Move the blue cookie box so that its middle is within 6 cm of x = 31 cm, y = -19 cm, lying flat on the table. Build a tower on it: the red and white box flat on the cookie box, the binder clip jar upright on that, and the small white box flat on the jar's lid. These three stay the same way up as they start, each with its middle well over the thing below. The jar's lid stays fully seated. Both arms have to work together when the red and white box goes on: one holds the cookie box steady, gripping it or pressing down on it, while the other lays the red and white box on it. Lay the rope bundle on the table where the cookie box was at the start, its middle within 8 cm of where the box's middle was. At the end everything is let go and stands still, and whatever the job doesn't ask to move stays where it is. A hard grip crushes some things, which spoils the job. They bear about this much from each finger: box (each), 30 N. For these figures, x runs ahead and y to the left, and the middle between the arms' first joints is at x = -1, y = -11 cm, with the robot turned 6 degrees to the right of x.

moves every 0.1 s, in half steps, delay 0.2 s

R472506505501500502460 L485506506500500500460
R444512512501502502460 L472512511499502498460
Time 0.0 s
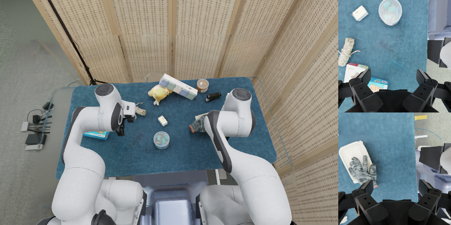C562 R564739350499600498495498400085e560655233 L439739357503600500499500400085e435655239

R416520517501502504460 L455520518499502498460
R397528518500504504460 L442528521499504496460
R395534519498506505460 L434536524497504499460
R397540518496506506460 L433542527496506500460
R401542521496506506474 L433544527496506500474
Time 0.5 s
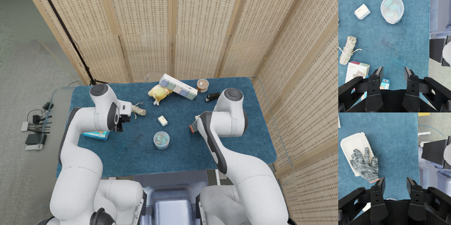C562 R554739352498600501496501400034e560654234 L435739359505600501499501400033e435654240

R402540520496506506489 L436542528496506500488
R401538521496506506500 L436540528496506500500
R397534522496506506500 L434538529496506500500
R398530524496506506500 L435536531496506500500
R394530526496506506499 L431534532496506500499
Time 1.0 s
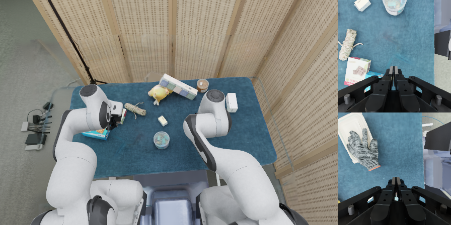C562 R537744355496600501494501400001e560652239 L424745363507600501497502400002e434652246

R394530526496506506499 L431536532494506500499
R394532526494506507499 L431536532494506500499
R394532526494506507499 L431538532494506500499
R392534526494506507499 L429538533494506500499
R394534526494506507499 L430538530496506500499
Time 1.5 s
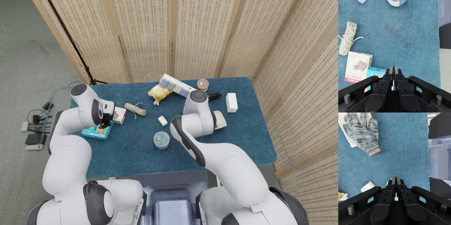C562 R520748358494600502493502400001e559649248 L414749367509600501494502400002e433649254

R391534524494506507499 L430538530496506500499
R391534523494508507499 L430538530496506500499
R392532522494508507499 L432538530495506498499
R391534523494506507499 L435538531495504498499
R391534523494506507499 L435538533497504497499
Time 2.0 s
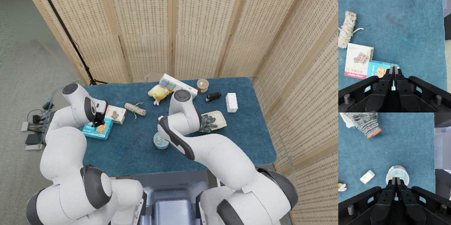C562 R503752362492600503491502400001e556647259 L403754371510599500491501400002e431647264

R393534524496506506499 L438538534496504495499
R394534526496506506499 L438538534496504495499
R394536526495506504499 L438540534496504495499
R398536526497504503499 L439540535498504494499
R396536527 L439540535498504494499
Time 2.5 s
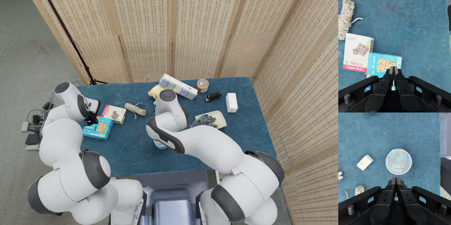C562 R485756365488599503488501401001e552647271 L392758374511599499489500401002e429647274

R395538527497504503499 L436542534498504494499
R396536527497506503499 L435540533496504495499
R395538527497506503499 L434540533497504497499
R395538527497504503499 L434542533497504497499
R394538526497504503499 L438540534498504494499
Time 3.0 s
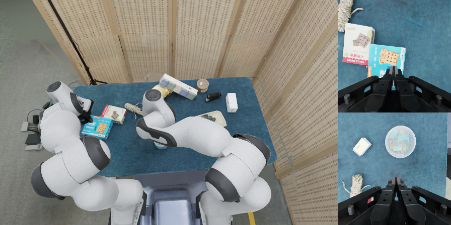C562 R468760368486599503486501401001e548649285 L382763378514599499486501401002e427648286

R392538526497504503499 L436542534498504494499
R392538526497506503499 L435542533496504495499
R394536526497506503499 L437540530496504495499
R395538527497506503499 L437540530496504495499
R394538530499504503499 L438538529495504493499
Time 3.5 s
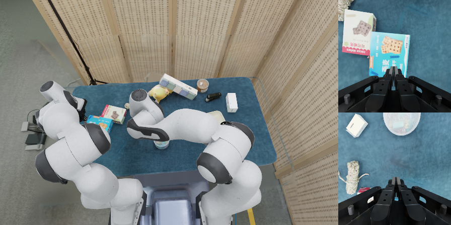C562 R450764371484599504484501401001e542654298 L371768383515599499484501401002e425651298

R396538531499504503499 L440538527495504493499
R398544530499506503499 L441540526495504493499
R398548530499506503499 L442544528495504493499
R402550531 L446546526494504491499
R406560529 L450554527496504491499
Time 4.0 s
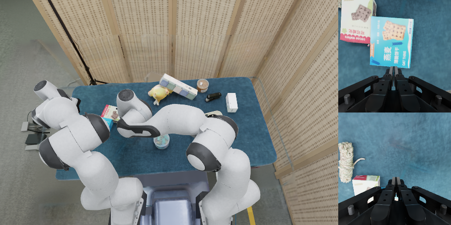C562 R432768374481598504483501401001e534662308 L360773387516599498483501402002e421655309

R411568530500504500499 L457560526497504493499
R416574527 L460564525497504493499
R428578525 L472566522497504493499
R438576523499506498499 L478562520497504493499
R450568520 L485554517498502494499
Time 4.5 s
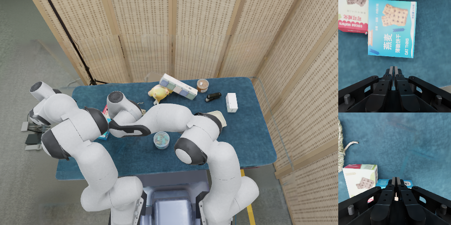C562 R417777377479598504482500402001e524673316 L351780390517598497481500402002e417661318

R464550519 L491540515
R473542518 L494534513
R478536515 L494530513
R482534514 L494530513
R483534511 L494532511
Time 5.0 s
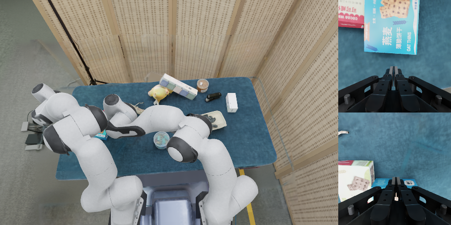C562 R410786379479598503481499402001e518682320 L349787391518598495480499402002e415666323

R482534509 L494532511
R482534509 L494532511
R482534509 L494532513
R483534511 L494532513
R485530510 L494528513
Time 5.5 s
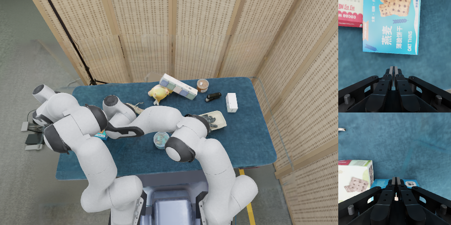C562 R409789379480598503481499402001e516685321 L349789391519598495480499402002e414667324

R487524510 L494524511
R489518509 L494520511
R490516508 L494518511
R492512507 L495516509
R493510505 L496512506
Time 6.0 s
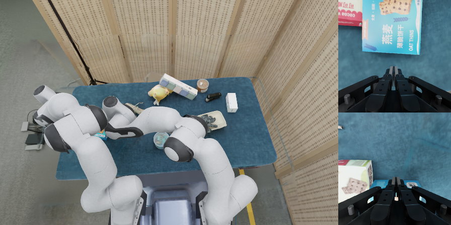C562 R408792380480598503480499402001e515687321 L349792391519598495480499402002e413668325

R497506503 L498506505
hold
L501496502
R502496499 L502494499
R502496499 L503496497
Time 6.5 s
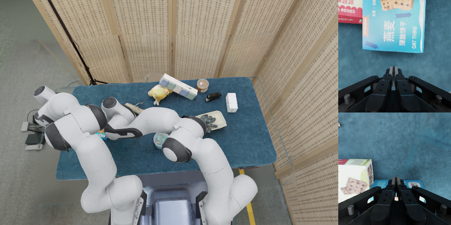C562 R407794381480598504480500402001e513689322 L348794393520598496480500402002e412670327

R503498497 L503496497
R503498497 L503496497
R503498497 L503496497
R503498497 L503496497
R503498497 L503496497
R503498497 L503496497
R490522496500502500499 L514520497499504498499
R479546496500506500499 L523546499499508498499
R464552497500506500499 L535552497499508498499
R450554505 L542556496500506500499
R443538514 L543542494
R442524521 L541526490
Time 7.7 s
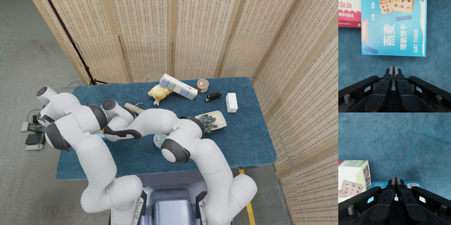C562 R405797379481598504478500403001e512691321 L352797393521598495477500403002e413670328

R459512521 L529514492
R475506519 L519504494
R483504516 L516500496
R486504514 L516498496
R487464510 L517460493
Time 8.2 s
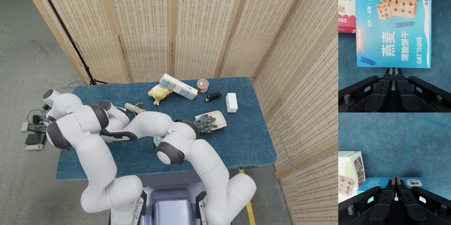C562 R399801380481598504477500403001e507698321 L355802392521598495476500403002e413670328

R488426507 L516420491
R488402503 L514398488
R490388496 L516388481
R493386488 L519392473495500498499
R495390483 L520404470492500497499
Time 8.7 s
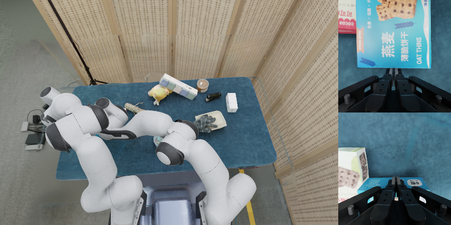C562 R398795382481598505477501403001e507698321 L355794394519598498476503403002e415667325

R496422480 L521438472490500497499
R496450480495502504499 L522466474488500498499
R494474481494502507499 L521490477488500498499
R494486479494500507499 L521500477487500499499
R494488479494500507499 L521502477487500499499
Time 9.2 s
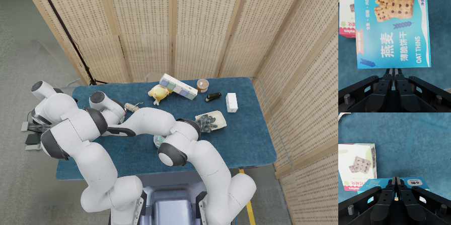C562 R398781383482598507477503403001e508692319 L355779393520598500475505403002e417661318

R493486481494500507499 L520502479488500498499
R493484483496500506499 L521500483490500497499
R492484486496500506499 L520498485490500497499
R492482486496500506499 L520498485492500497499
R492482486496500506499 L520498485492500497499
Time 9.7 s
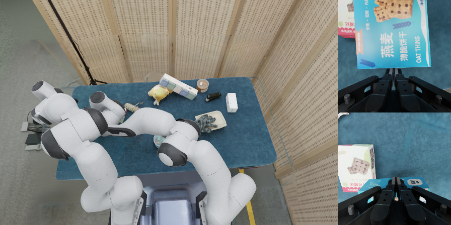C562 R398782382483598506476502403001e509691319 L355780392519598498476503403002e417661317

R492482486496500506499 L520498485492500497499
R492482486496500506499 L520498485492500497499
R492482486496500506499 L520498485492500497499
R492482486496500506499 L520498485492500497499
R492482486496500506499 L518498486492500497499
R492482486496500506499 L519498488492500497499
R492482486496500506499 L519498488492500497499
R518474480496500506499 L546488481492500497499
R543466474496500506499 L574480475492500497499
R571458467497500508499 L599472468492500497499
R587450465499498507499 L617466464495500498499
R592448461499498509499 L620464460
R594450456499496509499 L623470457
R593456454499494509499 L622474455
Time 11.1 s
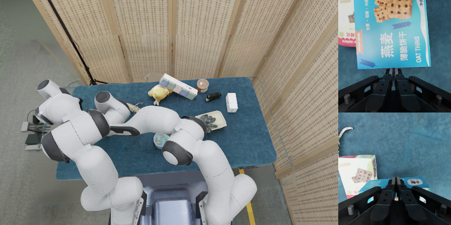C562 R407780381484599505474501403001e514683318 L364777390519598496476501403002e420658313

R590462455499494509499 L620480456
R590468455501494508499 L619484458
R590472457502494510499 L620488460
R589474458502494510499 L619488463
R589476458502494510499 L619490465
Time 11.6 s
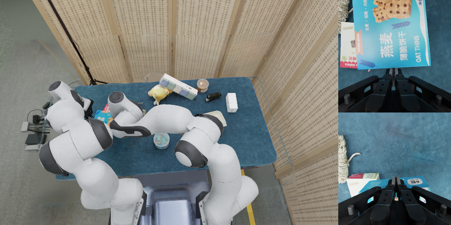C562 R425775376484599505474500403001e526669312 L382774385520598496476501403002e426651301

R589476460501494508499 L619492465
R585478459503494507499 L616492466500498500499
R585478459504494509499 L616492466
R585480459504494509499 L616492466
R583480460504494509499 L614490467
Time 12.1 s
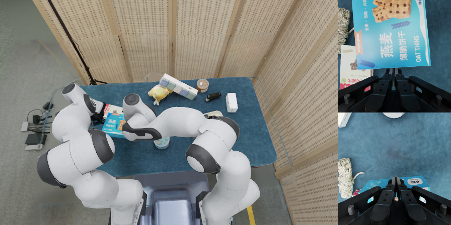C562 R443775372484599504474499403001e536660305 L400773381520598495476500403002e429648291

R586480461505494507499 L617490468
R586480461505494507499 L617490470
R582480463505494507499 L614490471
R582480463506494509499 L615490471
R585482464507494508499 L615490471
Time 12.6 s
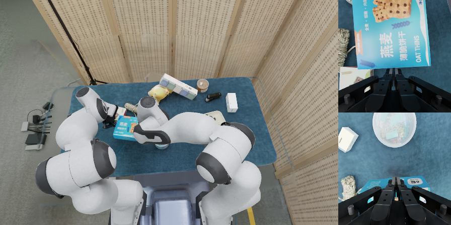C562 R461775368483599502475498403001e543653295 L417774376521598495477500403002e431647283

R583482464507496508499 L614490471
R585482466507496506499 L616490473502498499499
R585482466507496506499 L619488474
R584482468509496505499 L618488476
R589484469508496503499 L620488477
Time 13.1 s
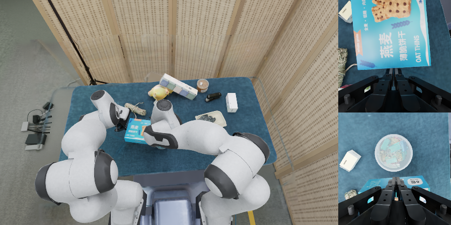C562 R478775363481598501477497403001e549649284 L434774371519598494476499403002e433646276

R589484469508496503499 L622488477503496497499
R587484469506496504499 L620488477503496497499
R589484469506496504499 L621486479503496497499
R590486466506496504499 L623486478505496496499
R586486463504496505499 L622484481505496496499
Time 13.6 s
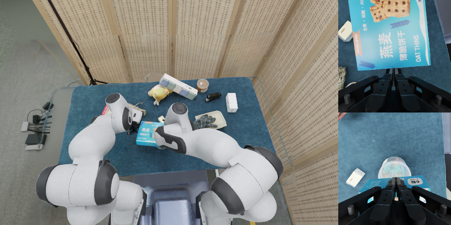C562 R495774359482598502477498403001e553647273 L451774366519598493477498403002e435646272

R588486460504496505499 L622484481505496496499
R587486458504496505499 L624484480505496496499
R585486459503496503499 L621482484505496496499
R586486457501496504499 L623482483505496496499
R585488455501496504499 L623482485505498496499
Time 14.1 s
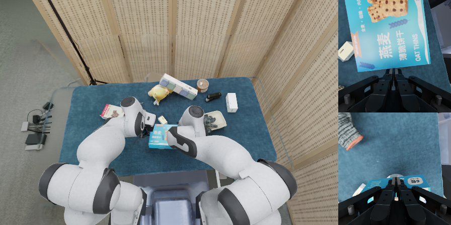C562 R513774356481598504478499403001e557647264 L468775361518598493478498403002e436646270

R583488456501496504499 L622482487505498496499
R587492454501494504499 L625484488507496495499
R589494453503494503499 L627484490506496493499
R588496451503494501499 L626486492504496494499
R584508451503494501499 L625498495504496494499
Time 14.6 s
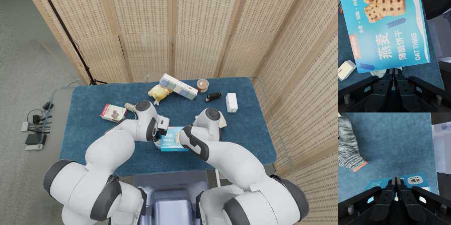C562 R530773353480598504477499403001e561647255 L485774356518598494478498402002e438646269

R581518450500492500499 L623508500502496495499
R559548454500492500499 L601538511502496495499
R539574458498492501499 L583566518500496494499
R522592463500494500499 L565584523500496494499
R509608468496494501499 L552598527498496494499
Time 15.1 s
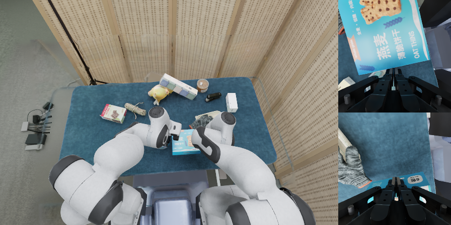C562 R545775350480598506477501403001e562648250 L500776350518598496478500402002e441647271

R500618472494494502499 L544602528
R497616475494494500499 L539596527
R497612477493494499499 L540588529
R500584478493494499499 L542560528502502495499
R500566483493494499499 L542548530502502495499
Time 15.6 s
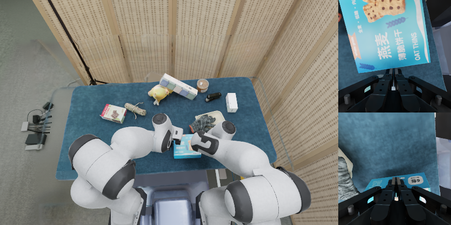C562 R547791348479597508478503403001e563647265 L502793350518598495480499402002e448648287

R500554489496496500499 L542540530504502494499
R499538492 L541526531504500494499
R498526490 L540516529504500494499
R497518488496494500499 L539510527504500494499
R497512488 L539506527504500494499
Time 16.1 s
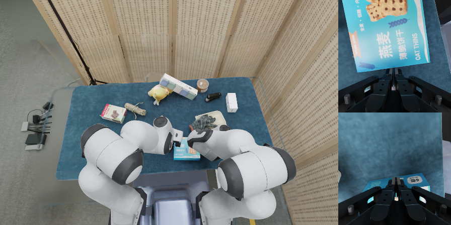C562 R547801347480598506478501402001e560647280 L502801350518598495480498402002e453651296

R507510484495496493499 L526506528505500502499
R518510480494496485499 L516506530506500509499
R518510480495498487499 L513506527504500509499
R525508477493500483499 L510506526505498513499
R530506473494500481499 L507506523505498517499
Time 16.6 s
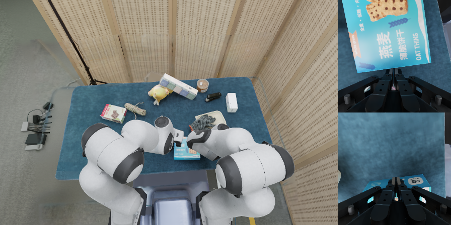C562 R547801348483598505480501402001e559647282 L503802351516599496479499402002e453651296

R533506469493502477499 L506504521506498519499
R532504468494502481499 L506504519503498518499
R530498466495502487499 L505498517501498513499
R530492466497502493499 L502492516499498507499
R525492466 L500492517
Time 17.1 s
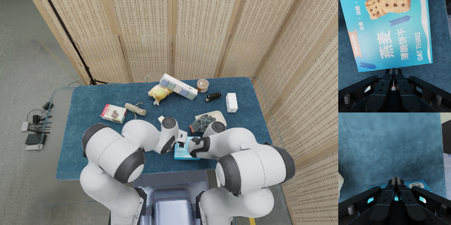C562 R551802348494600502481501402001e560647282 L503801352506600500479501402002e454651296

R519492467 L499494518
R513492467 L498494516
R510492466 L498494516
R510492466 L498494516
R510492466 L498494516
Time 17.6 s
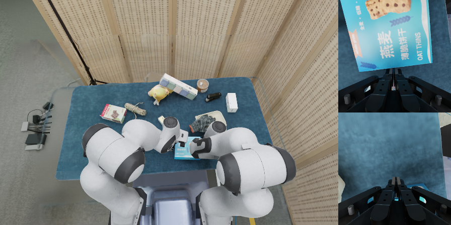C562 R553802348496600501481501402001e560647282 L503801352505600499479500402002e454651296

R508490473 L500496515
R506490483 L499498509
R504490494
R500494500 L499504498
R500498504 L499504496
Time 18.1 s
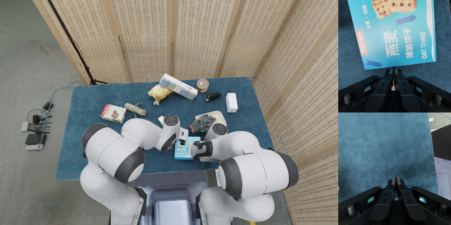C562 R554801344497600500480500402001e560647278 L503800355504600499479500402002e454651297

R498504505 L499504498
R500506504 L499504498
R499506503 L499504498
R499506503 L499504498
R499506503
R499506503
R499506503
R499506503
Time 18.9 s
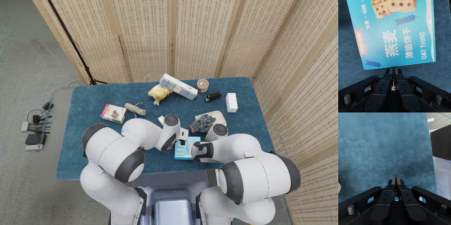C562 R554800343497600501480501402001e561647276 L503800354504600499479500402002e454651297

R499506503
R500506504
R498504505
R499502507
R499502507
R500500504
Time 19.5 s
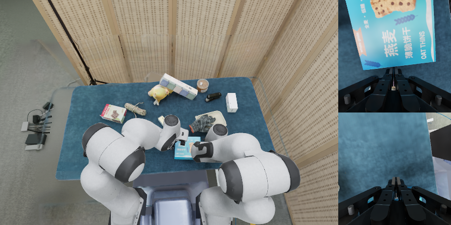C562 R554801343497600501480500402001e560647277 L503800354503600499479499402002e454651297

hold
hold
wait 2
R500470500498500501499 L494476502
R499440498494500500499 L490452502
R499398498489500500499 L487408501
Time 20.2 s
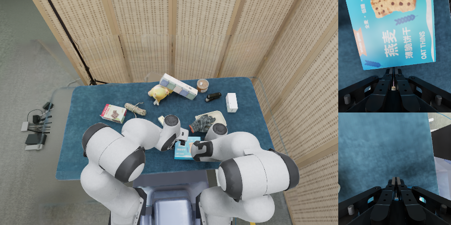C562 R554801344497600500480500402001e560647276 L503800354504600499479499402002e454651296

R500358500489502500499 L485368500
R490356506494502500499 L474356504
R480370508 L462360507
R455410512500502500499 L437396515
R436446517 L418430522499504498499
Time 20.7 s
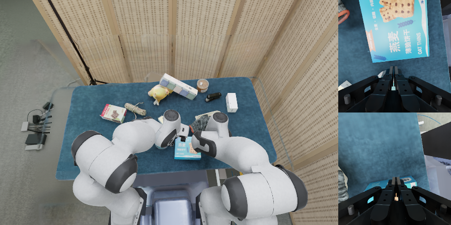C562 R552786346496600492480491402001e561646264 L503787356503600499480500402002e448648288

R422470521499502503499 L405460527
R409486526498502505499 L397480529497506497499
R404496530497502508499 L396490527497506497499
R404502534497502508499 L400490525497506497499
R404506539497502510499 L403488526497506497499
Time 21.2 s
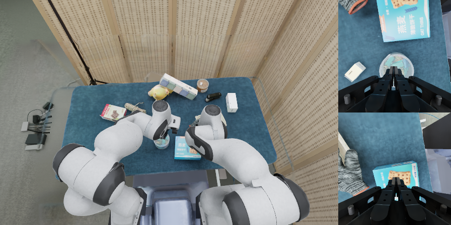C562 R542776351497600495480494402001e561647258 L490777363505600500481501402002e440646280

R401508542497504510499 L405488527499506496499
R402506542497504510499 L407488527499506496499
R401506542499504509499 L408488529496506495499
R401504544499504509499 L409490530496508495499
R402502542499504509499 L410490534496508495499
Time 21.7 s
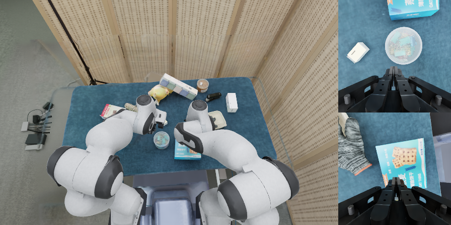C562 R526776358495600495479494402001e558646269 L473778371507600500481501402002e437646281

R402502542499504509499 L414490537496506495499
R403500543499504509499 L415494541496506495499
R405500543499504509499 L416498543494506496499
R406500544499504509499 L417502544494506496499
R406500544501502508499 L417504546493506494499
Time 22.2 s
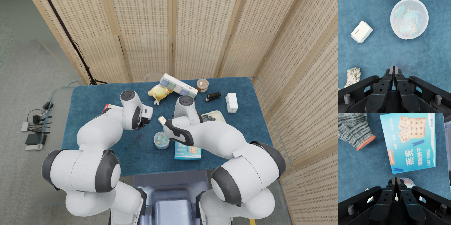C562 R509777366493600497478495402001e554648280 L456777378509600501479503402002e435647282

R408500544500502506499 L419504546493506494499
R408500546 L422504547493506492499
R409500547501502504499 L422502547492506490499
R410500549 L424502548494504490499
R410498549502502506499 L423502549494504490499
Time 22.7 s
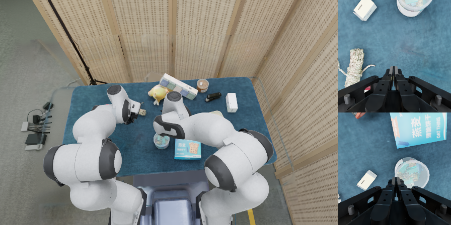C562 R492777374489599498477495403001e550650291 L439777386509600500478502402002e434648289

R410498549 L423502549494504490499
R413498550 L427502549494506490499
R413496550503500503499 L425502550496506489499
R410496549503500503499 L426502551496506489499
R412494549501502504499 L428502551496504489499
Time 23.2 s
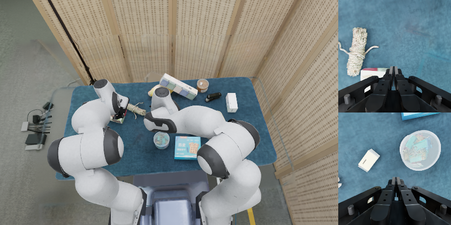C562 R476778382486599500476496403001e545655301 L422778394510599498477501403002e434650298

R412494549 L426502551495504487499
R413494550501502504499 L427502553497506486499
R415492552 L427502553497506486499
R415492552503500501499 L426502556497506486499
R413492552 L426502556498504486499
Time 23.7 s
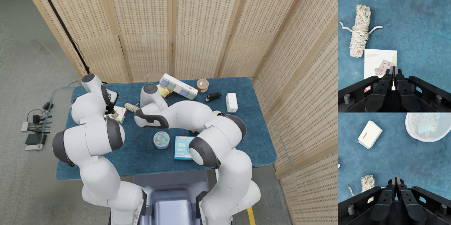C562 R459779389483598502475497403001e538662310 L406778402511599497476500403002e433653308

R416492553503500501499 L428502557498506486499
R416494553 L428502557498506486499
R417498555503502501499 L428504557498506486499
R418500554 L429504559500506485499
R427518549504500500499 L434520557500506485499
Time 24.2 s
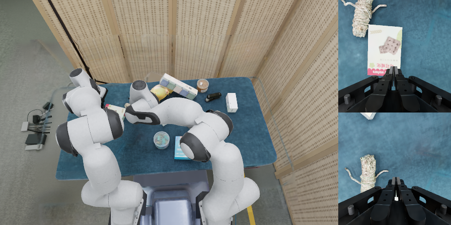C562 R443780397480598503474498403001e531671318 L390779409513599495476498403002e430660319

R440532544 L443532551502504484499
R452540537 L456538546502504484499
R463536532 L469538541502506484499
R474516528 L489522532502506484499
R484502524 L500518528504504483499
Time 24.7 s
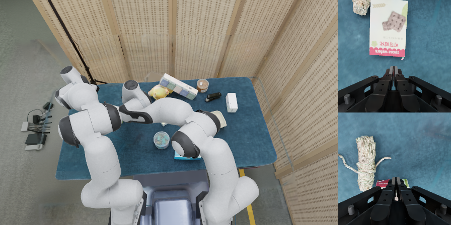C562 R431788402480598503474498403001e524681324 L376784416513599494475497403002e426668329

R490494519 L510514524505504485499
R495490515 L512514519505504485499
R496490512 L511514517505504485499
R494490513 L509514518507504484499
R494492513 L507514519507504484499
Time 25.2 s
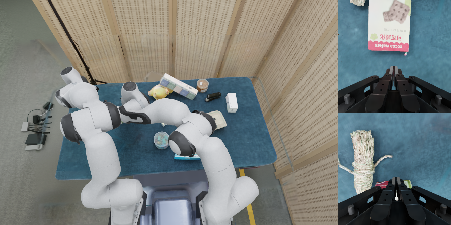C562 R429793404480598503474497403001e521687326 L373790418514599492475496403002e424673334

R495492515 L507512519507504486499
R495494515 L506512519507502486499
R495488515 L508506520507502486499
R495484515 L508502520509502485499
R494480513 L508498520510502487499
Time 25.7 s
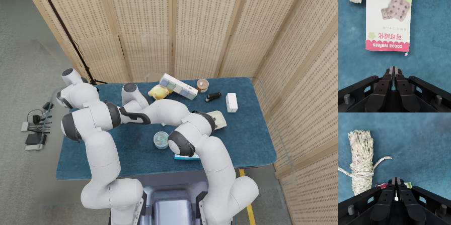C562 R429796404480598503474497403001e521688327 L373793418514599491474495403002e423675335

R494478513 L510496520510504487499
R494478513 L510494520510504487499
R496480510 L509494518510504487499
R500486506 L506494515506502489499
R503492501 L503496507503500492499
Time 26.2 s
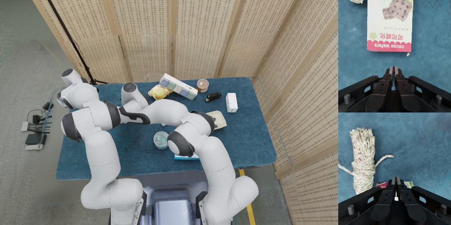C562 R428795405480598504474499403001e520689327 L374794419516598492474497404002e423675336

R506496498 L503498503
R507498495 L506500500
R507498495 L506500498
R505496496 L504500499
R505496496
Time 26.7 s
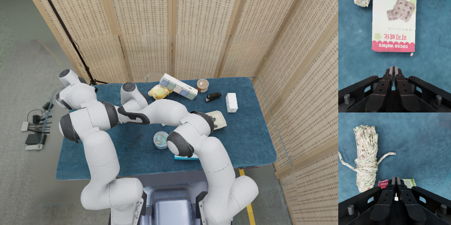C562 R428794406480598505474500403001e520689326 L374793421520598495474501404002e421676336

R503496497
R503496497
R503496497
R503498497
hold
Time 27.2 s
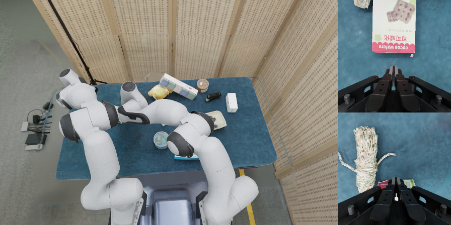C562 R428794406480598505474500403001e520688326 L374793421521598495473500404002e421676336

hold
R503502497
R503502497
hold
hold
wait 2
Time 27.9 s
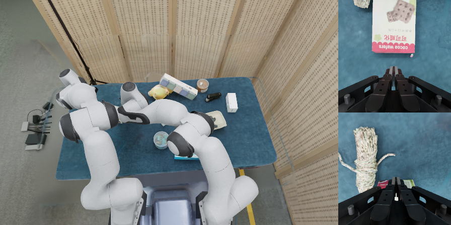C562 R428794405480598505474500403001e520688326 L374793421521598495473500404002e421676336

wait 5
R489526504501502502499 L511526500
R481552507 L517552500
R468560511 L531562496501502502499
R452564515 L539562495
R442550521 L545544493
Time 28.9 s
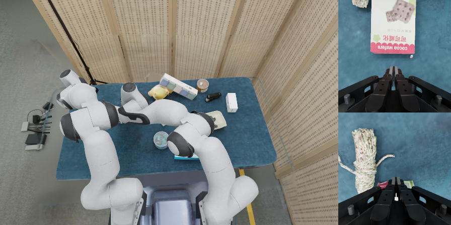C562 R429795405480598505474499404001e519689326 L375796420521598493473499404002e421677337

R434534529 L548522491
R445520529 L534506493
R460514525 L521496494
R474512521 L513492495504496500499
R481512518 L510490494
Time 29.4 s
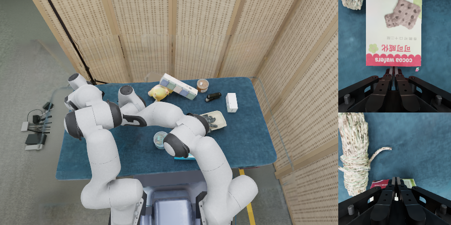C562 R422801405479598505473499404001e516695328 L381804419520598492471498404002e423679339

R486490512502502499499 L513468490504498500499
R486466508 L514446488
R494458479503512501499 L528444469504508500499
R504454451503520501499 L540452449504518500499
R514454432503522501499 L547466436500524500499
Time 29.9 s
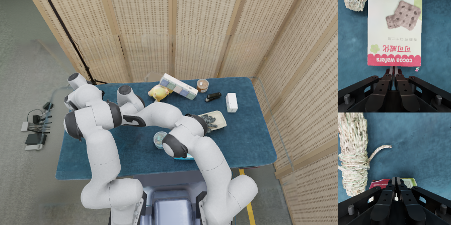C562 R422802406481598504472499404001e515696327 L381801420520598493472499404002e424677337

R521456414505524502499 L557480423500530500499
R527456407506526504499 L562488419500532500499
R530456408507526506499 L565492420500534500499
R531456406507526506499 L567492419500534500499
R530456408505528507499 L568490418500536500499
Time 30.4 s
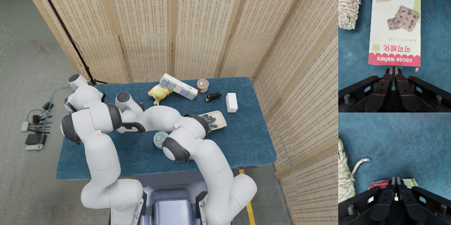C562 R424802393484598506458499409001e515687321 L387797412519598492461500408002e426670331

R528458413505526507499 L565490420501534502499
R527458412505528507499 L567490419501534502499
R527460412507528506499 L566490417503536501499
R524462415507526506499 L564490418502536499499
R518478432507520506499 L554504431502530499499
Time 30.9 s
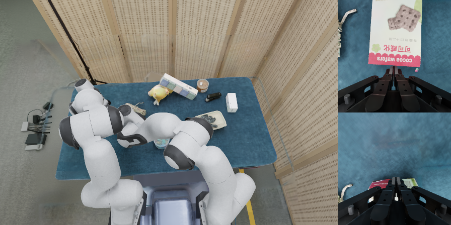C562 R429801376486599509443499418001e516676312 L395798401518598488446500416002e429664325

R514494454505516507499 L543520442503524501499
R509508479505510507499 L530532458501518502499
R504516499505506507499 L520540470501514502499
R497506510507502506499 L516528481501512502499
R492498512507500506499 L514522486501510502499
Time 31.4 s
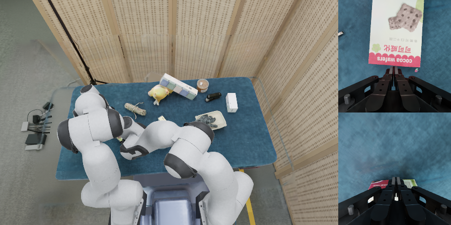C562 R433803363487599511434500425001e516671305 L402801393517598487437500422002e430661321

R488494513505500507499 L511516489500508500499
R487492512505500507499 L511516489498508501499
R498490501505500507499 L501512497498502501499
R508486493503500507499 L491510506497498499499
R519478484500500506499 L482502514495482498499
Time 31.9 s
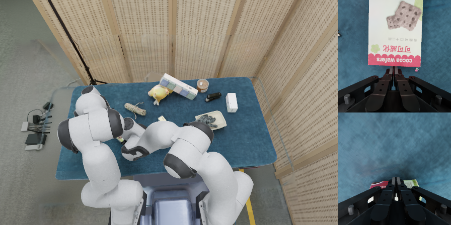C562 R434805363486598512434500425001e516671305 L402802392516598487436501423002e430661321

R527468476497500508499 L475494523492464497499
R525442477495498509499 L476470525491452495499
R520418481493498509499 L479448523491446495499
R514404497491496510499 L486434508491444495499
R510400509491496510499 L495426493493444492499
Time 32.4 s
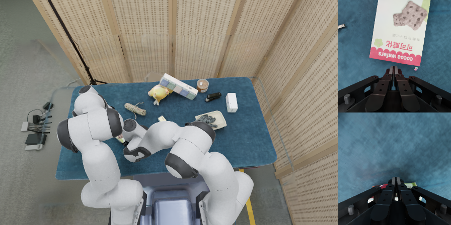C562 R436804361484598512433498425001e517669304 L400800393519597487449498414002e429661321

R506422530490494508499 L507434463494444491499
R501446549490494508499 L515446440494442491499
R489470565490492508499 L521462418494442491499
R481484575489492509499 L526472405494442491499
R470492581489492511499 L526478405495442493499
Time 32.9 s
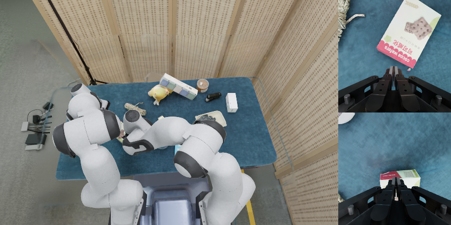C562 R437791367480598509434493426001e524665304 L399793390525596489482494402002e428658316

R463500584487494512499 L525480408498442494499
R458502584487494512499 L525480412499442496499
R459502579487492512499 L523480417499446496499
R462500561489492511499 L520478438501458497499
R463500552492492512499 L516482448503462497499
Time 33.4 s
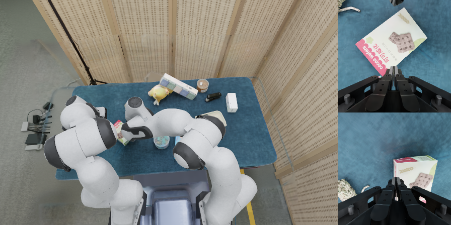C562 R437790381478597505434488425001e525669311 L402792374532595493517487402002e428652304

R465498542492494512499 L513484458503466497499
R467498537492494512499 L510488461503468497499
R470496534491494510499 L508490467504472499499
R474494528493494509499 L507488475504478499499
R475496519493494509499 L507492484504478499499
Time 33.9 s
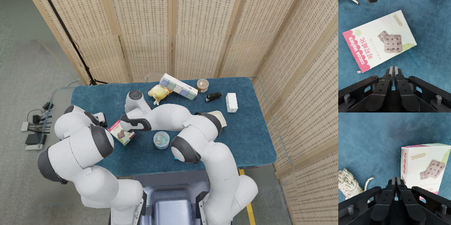C562 R434792390475597502435485425001e523675318 L404792364534594498537484409002e427649296

R477500512494492511499 L505496491504476499499
R479504506492492512499 L502500495502474499499
R481506507492492512499 L500504496502474499499
R482506509492494512499 L500506496502474499499
R482500509494494511499 L499502496502482499499
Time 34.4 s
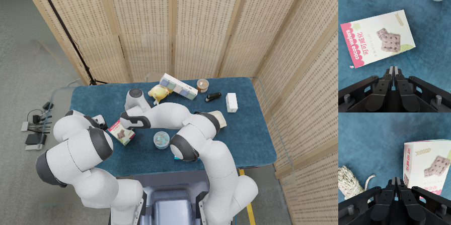C562 R433794393474597500436483425001e523678320 L405794362536593501549483414002e427649293

R480494508496494510499 L497500497503488501499
R478488505496494510499 L496496500503492501499
R478484505496494510499 L494496500503494501499
R480484504497496510499 L496494500
R483484505497496510499 L496494500
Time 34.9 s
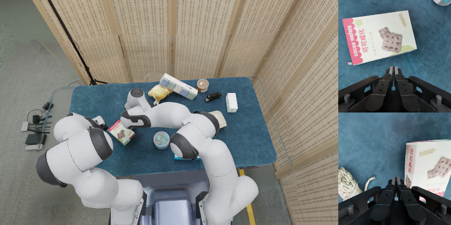C562 R433797393474596499436482425001e523680322 L406795361536593504555482418002e427649293

R487488505497496508499 L496494500
R493494503498496505499 L498494501
R496500501 L502494499
L504494500
R499502496 L504494500
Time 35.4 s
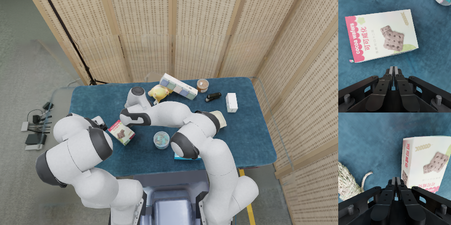C562 R431794394470595497438478424001e523680323 L405795361535593505557483419002e427649293

L504496500
L503496501
hold
hold
hold
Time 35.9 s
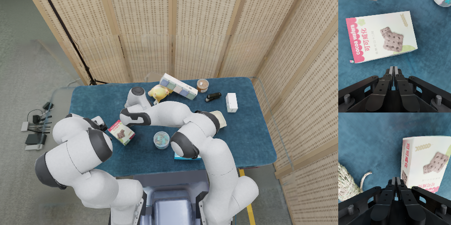C562 R430795394469595496439477424001e523681323 L405794361536593506557483419002e427649292

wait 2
R498524494499498498499 L509528505496486500499
R496550491501496497499 L515552509495470498499
R488558481 L522562517493468499499
R479560474 L525568520490474502499
R472542473 L525556529490488502499
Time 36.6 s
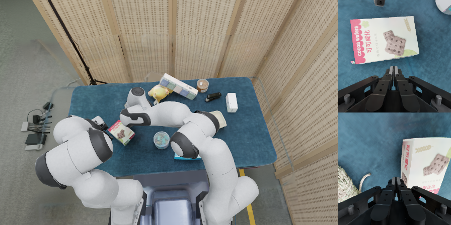C562 R430797393470595495440477424001e523682323 L407795363537592511564483425002e428649293

R470524473 L523542536491496504499
R479510485 L513530533493500503499
R487504494 L506522530
R489504494 L505520528
R489504494 L505518528
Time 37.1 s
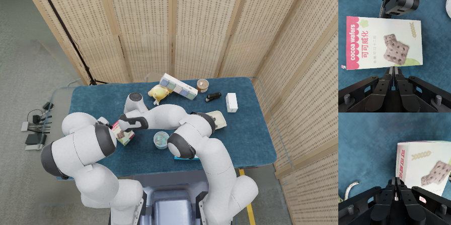C562 R427803388470595494441477423001e520684324 L411800364536593511571481432002e429650299

R489494494502502499499 L504520526501502502499
R488486492 L503520523503500501499
R486472486499500496499 L502520514509500501499
R484458481497500493499 L500520506515502500499
R481446473494500490499 L501522502520502503499
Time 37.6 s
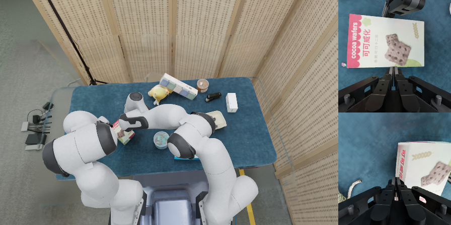C562 R428803390470595495441478423001e520684324 L411801366535593513572482433002e429651301

R480436467493502488499 L502522495520500503499
R477436460493502488499 L503524492522500502499
R478440455495502487499 L506526493522500500499
R476446451495502487499 L507524495523500499499
R478454451494502485499 L508520499523500497499
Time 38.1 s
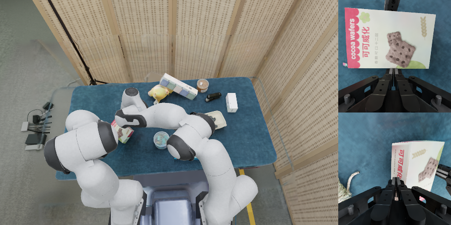C562 R425794389473596492441477423001e519683322 L409804367533591527575492435002e429652303

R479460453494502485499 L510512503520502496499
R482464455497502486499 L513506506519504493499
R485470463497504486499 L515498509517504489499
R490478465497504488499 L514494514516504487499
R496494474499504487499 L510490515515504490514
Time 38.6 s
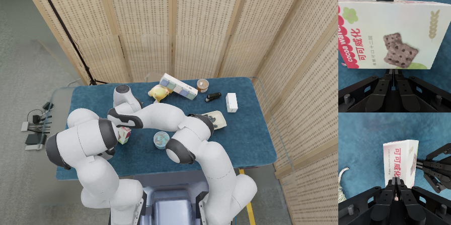C562 R419785383477597488440477423001e518680318 L409808365531588537577500437002e429653306

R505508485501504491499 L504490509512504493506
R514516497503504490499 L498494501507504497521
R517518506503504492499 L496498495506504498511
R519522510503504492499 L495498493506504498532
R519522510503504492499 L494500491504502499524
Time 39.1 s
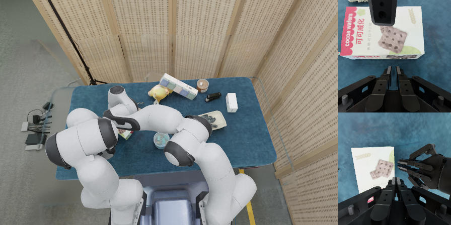C562 R416783377479597486440476424001e516680316 L412807368535584541577499436013e428653307

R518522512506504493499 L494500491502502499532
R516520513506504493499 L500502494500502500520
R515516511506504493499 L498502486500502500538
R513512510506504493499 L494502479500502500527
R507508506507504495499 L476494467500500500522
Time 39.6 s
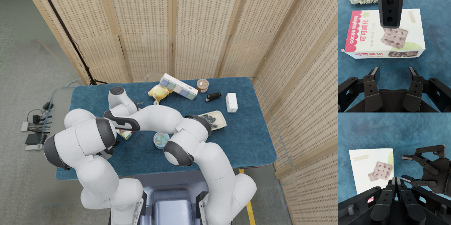C562 R416785377480597485440476424001e516681317 L410807368536583543576501436055e427653306

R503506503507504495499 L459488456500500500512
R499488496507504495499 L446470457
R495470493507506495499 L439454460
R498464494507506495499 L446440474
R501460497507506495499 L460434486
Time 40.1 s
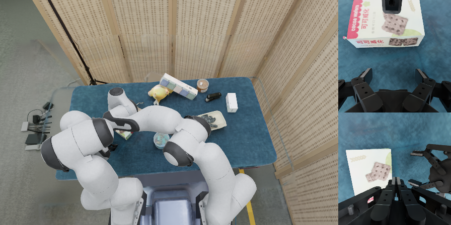C562 R415785375480597485440476424001e515681316 L404807362535584542576501435080e425653305

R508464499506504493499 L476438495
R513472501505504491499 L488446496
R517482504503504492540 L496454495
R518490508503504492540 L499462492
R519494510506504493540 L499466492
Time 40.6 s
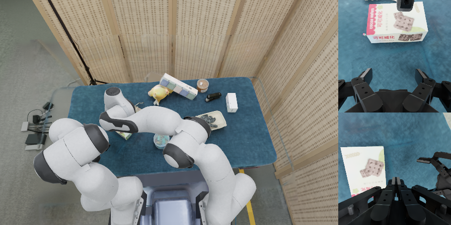C562 R412780373479597486440476424002e515679314 L396800361535583543576502435080e424650296

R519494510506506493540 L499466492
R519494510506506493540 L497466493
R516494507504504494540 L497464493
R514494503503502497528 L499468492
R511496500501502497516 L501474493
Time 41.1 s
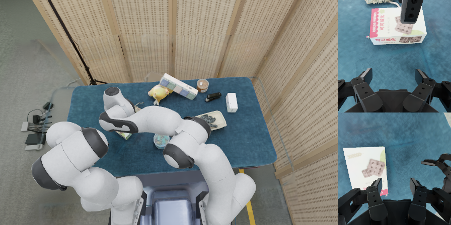C562 R413779374481597487439478424058e515679314 L395796361535583543575502434080e424649292

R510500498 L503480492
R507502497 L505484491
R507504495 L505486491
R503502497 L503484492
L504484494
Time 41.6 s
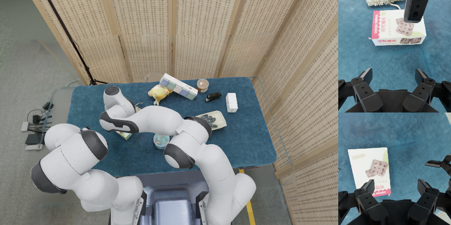C562 R414779374482598488437479425080e516678314 L394794360535583543576502435080e425648289

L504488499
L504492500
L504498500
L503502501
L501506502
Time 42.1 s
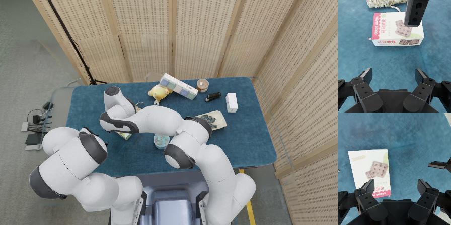C562 R415779374482598488437479425080e516678314 L395792359536583544576501436080e425648286

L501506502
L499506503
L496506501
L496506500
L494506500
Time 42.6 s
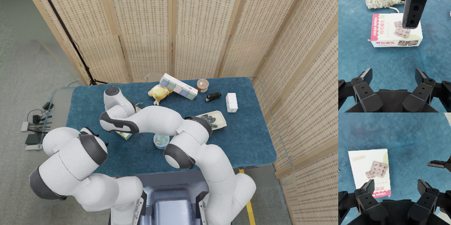C562 R415779374482598488437479425080e516678314 L395792360536582543576501435080e425648285

L496506500
L496506500
L496506501
R512508523501498504460 L509504511488502503460
R526512548502496506460 L522504521479502502460
R539518570504496509460 L533502534471504503460
R549522584504492511460 L540498544467506505460
R539520570504492509460 L531498539474504506460
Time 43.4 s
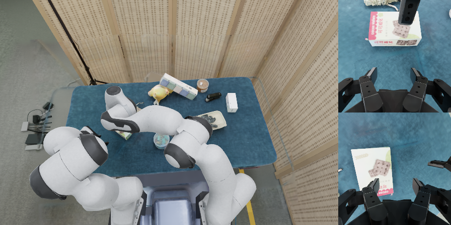C562 R416779377481598490437480425055e517678314 L397792360537585538576496435056e426648286

R534522568502492510464 L530502537474504506465
R527524567503492512479 L529506536474504504479
R518524555501492513493 L523510530476504505493
R518524555501492513500 L523516530477504503500
R516524556499492513500 L522522528477504501500
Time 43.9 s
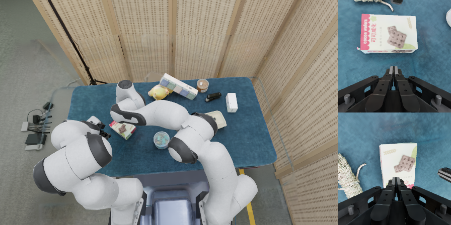C562 R426781392478597494439482423001e521678319 L404790366535591522574487435001e428648288

R514538557500492515500 L517536521483504500500
R513554559500492515499 L512550519488502498499
R502574542499492513499 L509558516493502499499
R491588525497492510499 L507562519
R474592506496494510499 L509554527
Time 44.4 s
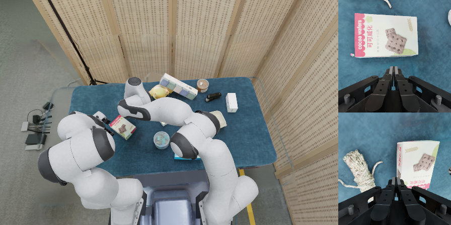C562 R433786402474597497441482421001e523681323 L408794369534593512574481435002e428649295

R466590496496494510499 L512544534
R458570487497496510499 L515528537
R454552482497496508499 L516518541
R452528476497496508499 L516510539
R450512473497496508499 L517506536
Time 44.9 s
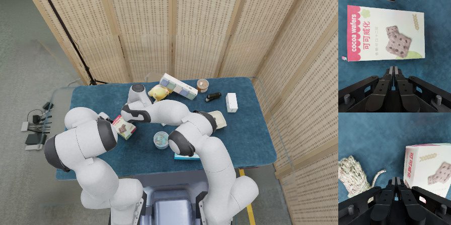C562 R433801401473596496442481421001e521687327 L410801372535593509574479436002e428652305

R459504484497498508499 L511506528
R471504492496500506499 L507506523
R476504495496500506499 L508506520
R476504495496500506499 L508506520
R476496495495500504499 L507506519506498500499
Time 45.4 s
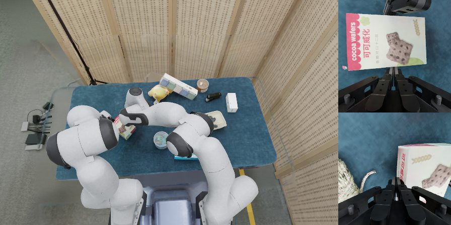C562 R429803398473596496444481420001e519689326 L412802374534593509573480435002e429653306

R476488495495500504499 L505506517509496501499
R475476493494500502499 L503508514515498500499
R476464488491500499499 L503508507520498501499
R473454481490500496499 L503508501522498502499
R472446474489500494499 L503510497522498502499
R470444469491500493499 L502510495524496501499
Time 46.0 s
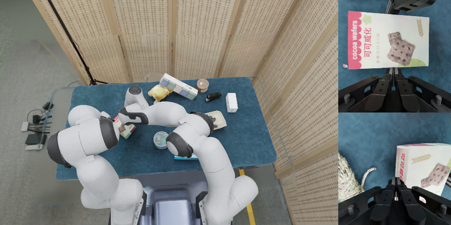C562 R428801399473596496444480420001e519689326 L411803376533593517575485436002e429653307

R469446467491500493499 L502512495524496501499
R471454464493500492499 L503514497524496501499
R472464464493500492499 L504514499522498502499
R477476470493500492499 L505512502518500501499
R481484473495500493499 L509512505514500498499
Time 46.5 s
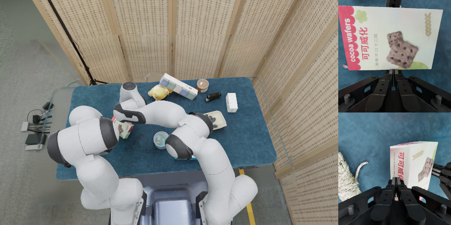C562 R424792395476597492443479421001e518686323 L410806374530590532579495439002e429653308

R484490476495500493499 L509510507512502497499
R485494478495500493499 L512510508511502496499
R487496479495500493499 L512508508510502494499
R487498479497500493499 L513506510510502492499
R487500479497500493499 L515504511510504492499
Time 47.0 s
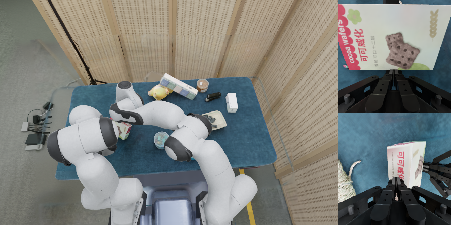C562 R421788392477597490442478421001e517685322 L409808373528588538580500440002e428654309

R488502481497500493499 L516502513510504492499
R489504483497498493499 L516502513510504492499
R492506486498498494499 L517500515510504492499
R494508490 L517498515508504493499
R496510491 L514498514505502496499
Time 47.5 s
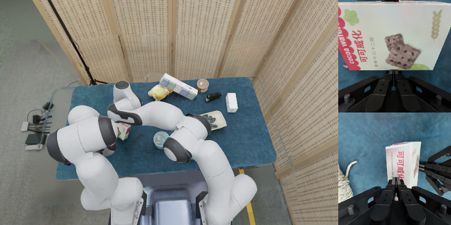C562 R420787390479597489442479422001e516685321 L409808373530587540580500440002e427655310

R496512489 L512496513
R496512489496500495499 L511496511
R496512489 L508496510
R496512489 L508496510
R494514491 L508496510
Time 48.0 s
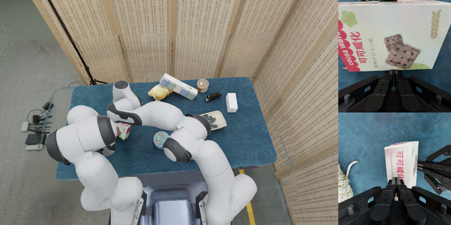C562 R420786390480597489442479422001e516685321 L409809373532585541579500439002e426655310

R494514491 L508496510
R494514491 L508496510
R494514491 L508496510
R494514491 L508496510
R494514491 L508496510
R494514491 L508496510
R495514493 L504496505
R495514493 L500496500
R495516493 L498496494
R495516493 L494496490
R491516489 L490496485
R487514484 L487496479
R481512473 L483496474
R475510465 L478494468
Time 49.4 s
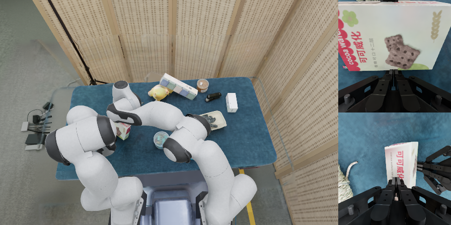C562 R420786390481597489441479422001e515685321 L409809373532585542579500439002e426655310

R467508455503498497499 L477494464
R463508446504498494499 L475494460
R463510446 L476494462
R463514441503500497499 L476494462
R466520443501500497499 L479492463
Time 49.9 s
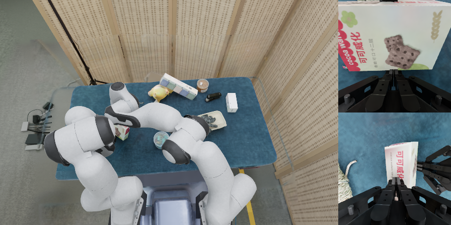C562 R418785388483598492441484421001e514685319 L409809372533584543579500439002e425655310

R469526444501500497499 L479492463
R473532444 L479492463497502503499
R475536443499500498499 L479492463497502503499
R478540444 L478492461495502504499
R480544445499500496499 L479492463496502506499
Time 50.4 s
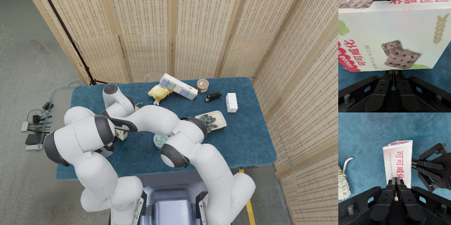C562 R414782385486599496441489420001e512683316 L408809372534584543579500439002e425655310

R483548447 L479492463496502506499
R490552454 L481492464
R500500500500500500499 L500500500500500500499
R500500500
hold
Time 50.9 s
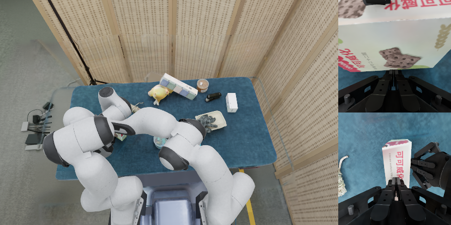C562 R411780381486599498441490420001e511683314 L407809371534584543579500438002e425655309

hold
R504510499 L500500500500496500499
R506516498 L500500500500492500499
R505522496 L500500500500488500514
R505528491 L500498500500486500509
R504536490 L500498500500488500523
R505542485 L501498502501492502512
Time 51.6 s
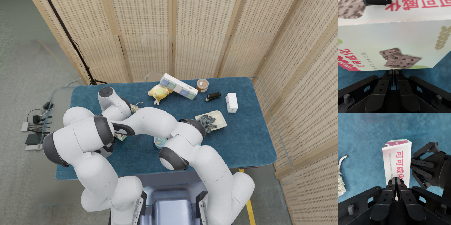C562 R411780381486599498441490420001e511683313 L407809371534583544580499440008e425655309

R504538488 L503498501501494502514
R500500500 L500500500500500500500
R500500500500500500499
R504494505 L500510500
R505494507 L500510500
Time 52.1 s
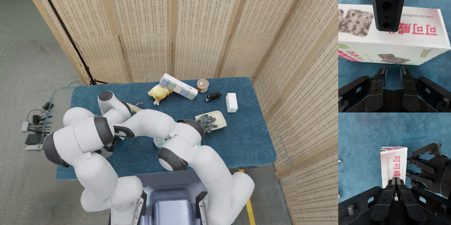C562 R411785378488599497441490420001e510684313 L408809370533583544581499442026e425655309

R506494509 L499510498e497506510
R506494510 L497510499
R507494512 L497510499
R507494512 L497510499
R507482512 L496504495
R506470510 L493496492
R504462511500500500540 L485488484
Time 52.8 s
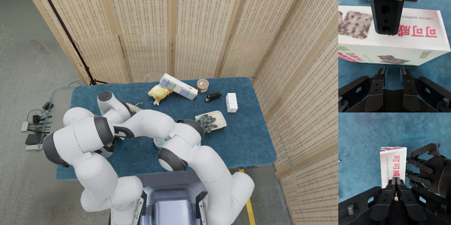C562 R410784377488599497441490420001e510684313 L408809370534583544581499441026e425655309

R502456510500500500540 L478478477
R501460513502500499540 L461466468500498500474
R498468516503502497540 L448454463500498500474
R498478516503502492540 L447442465501496497477
R497484519504502490540 L455434473501496497491
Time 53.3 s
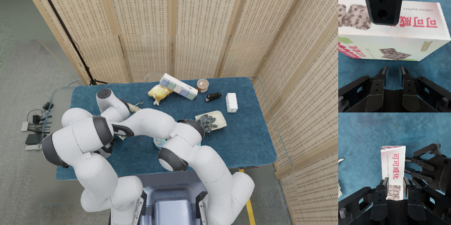C562 R410781378489599496441490420034e510683313 L405808368533584543580499440016e424654308

R490490519506500489528 L467434481503496497500
R487496520506500489516 L480438489
R484502519506500489500 L488446492
R484504519507500491500 L493454492
R487504520505500491500 L495458493
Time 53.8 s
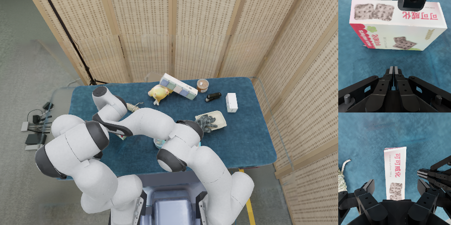C562 R411778379495600497440495420080e508685313 L396801364533584543580499440002e423651300

R489502520506502493500 L495460493
R490500519505502496500 L495466493
R490498517 L495464493
R493498514 L495464493
R493496514 L497466493
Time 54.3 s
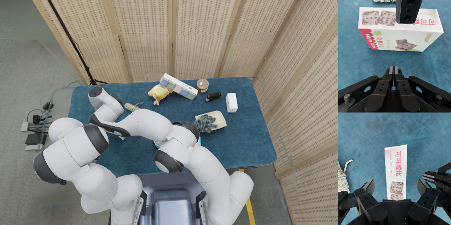C562 R410778380499600498439498421080e506689313 L394798364533584543580499440002e424650296

R494498511 L500468494
R496500506 L501472493
R497502503 L503476492
L503478492
L501478493
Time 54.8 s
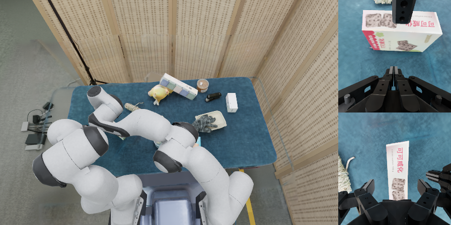C562 R409778382500600500439500421080e505690313 L393796364533584544580499440002e424650294

L502480495
L501484497
L501490497
hold
hold
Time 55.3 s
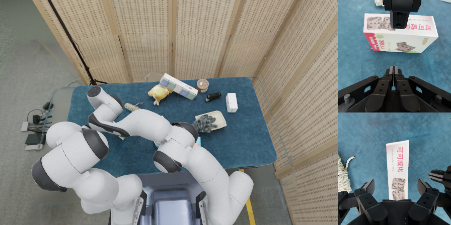C562 R409778382500600500439500421080e504691313 L394793364534583544581499441002e425649291

L498506501
L498506501
L498506501
L498506501
L498506501
L498506501
L498506501
L498506501
R503518497 L498478501498514501499
R502536495499498498500 L498450501500528500499
R503546492 L498434505501530497499
R501552493 L494422511507526497499
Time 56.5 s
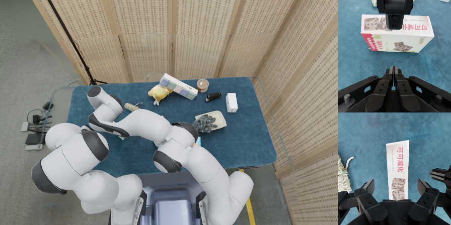C562 R409779382500600500439500421080e504691313 L395793362536584541578498438002e425648289

R500552494 L496420510508522499499
R497548497 L501424508508522499499
R497548497 L503422507508526499499
R499550496 L505418507507528497499
R499540496 L501434508506520500499
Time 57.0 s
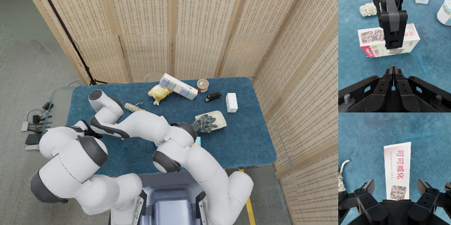C562 R410786381502600499439500421080e503693314 L394783362544583534565496424002e426647283

R497528497 L499454507506510500499
R497516499 L500472506
R496508500 L503482503
R496506501 L501484504
R498508501 L501484504
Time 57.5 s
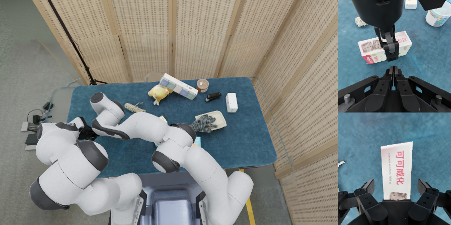C562 R410791380502600499439500421080e503695314 L394775363549582530557497418002e428647279

R500508500503498501461 L501484504
R502506499502498499461 L501486504
R501504497500498500464 L501490502
R502500499500500500479 L501494502
R500498500500500500494 L502500499
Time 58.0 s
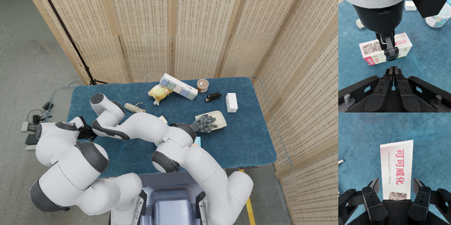C562 R409792380501600500440500420055e503695314 L394774363549582531556498417002e428647278

L501504497
L501504497
L501504497
L501504497
L502504499
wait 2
R500468500
R502438499
R502412499
R511392496497502503500
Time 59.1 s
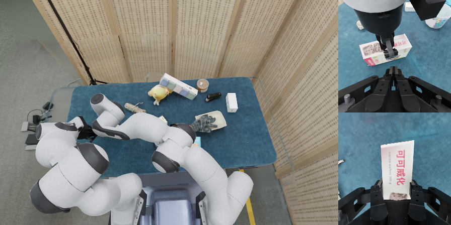C562 R409791381501600500440501420042e503694314 L394773363549581531556498417002e428647277

R519386493495504504500
R526392490493506505500
R555416480491510510500
R578440473486514514500
R593458469485516517500
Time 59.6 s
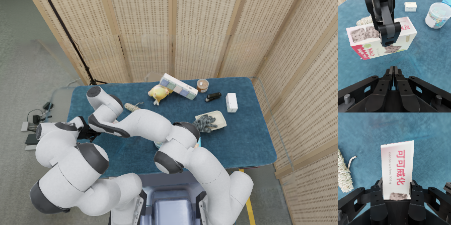C562 R410774381499600502439501421042e507686312 L394773363549581531556498417002e428647277

R605474462484516519500
R608482457485516521500 L500502500
R605486451486514523500
R605488449486514523500 L525504498500506500499
R605488449486512525500 L552504494500510500499
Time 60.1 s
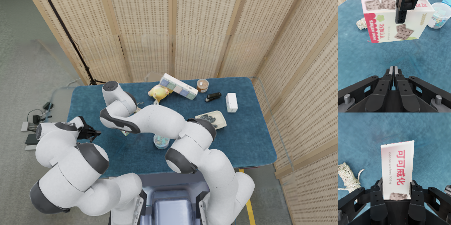C562 R425768380489599497430490429042e519671308 L394773363549581531556498417002e429647277

R602486453488512524500 L573506494500514500499
R599486456490512523500 L592502493503516501499
R597484457490512523500 L602498491503518501499
R591484459491512525500 L604494490505516502499
R589484460491512525500 L604492490507516501499
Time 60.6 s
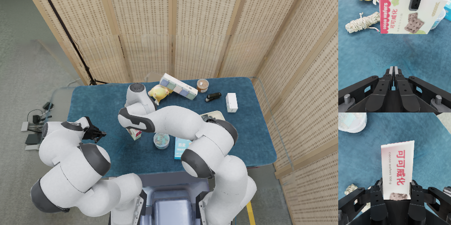C562 R443768375476597491425476439042e533659301 L403776362552581526550496414002e430647277

R590484461493514525500 L605492492507514501499
R589482464495514524500 L604492495506512500499
R587482465495514524500 L605494494506512500499
R587480465495514524500 L605494494506514500499
R584480468495512524500 L604496495506514500499
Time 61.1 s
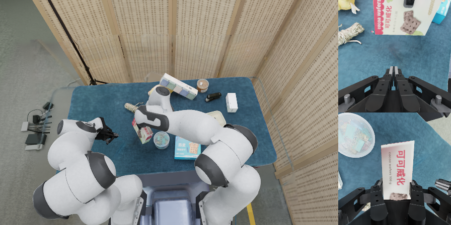C562 R461768370462592488422462450042e543652293 L422776360555581519539495408002e433646271

R585480470495514524500 L604494495508512499499
R587480469495514524500 L604496495508512499499
R584480468495512524500 L603496493506512500499
R584478468495512526500 L603496493506514500499
R582476469493512526500 L603496493506514500499
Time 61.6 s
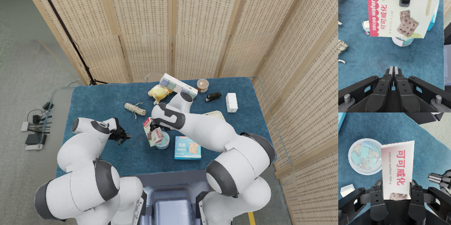C562 R478768366450586489422450462042e551649285 L440777358557581513528496404002e436647268

R580474470494512528500 L603496493506514500499
R579472472494514528500 L602496491506514500499
R579472472496514527500 L602496491506514498499
R576472474496514527500 L600496490506512498499
R576472474498514527500 L600498490506512498499
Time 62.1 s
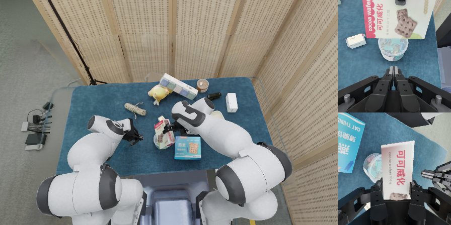C562 R495769361439578490425439474042e558647278 L458778356559580507516496401002e437647267

R576472476499514529500 L600500490506514500499
R575472478499516529500 L600502490504514500499
R576472480499516529500 L600508492504514499499
R577472482499516529500 L600512496504512499499
R578470484500516528500 L599516499501512497499
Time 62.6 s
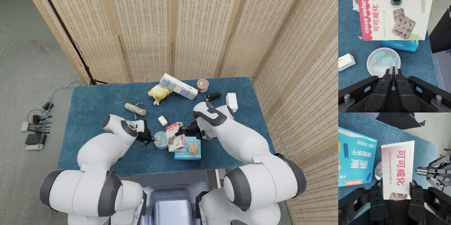C562 R513768356429570492431429486042e564646272 L476778354560580502506498400002e438647267

R571478484500516526500 L597532504501510497499
R567484484501514523500 L598546508499510498499
R560490482501512523500 L594556509500510500499
R539488489502506516500 L569550511500508500499
R526504494503504514500 L559552513500506500499
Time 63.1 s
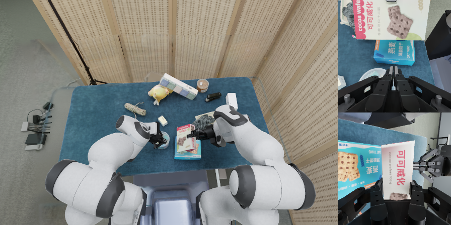C562 R528768352419559499441419499042e568646269 L493779351561579499499499400002e440647271

R516518498503502512500 L551552514
R511528500503502512500 L548550513
R510530504503502512500 L543544511
R503528512504502509500 L539540510
R496524517506500509500 L534536510
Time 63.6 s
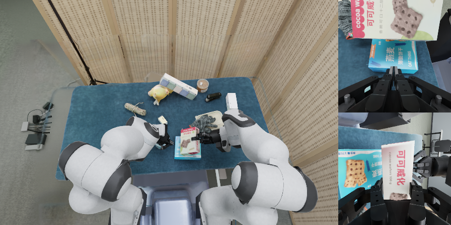C562 R532770349416554502446416503042e569647270 L502786351560580496496498400002e444647282

R490518519505500507500 L532532511
R489514522507500506500 L530530510
R487512522507498506500 L528530510
R485512521507498506500 L528530510
R483514522506498504500 L527530508
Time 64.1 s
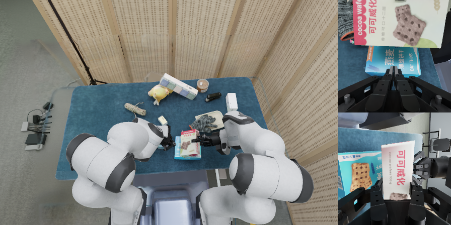C562 R533775348415552503448415505042e569647276 L505790351561579496496498400002e447648289

R483510522506498504500 L525526509
R486508523506496504500 L521522509
R488504524508496503500 L516516508
R491502525508498503500 L515514509
R492500527508498503500 L515512509
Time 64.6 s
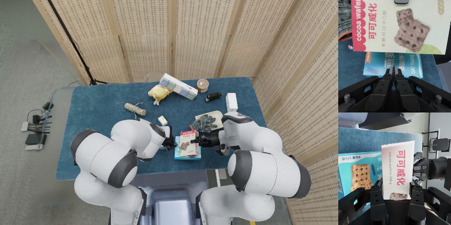C562 R532777347414552503448415505042e568647279 L507793351561579496496498400002e448649292

R492500527508498503500 L515512509
R494502522505498502500 L511512506
R496502517 L508512503
R499502509 L505508502
hold
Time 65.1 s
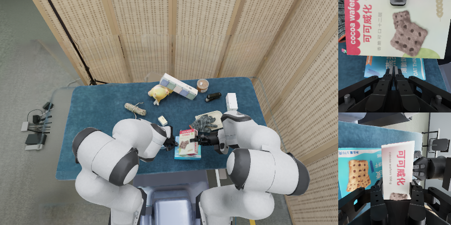C562 R531777350414551504449414502042e568647280 L509794352561579497496499400002e449649294

hold
R501496497 L498494501
R501494497 L497494499
R501494497 L497494499
R501494497 L497494499
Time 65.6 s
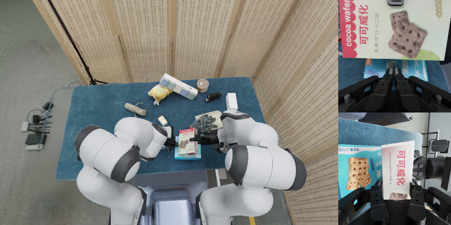C562 R531778351414551503449414502042e567648283 L509795352561579496496499400002e450650296

R501494497 L497494499
R501494497 L497494499
R501494497 L497494499
R501494497 L497494499
R499494498 L497494499
R499494498 L497494499
R499494496 L497494499
R499496496 L497494499
R499496496 L497496499
R499498496 L497498497
L496500495
L496500495
L499500496
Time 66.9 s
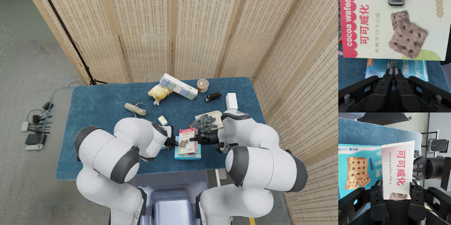C562 R530777351414550504450414502042e567648282 L509794352561579497496500400002e450650295

hold
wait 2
L504512499
L505522496
R502512499 L507532495
R504522499 L509542494
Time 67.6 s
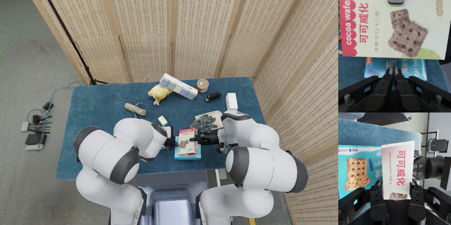C562 R530777351414550504450413502042e567648282 L509794352561579497496499400002e450650295

R506532498 L509542494
R507542497 L507540497
R509550496 L509534501
R510556498 L508530503
R506550500 L509528505
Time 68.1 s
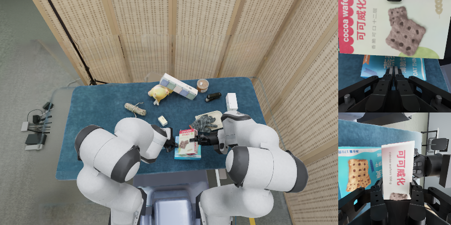C562 R530778350414550505450414503042e567648282 L509796351562579498497499400002e450650296

R503542501 L509528505
R498532505500496500540 L508524503
R492524507502496499540 L508522503
R489522509502496499540 L505522502
R486522508502494499529 L505522502
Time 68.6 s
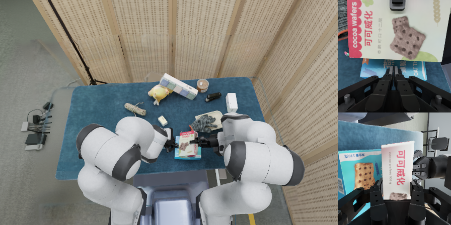C562 R531782349414550505450413504050e567648286 L509797351561579498496500400002e450650297

R502526506502494499516 L505522502
R517530504501494497500 L505522502
R530532505501494497500 L505522502
R542536502501494497500 L505522502
R550534501501494497500 L505522502
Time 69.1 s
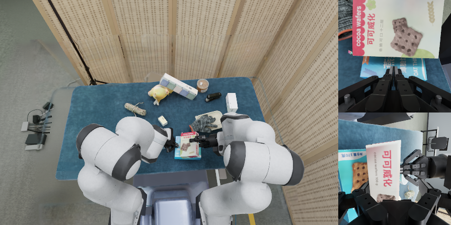C562 R530782349413550505450413504084e567648287 L509797351561579498496500400002e450650297

R554532500499492498500 L505522502
R554524500500490500500 L505522502
R552518501500490500500 L505522502
R552492501502486499500 L505522502
R553466498505484496500 L505522502
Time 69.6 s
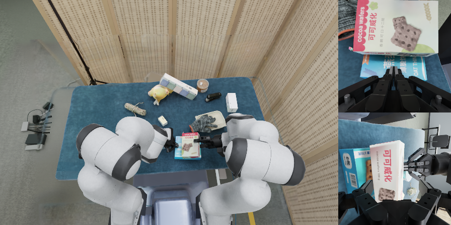C562 R537783349414550507450414504084e568649287 L509797351561579498496500400002e450650297

R539450500513474490500 L505522502
R522436502522468485500 L505522502
R503432501527462482500 L501506502
R490434502529460480500 L494492502
R477446503530458477500 L486468502
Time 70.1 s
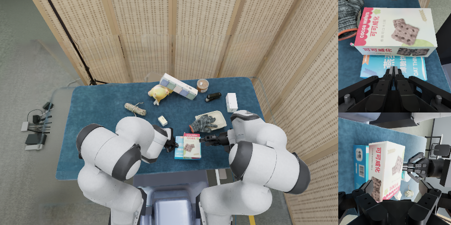C562 R544777349416554502447416491084e570648282 L509797351561579498496500400002e450650297

R471458503531458475500 L477444503
R461474505531458475500 L461424505498502501540
R455484505531458475500 L448408506500500500540
R442500506533456474500 L428414503497500499540
R436510507533454474500 L411426499497502499540
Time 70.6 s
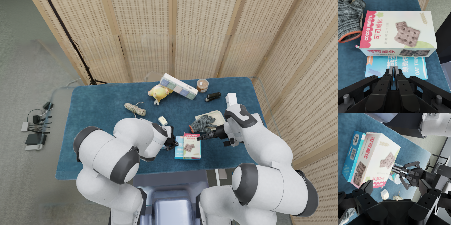C562 R540766351423563495442427463084e569647267 L508793353560580497494500400010e449649294

R428520508534454473500 L400450499496502501540
R424524509533452476500 L397468501494502502540
R420526511533454476500 L399482502493504503536
R419524513534454478500 L404488502493504503525
R419524518534454478500 L406490503493504503513
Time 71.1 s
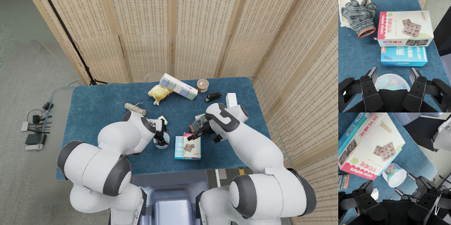C562 R526766354435575492445446436084e567647264 L494784359559581498493503400066e443647284

R416524521534454478500 L410488506494506502500
R415526524532454478500 L413498509494506502500
R414528526532454478500 L416508512496508501500
R419544528530454479500 L435528505496508501500
R426562530530452477500 L452548500494508500500
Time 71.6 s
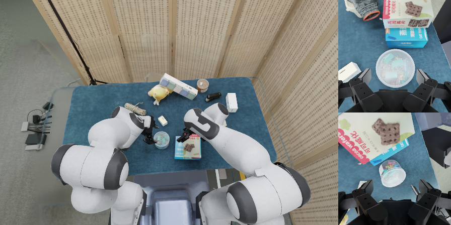C562 R512768356447585496457470415084e564646265 L478784364556583497491503400085e440647285

R444584527525456477500 L473552492491506499500
R462596524520462479500 L482546492491504499500
R473598519515468483500 L488536496492502501500
R479588517510474487500 L488524498
R479570517505480491500 L490516497
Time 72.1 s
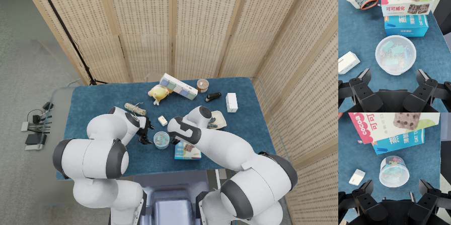C562 R502775358458591503475491404084e559646271 L472790364556583495488502401085e439648291

R478558515504482494500 L492510497
R476548514505484496500 L492506497
R477546512505486496500 L492504497
R478544509503488497500 L491504495
R478546509503488497500 L491504495
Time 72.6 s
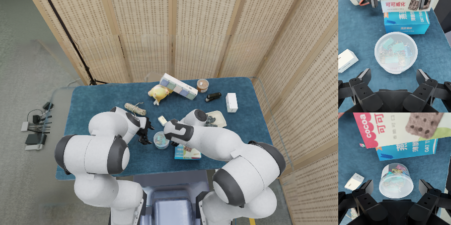C562 R502783359463593504482497402084e555647279 L472792365555583494488501401085e440649294

R480546508503488497500 L491504495
R480546508503488497500 L493504494
R480540508501488497500 L496502495
R480534508499490498500 L499500496
R478530509499492498500 L500498496
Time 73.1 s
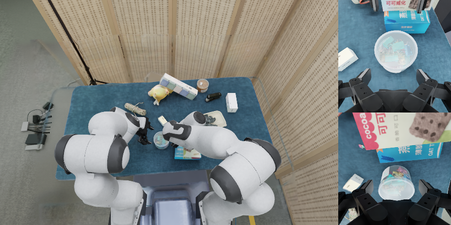C562 R502787359463593506485500401084e553648282 L471792365555583494489500401085e440649295

R478528509499492498500 L501496497
R480526508499492498500 L501496497
R480526508499492498500
R483528507499494498500
R488526503
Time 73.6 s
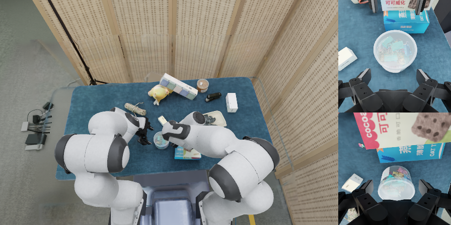C562 R501788360464593506486501401084e552648283 L471793364556583493489500401085e439649295

R496522500
R501512497
hold
R504494499
R502490499
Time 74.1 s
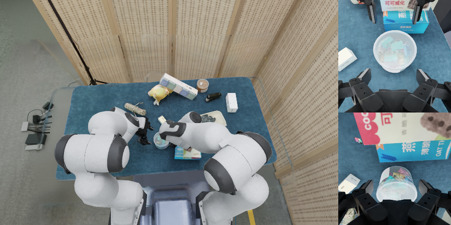C562 R499792361465593504489500401084e549650288 L471793364556583493488500401085e439649295

R502490499
R504490499
R503490497
R503492497
R503492497
R503492497
R504494494
R504498494
R505500491
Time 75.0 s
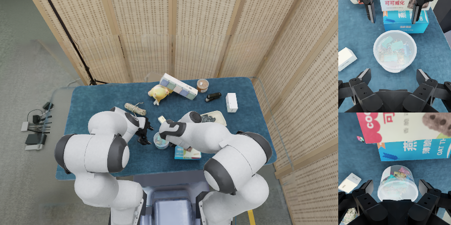C562 R499791361464593505488501401084e549650288 L471793364556583493488500401085e439649295

R505502491
R504502494
hold
hold
hold
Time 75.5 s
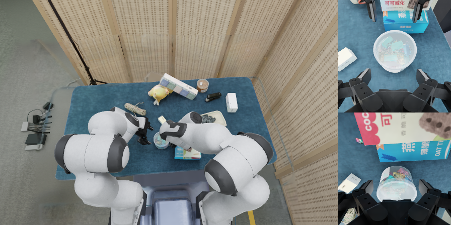C562 R499791360464593505488501401084e550649287 L471793364556583493488500401085e439649295

hold
R494524502 L507522497
R488548503 L514544497
R482572503 L519570494
R478596505 L526594494
R468600513498498494500 L532602494
R461598520498498494500 L540598497
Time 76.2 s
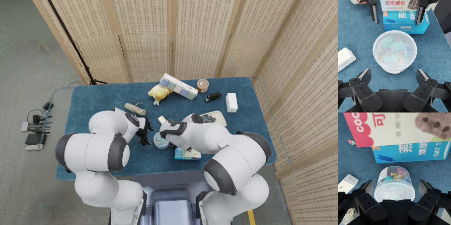C562 R499793359462592505488500401084e548650289 L472794364557582493489500401085e440649297

R453574528500498494500 L544576502
R451554528 L548554507
R461538526 L536538509
R471528520 L523528508505502502500
R480524515 L513526506
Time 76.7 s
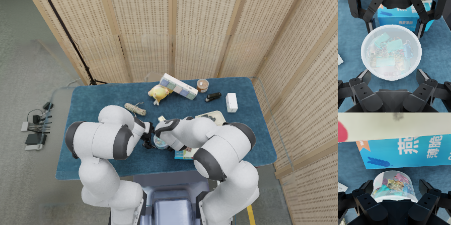C562 R494803359463593503489499401084e542655299 L477804362557582492488498401085e442653307

R486522512 L508528503
R487524510 L508528503
R487524510 L508528503
R487524510500502496487 L508526503501500504487
R490522506499502498487 L507522501501500504487
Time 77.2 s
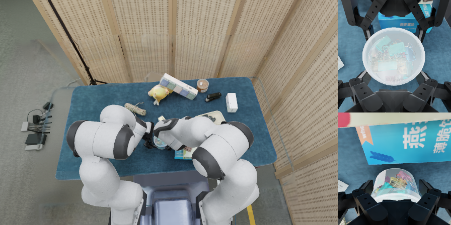C562 R492804360463593504489500401084e541655300 L479805362557582493488499401085e443653308

R493516503497502499488 L507514501501500502488
R500500500500500500490 L500500500500500500490
R500500500500500500490 L500500500500500500490
R500500500500500500490 L500500500500500500490
hold
R496500500 L504500500
R492500501 L508500499
R492490501 L508490499
R492480501 L508480499
R492450501 L508450499
R492420501 L508420499
R493378499 L509378496
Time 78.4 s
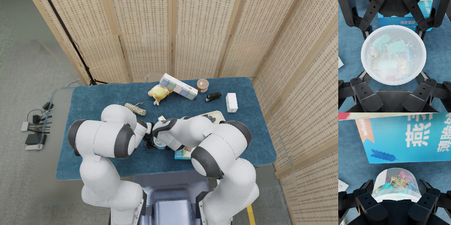C562 R492804361464593504490501401082e541655300 L479806363556582494488500401082e443653308

R494344491 L511342489
R508324477 L524322475
R508360467 L524358464
R519364456498502505490 L536362455496504495490
R541402447497506503490 L559400448494506496490
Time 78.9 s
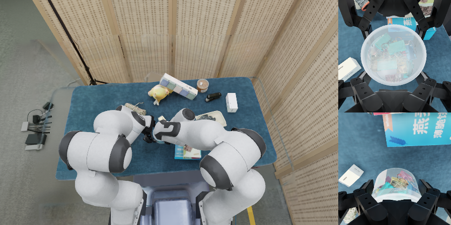C562 R492788365466594506489502401082e548651289 L479789367555583495488502401082e441649295

R564428444494508502490 L582428446495510498490
R581450444496510501490 L599448445495510498490
R591468442496510500490 L609466443494512500490
R593474443496510500490 L612474446495512498490
R593478447497510499490 L613478450497510499490
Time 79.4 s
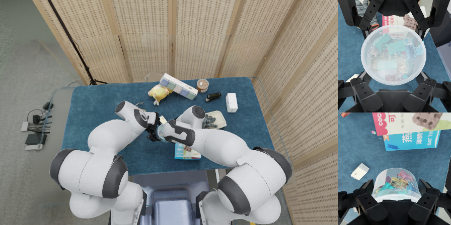C562 R501775361464593507486502401082e558647272 L488776363556583493485502401082e441646280

R595480451498510501490 L614480452497510499490
R597484452498510501490 L615484454497512499490
R596486455498510501490 L615486458497512497490
R570486465498508501490 L590488466497510497490
R563488468499508503490 L582488469497508497490
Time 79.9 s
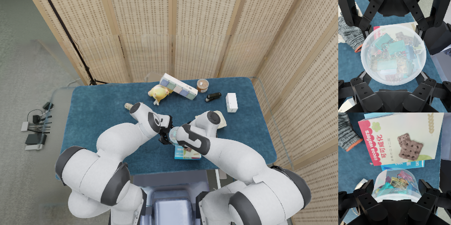C562 R518774354465593508480501402082e565647260 L505775357554583489479501402082e444647279

R553488470499506503490 L574490470497508497490
R551488471499506503490 L570490472497506497490
R545488473 L564490472497506497490
R538492476 L559494474497506497490
R531496477e499512455 L550496475
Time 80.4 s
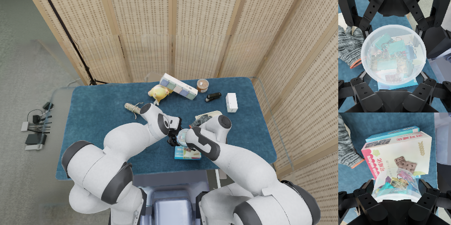C562 R529774351466593510475501403082e568648252 L516775354554583487474501403082e446647282

R526498479501502502490e497510460 L545500478
R522500480 L540500477
R518500480 L537502479
R516500481501502502490 L535502479497504499490
R514500481 L535502479
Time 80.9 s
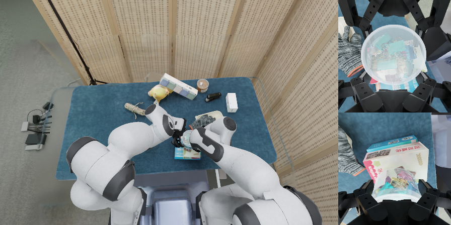C562 R535775349466594510474501403082e567649249 L521776353554583485473501404082e447647284

R511496485 L530498484
R507494486 L526496485
R504492488 L523494487
R500490489 L520492485
R500490489 L518492486
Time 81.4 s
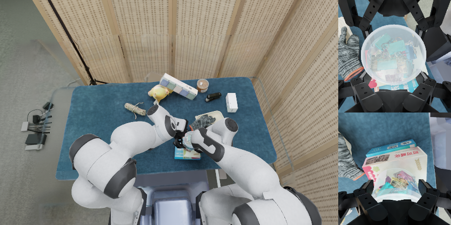C562 R537777348467594510473500404082e567649249 L524778352554583484472500404082e448648286

R500490489 L518492486
R496490491 L517492489
R495490493 L513492490
R493490494 L511492491
R491490495 L512492493
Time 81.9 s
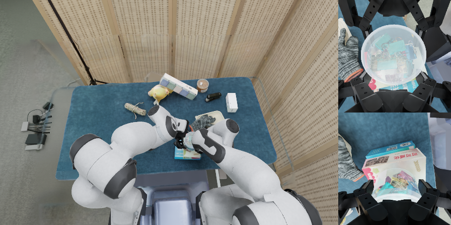C562 R538777347467594510472500404082e567649248 L525778351554583484471501404082e449648286

R491490495 L512492493
R491490495 L512492493
R491490495 L512492493
R491490495 L512492493
R491490495 L512492493
R491490495 L512492493
R491490495 L512492493
R491490495 L512492493
R493504494 L512506493
R493516494 L512518493
R493528494 L514530492
R493538494 L511540491
R490532497 L509534494
R487522501 L506524498
R487512505 L504514500
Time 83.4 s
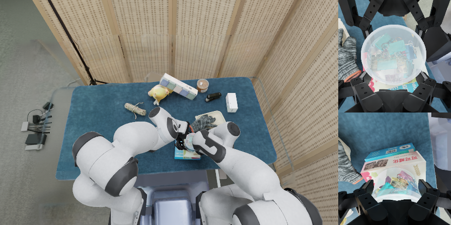C562 R539780346466593512471502404082e567649249 L526781350554583485470502405082e450648288

R486504508 L506506504
R490502506501496502514 L501504504497498499514
R493502505 L496504506
R513498499 L477498512
R534494493 L454492519
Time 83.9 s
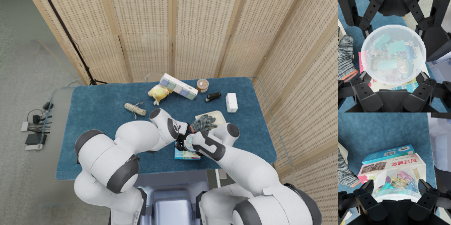C562 R539781346466593511471501404083e567648251 L526783350554583484470501405083e450649290

R547460488497506497500e467520423 L442450521503502507500
R554426485493514494500 L432410523506504515500
R532396498491524489500e445544369 L414386537509506522500
R509382511491532482500e448544383 L396374546510506526500
R480414525490532480500 L379410553512504525500
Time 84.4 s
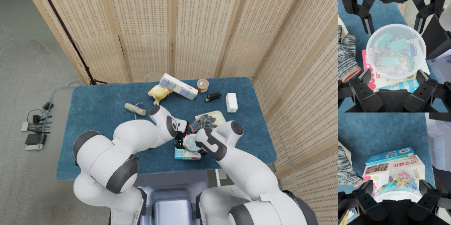C562 R543777346465593510470499405085e563649246 L524779353551584483468500405085e449648288

R464454534490528480500 L372450556509502522500
R463492537489524483500 L376488552506500521500
R463516541485520484500 L380508551502500521500
R462526550483520485500 L385514553501502519500
R460530557484520487500 L392516554500502517500
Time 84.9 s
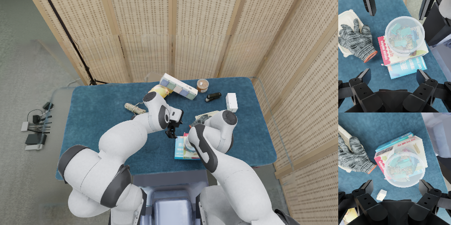C562 R535761353474595514455501411085e557653236 L510766364542590488465504406085e444647279

R457530565484520487500 L392518559500504517500
R457530569484520487500 L391520561500504517500
R459528568486520486500 L393520561500506517500
R457528569486520486500 L392520563500506517500
R455526570486520486500 L390520564500506517500
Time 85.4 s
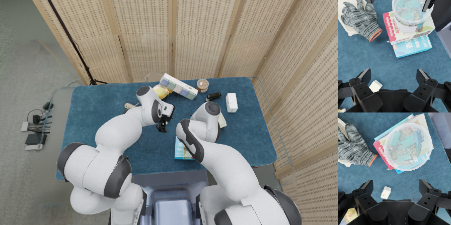C562 R523761362480597512446499416085e554649250 L496768374534593491465504406085e444647283

R458526567487520488500 L393518561500506517500
R455524570489520489500 L391518561500506517500
R456524572489520489500 L388516560500506517500
R457524569489520489500 L390516559500506517500
R455524570489520489500 L388516560500506517500
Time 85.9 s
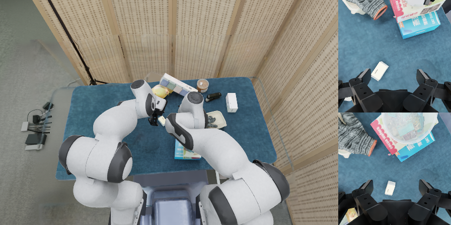C562 R512762372486599509438499422085e551647266 L483771385527596493463504407085e443648292

R453526571487520490500 L387516561500506517500
R456524567487520490500 L388516558500506517500
R455524570487520490467 L386516559500506517500
R456524572487522488467 L384514560501506519500
R457524569487522490470 L385514557503506518500
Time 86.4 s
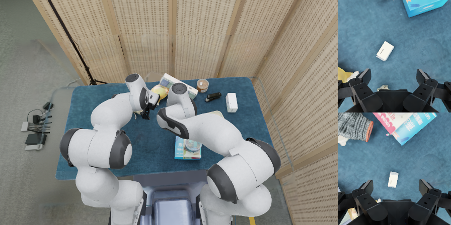C562 R500763383491599508431499428084e552648283 L470774397521598495460503408085e441650300

R454538568487520490485 L385512557503506518500
R456550567489518489500 L384512560503506518500
R461558563489518489500 L386512559503506518500
R476576553492516490500 L382512561503504518500
R492590544494512490500 L380514561503504518500
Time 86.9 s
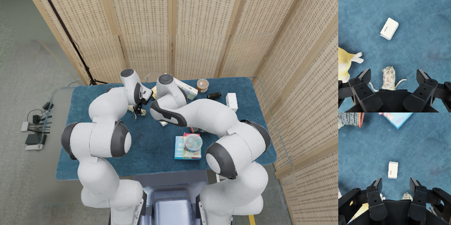C562 R488765393495600504424499435052e552654301 L457777408514599497458503409085e439653308

R505596535494510490500 L383514558503504518500
R513602527496508491500 L387524556502504516493
R516602524499508492500 L392532552502504516493
R519578520501506493500 L409526537502504514494
R520570518501506493500 L418534527501504513500
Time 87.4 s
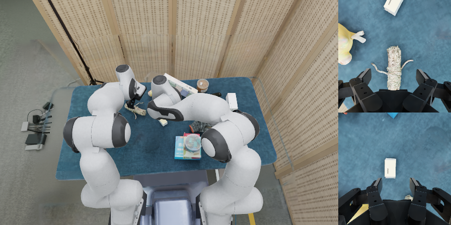C562 R483778397497600499421497438052e550661314 L444780419507600499456502410081e437658317

R520562518503506492500 L426534519501504513500
R522558517503506492500 L429534516501504513500
R522550517503506492500 L434524512501504513500
R521546515501504493500 L438520508502502510500
R521542515501504493500 L441516504502502510500
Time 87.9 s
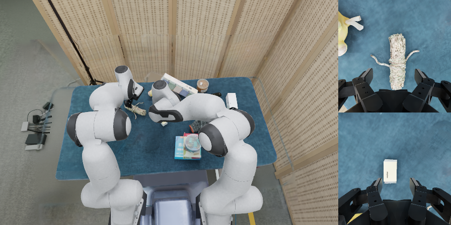C562 R483789398497600499421497439052e549665319 L439788424505600499455501411078e436663324

R521540515503504492500 L442512500502502510500
R522538517503504492500 L444510499500502511500
R519538516503504492500 L445508496500502511500
R521538515501504493500 L445508498499502509500
R519538516502506495500 L445510498501502508500
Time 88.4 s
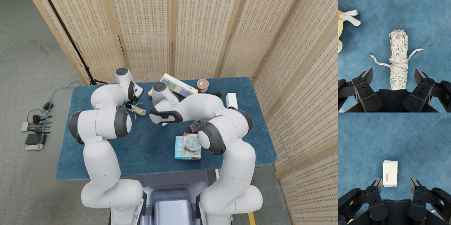C562 R483793398497600499421497439052e549667322 L438793425504600500455501411078e436665327

R520534518502506495500 L446506500501502508500
R522528517503506492500 L446500500501502508500
R521524515503504492500 L447494498501502508500
R519520516503504492500 L447490498501502508500
R519518516503504492500 L447488498501502508500
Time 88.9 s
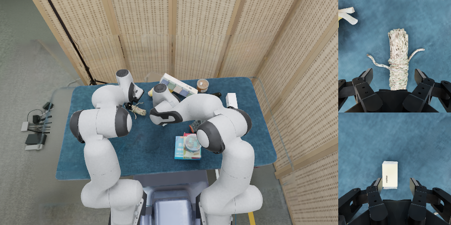C562 R483796398497600499421497439052e548668323 L438796425504600500455501411078e435666328

R521518515501504493500 L454488497501502508500
R518518512502504495500 L468490496
R512514508 L487490494
R506508504 L500492494
L506492493
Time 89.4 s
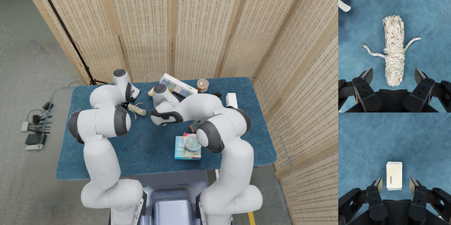C562 R485798399500600500420500440052e548669324 L431796426500600500454500411078e434666329

R498496501 L506492493
R497494499 L506494493
R499496498 L508496493
R501496497 L507500491
R501496497 L505502491
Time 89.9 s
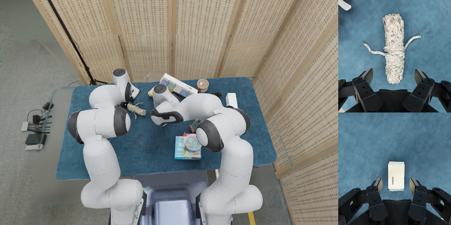C562 R485798400500600500419500441052e548670325 L430795426500600501454501411078e434666328

R501496497 L502502495
R501496497
R501496497
R501498497
R501498497
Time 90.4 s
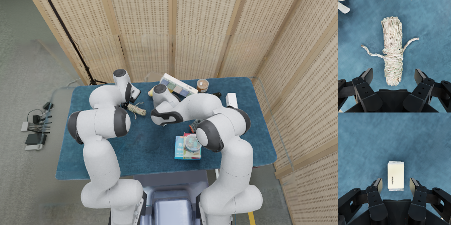C562 R485798400500600500419500441052e548670325 L431795425500600500454500411078e434666328

R501508497 L500516500
R501520497 L501534502500496500500
R501532497 L503552501
R501544497 L502566506500492500500
R501550497 L504572509500492500500
R501550497 L502576514500492500500
R502540499 L500560517500494500500
R500528500 L499542518
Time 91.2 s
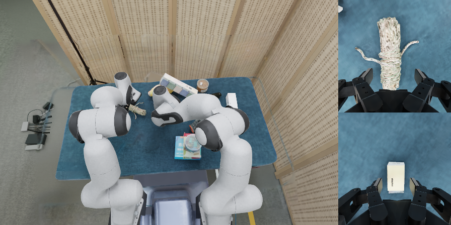C562 R485802400500600501419501441052e547671326 L432801423500600499455499411078e434667329

R501518502 L496526521
R501512502 L496518523
R501510502 L496516523
R501510502 L496516523
R501510502498502501483 L497518520502496499460
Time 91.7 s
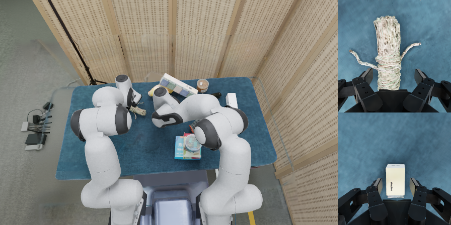C562 R485805399500600500419500441052e547673327 L432805422500600499456499410078e434669332

R499510503498502501483 L500516515502498499460
R499508503498502501485 L502514510502498499460
R497504503 L501506504499498498460
R497504503 L503500501499498498460
R497504503 L501496497499500498466
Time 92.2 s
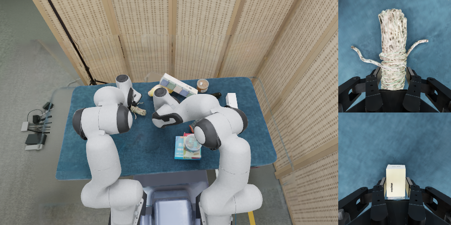C562 R486806399500600500419500441035e547673327 L431808425499600500457500410040e435671334

R497504503 L500498496499500498472
R497504503 L500496496500500500472
R497504503 L500496496500502500472
R498504501 L500496496
L500496496
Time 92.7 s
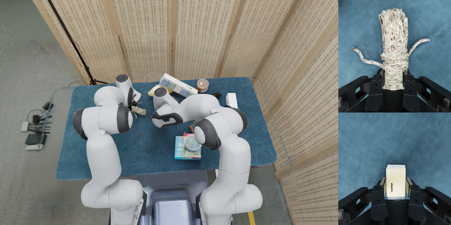C562 R486806400500600500419500441035e547673327 L432808426500600500458500409028e435672334

L500496494
L500496494
R499474498 L500474494
R499446498 L500454494
R499406498 L494418491
R501368493 L488388486
R506348487 L472390474
R512344482499494498500 L459404463
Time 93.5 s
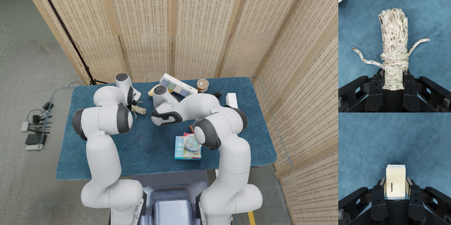C562 R484802402500600500418500443035e547673326 L431804426500600501457500410028e435670332

R517358478499492498500 L451430453
R520370475499492498500 L443458443
R521380472500492500500 L437478439
R520388470498492501500 L436486442
R529390460498494501500 L432490443
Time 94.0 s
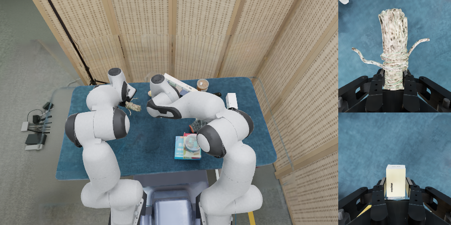C562 R483780403500600501417500444035e548664317 L424790423499600501457500410028e434663324

R539390452497494499500 L430488444
R543396446499494498500 L434486449
R558414429499492498500 L432484450
R570432411499492498500 L431484448
R579452401499492498500 L435486451
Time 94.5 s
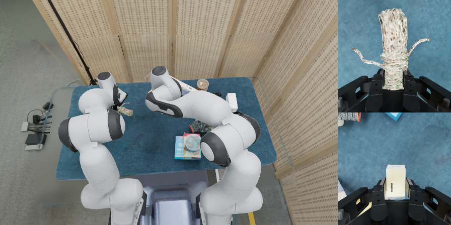C562 R486763401499600500417499444035e550658308 L411790414499600498457498410028e431660320

R588468391500494496500 L434486449
R592478387500494496500 L435486451
R591484390503494497500 L437486452
R592488392503494497500 L437486452
R595492393506496498500 L437486450
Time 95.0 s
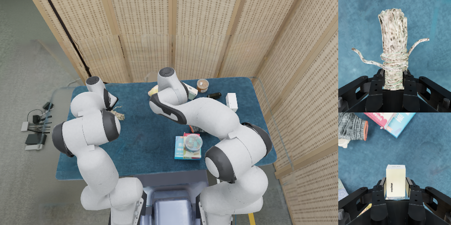C562 R495756390499600498418498443035e552651294 L398790406500600498457498410028e427658316

R594494397506496498500 L437486452
R596494396506496498500 L437488452
R598496396506496498500 L435490451
R593496400506496498500 L437492452
R593496398507496497500 L442502457
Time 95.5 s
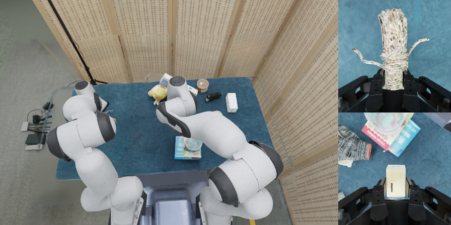C562 R506756376499600497418497442035e553647277 L385790399500600498457498410028e424657314

R592498396507496497500 L448510461
R588498398506496500500 L455518464
R581500402506498500500 L467530472
R573500408506498500500 L475538482
R563500416 L483544490
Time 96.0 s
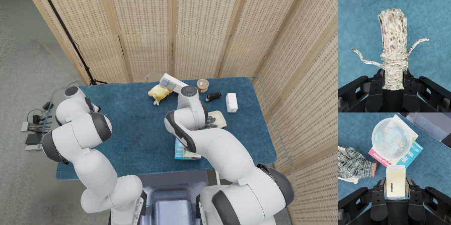C562 R519756364500600498418499442035e554647260 L374792391500600499457499410028e422657312

R549502429 L485540495
R541510440 L489536500e476516516
R533518448 L490530502e477514513
R531522453 L493524503
R528524456 L491520504
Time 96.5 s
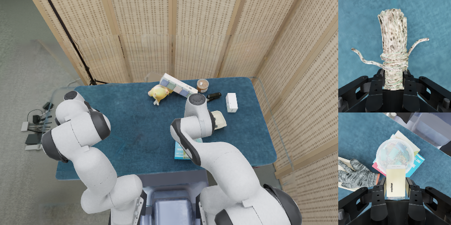C562 R526756356501600499418500443035e555649249 L372797389500600499457499410028e420658314

R527522461 L493518505
R526520462 L493518505
R526520464504496500500 L493520505
R524516464505496502500 L493518505
R523512467505496502500 L493516505
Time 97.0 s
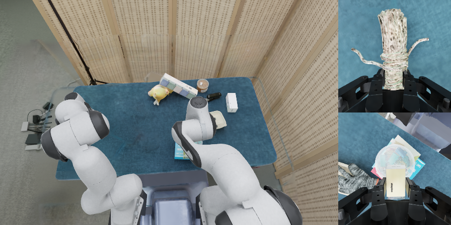C562 R528759353501600498418500443035e555649248 L372800389500600499458500409028e418659315

R522508469505496502500 L493512505
R520504470504496500500 L494510507
R518502471504496500500 L493508505
R518502471504496500500 L494504502
R517502474 L494502502
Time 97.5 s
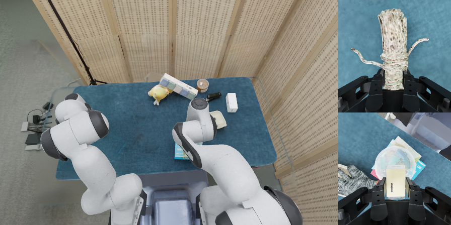C562 R529760352500600498418499443035e555649247 L372801389500600500458500409028e418660316

R516500481 L497500503
R513496488 L497498503
R506492498
R501494502
R498496505
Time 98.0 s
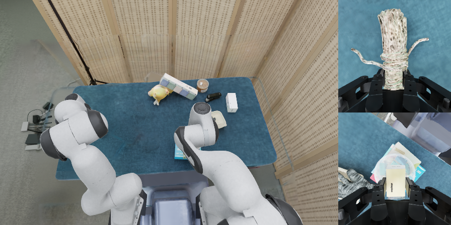C562 R531761349500600499419500441035e555651242 L371802389500600501457501410028e417660316

R495500504
R495504504
R495504504
R495504504
R495504504
R497504503
R497502503
R497502503
R497502503
R498502505
R498500505
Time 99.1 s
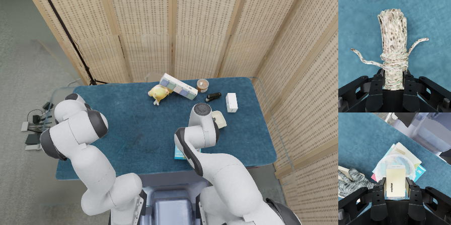C562 R531761348501600501419501441035e555652240 L371802390500600501457500410028e417661317

R498500505
hold
hold
hold
R504498500
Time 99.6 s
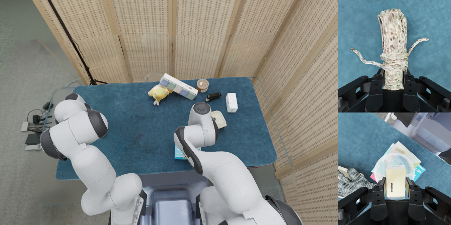C562 R531761349500600500419500441035e555651242 L371802390500600500457500410028e417661317

R504498500
R506512498 L502512499
R509524496 L502524499
R510538494 L500536500
R513548490 L501542502
R511540489 L498534505
R508528488 L497522510
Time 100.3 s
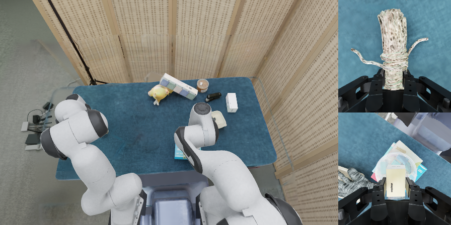C562 R531763350500600500419500441035e555651243 L372804388501600499457499410028e416661318

R505514491 L498512512
R503508492 L498504512
R503506492500498500520 L500502511504498500540
R503506492500498500520 L499502509504498500540
R503506492500498500518 L501504508504498500540
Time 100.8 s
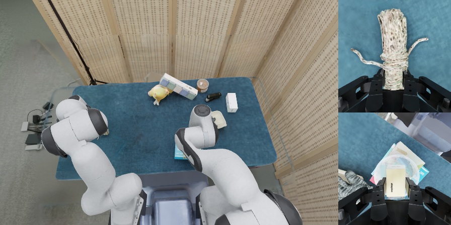C562 R532766349500600499419500442036e555650245 L371807388500600498457498410028e415663320

R504506494502498499506 L502504506503500501533
R503502497 L503504503502500499522
L504504500502498499511
R501496497 L504502499
R502496499
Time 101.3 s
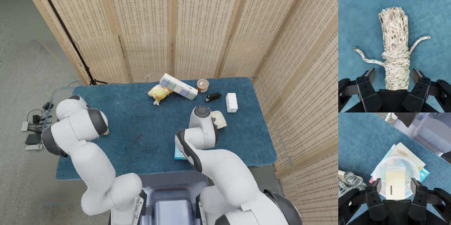C562 R532768348501600499419500441055e554650245 L371808390499600500457499410070e415663320

R502496499 L503500497
R502496499 L503498497
R501496497 L503498497
R501496497 L501498497
R501496497 L501498497
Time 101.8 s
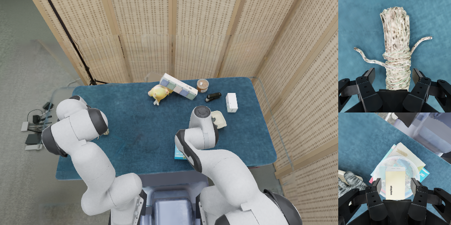C562 R532768348500600500419500441055e554650245 L371808390500600500458500409070e415663320

R501476497 L501474497
R501456497 L501450497
R501426497 L501412497
R499402498 L502380495
R501396502 L503370490
R501400504 L503372486
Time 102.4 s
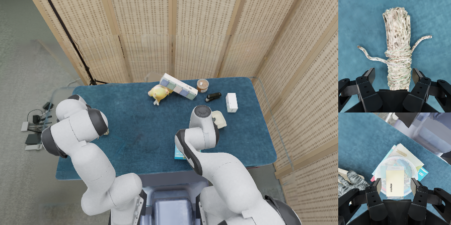C562 R532763348501600501419501441055e555651241 L371804391500600502458501409070e416662318

R506412504 L501384480
R508420503 L500396478492502501500
R509446505 L499428477493502503500
R511466506 L496454480493502503500
R511484506 L494474481493502503500
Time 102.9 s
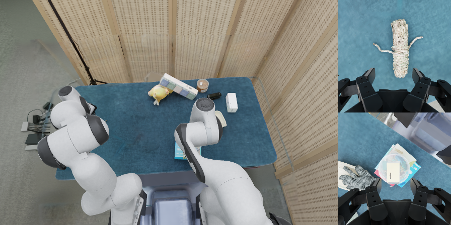C562 R531746347499600502419501441055e555655232 L372785392501600503458503409070e421655308

R513492506495500498500 L496486480491502504500
R513494506495502498500 L494488481491502504500
R513494506 L495488483493502503500
R511494506 L497486486
R507494508 L500486494
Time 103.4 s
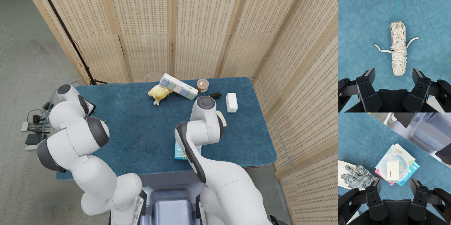C562 R531744347499600502419500441055e555656231 L372782391501600502457502410070e422654305

R503498507 L501488497
R499502507 L503492501
R498506505
R497506503
R497506503 L497504499
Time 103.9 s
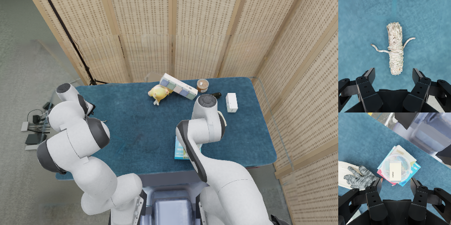C562 R533743348500600501419501441055e555655231 L371780389500600500457500410070e422653304

R497502503 L497504499
L499504498
L500504500
L500504500
L500504500
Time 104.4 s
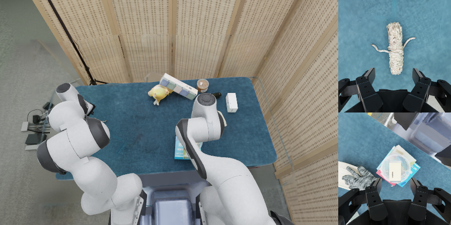C562 R533743348500600499419500441055e555654234 L371780389500600500457500410070e422653304

L500504500
L500504500
L500504500
L500504500
hold
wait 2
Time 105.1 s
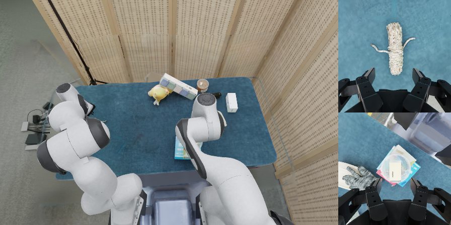C562 R532743348500600500419500442055e555654234 L371780389500600500457500410070e422653304

hold
hold
hold
hold
hold
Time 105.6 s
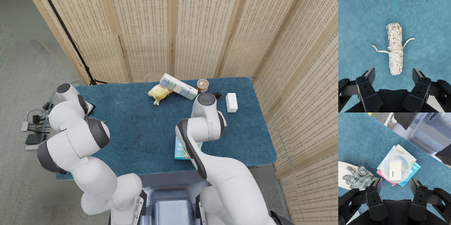C562 R532743349500600500419500442055e555654234 L371780389500600500457500410070e422653304

done
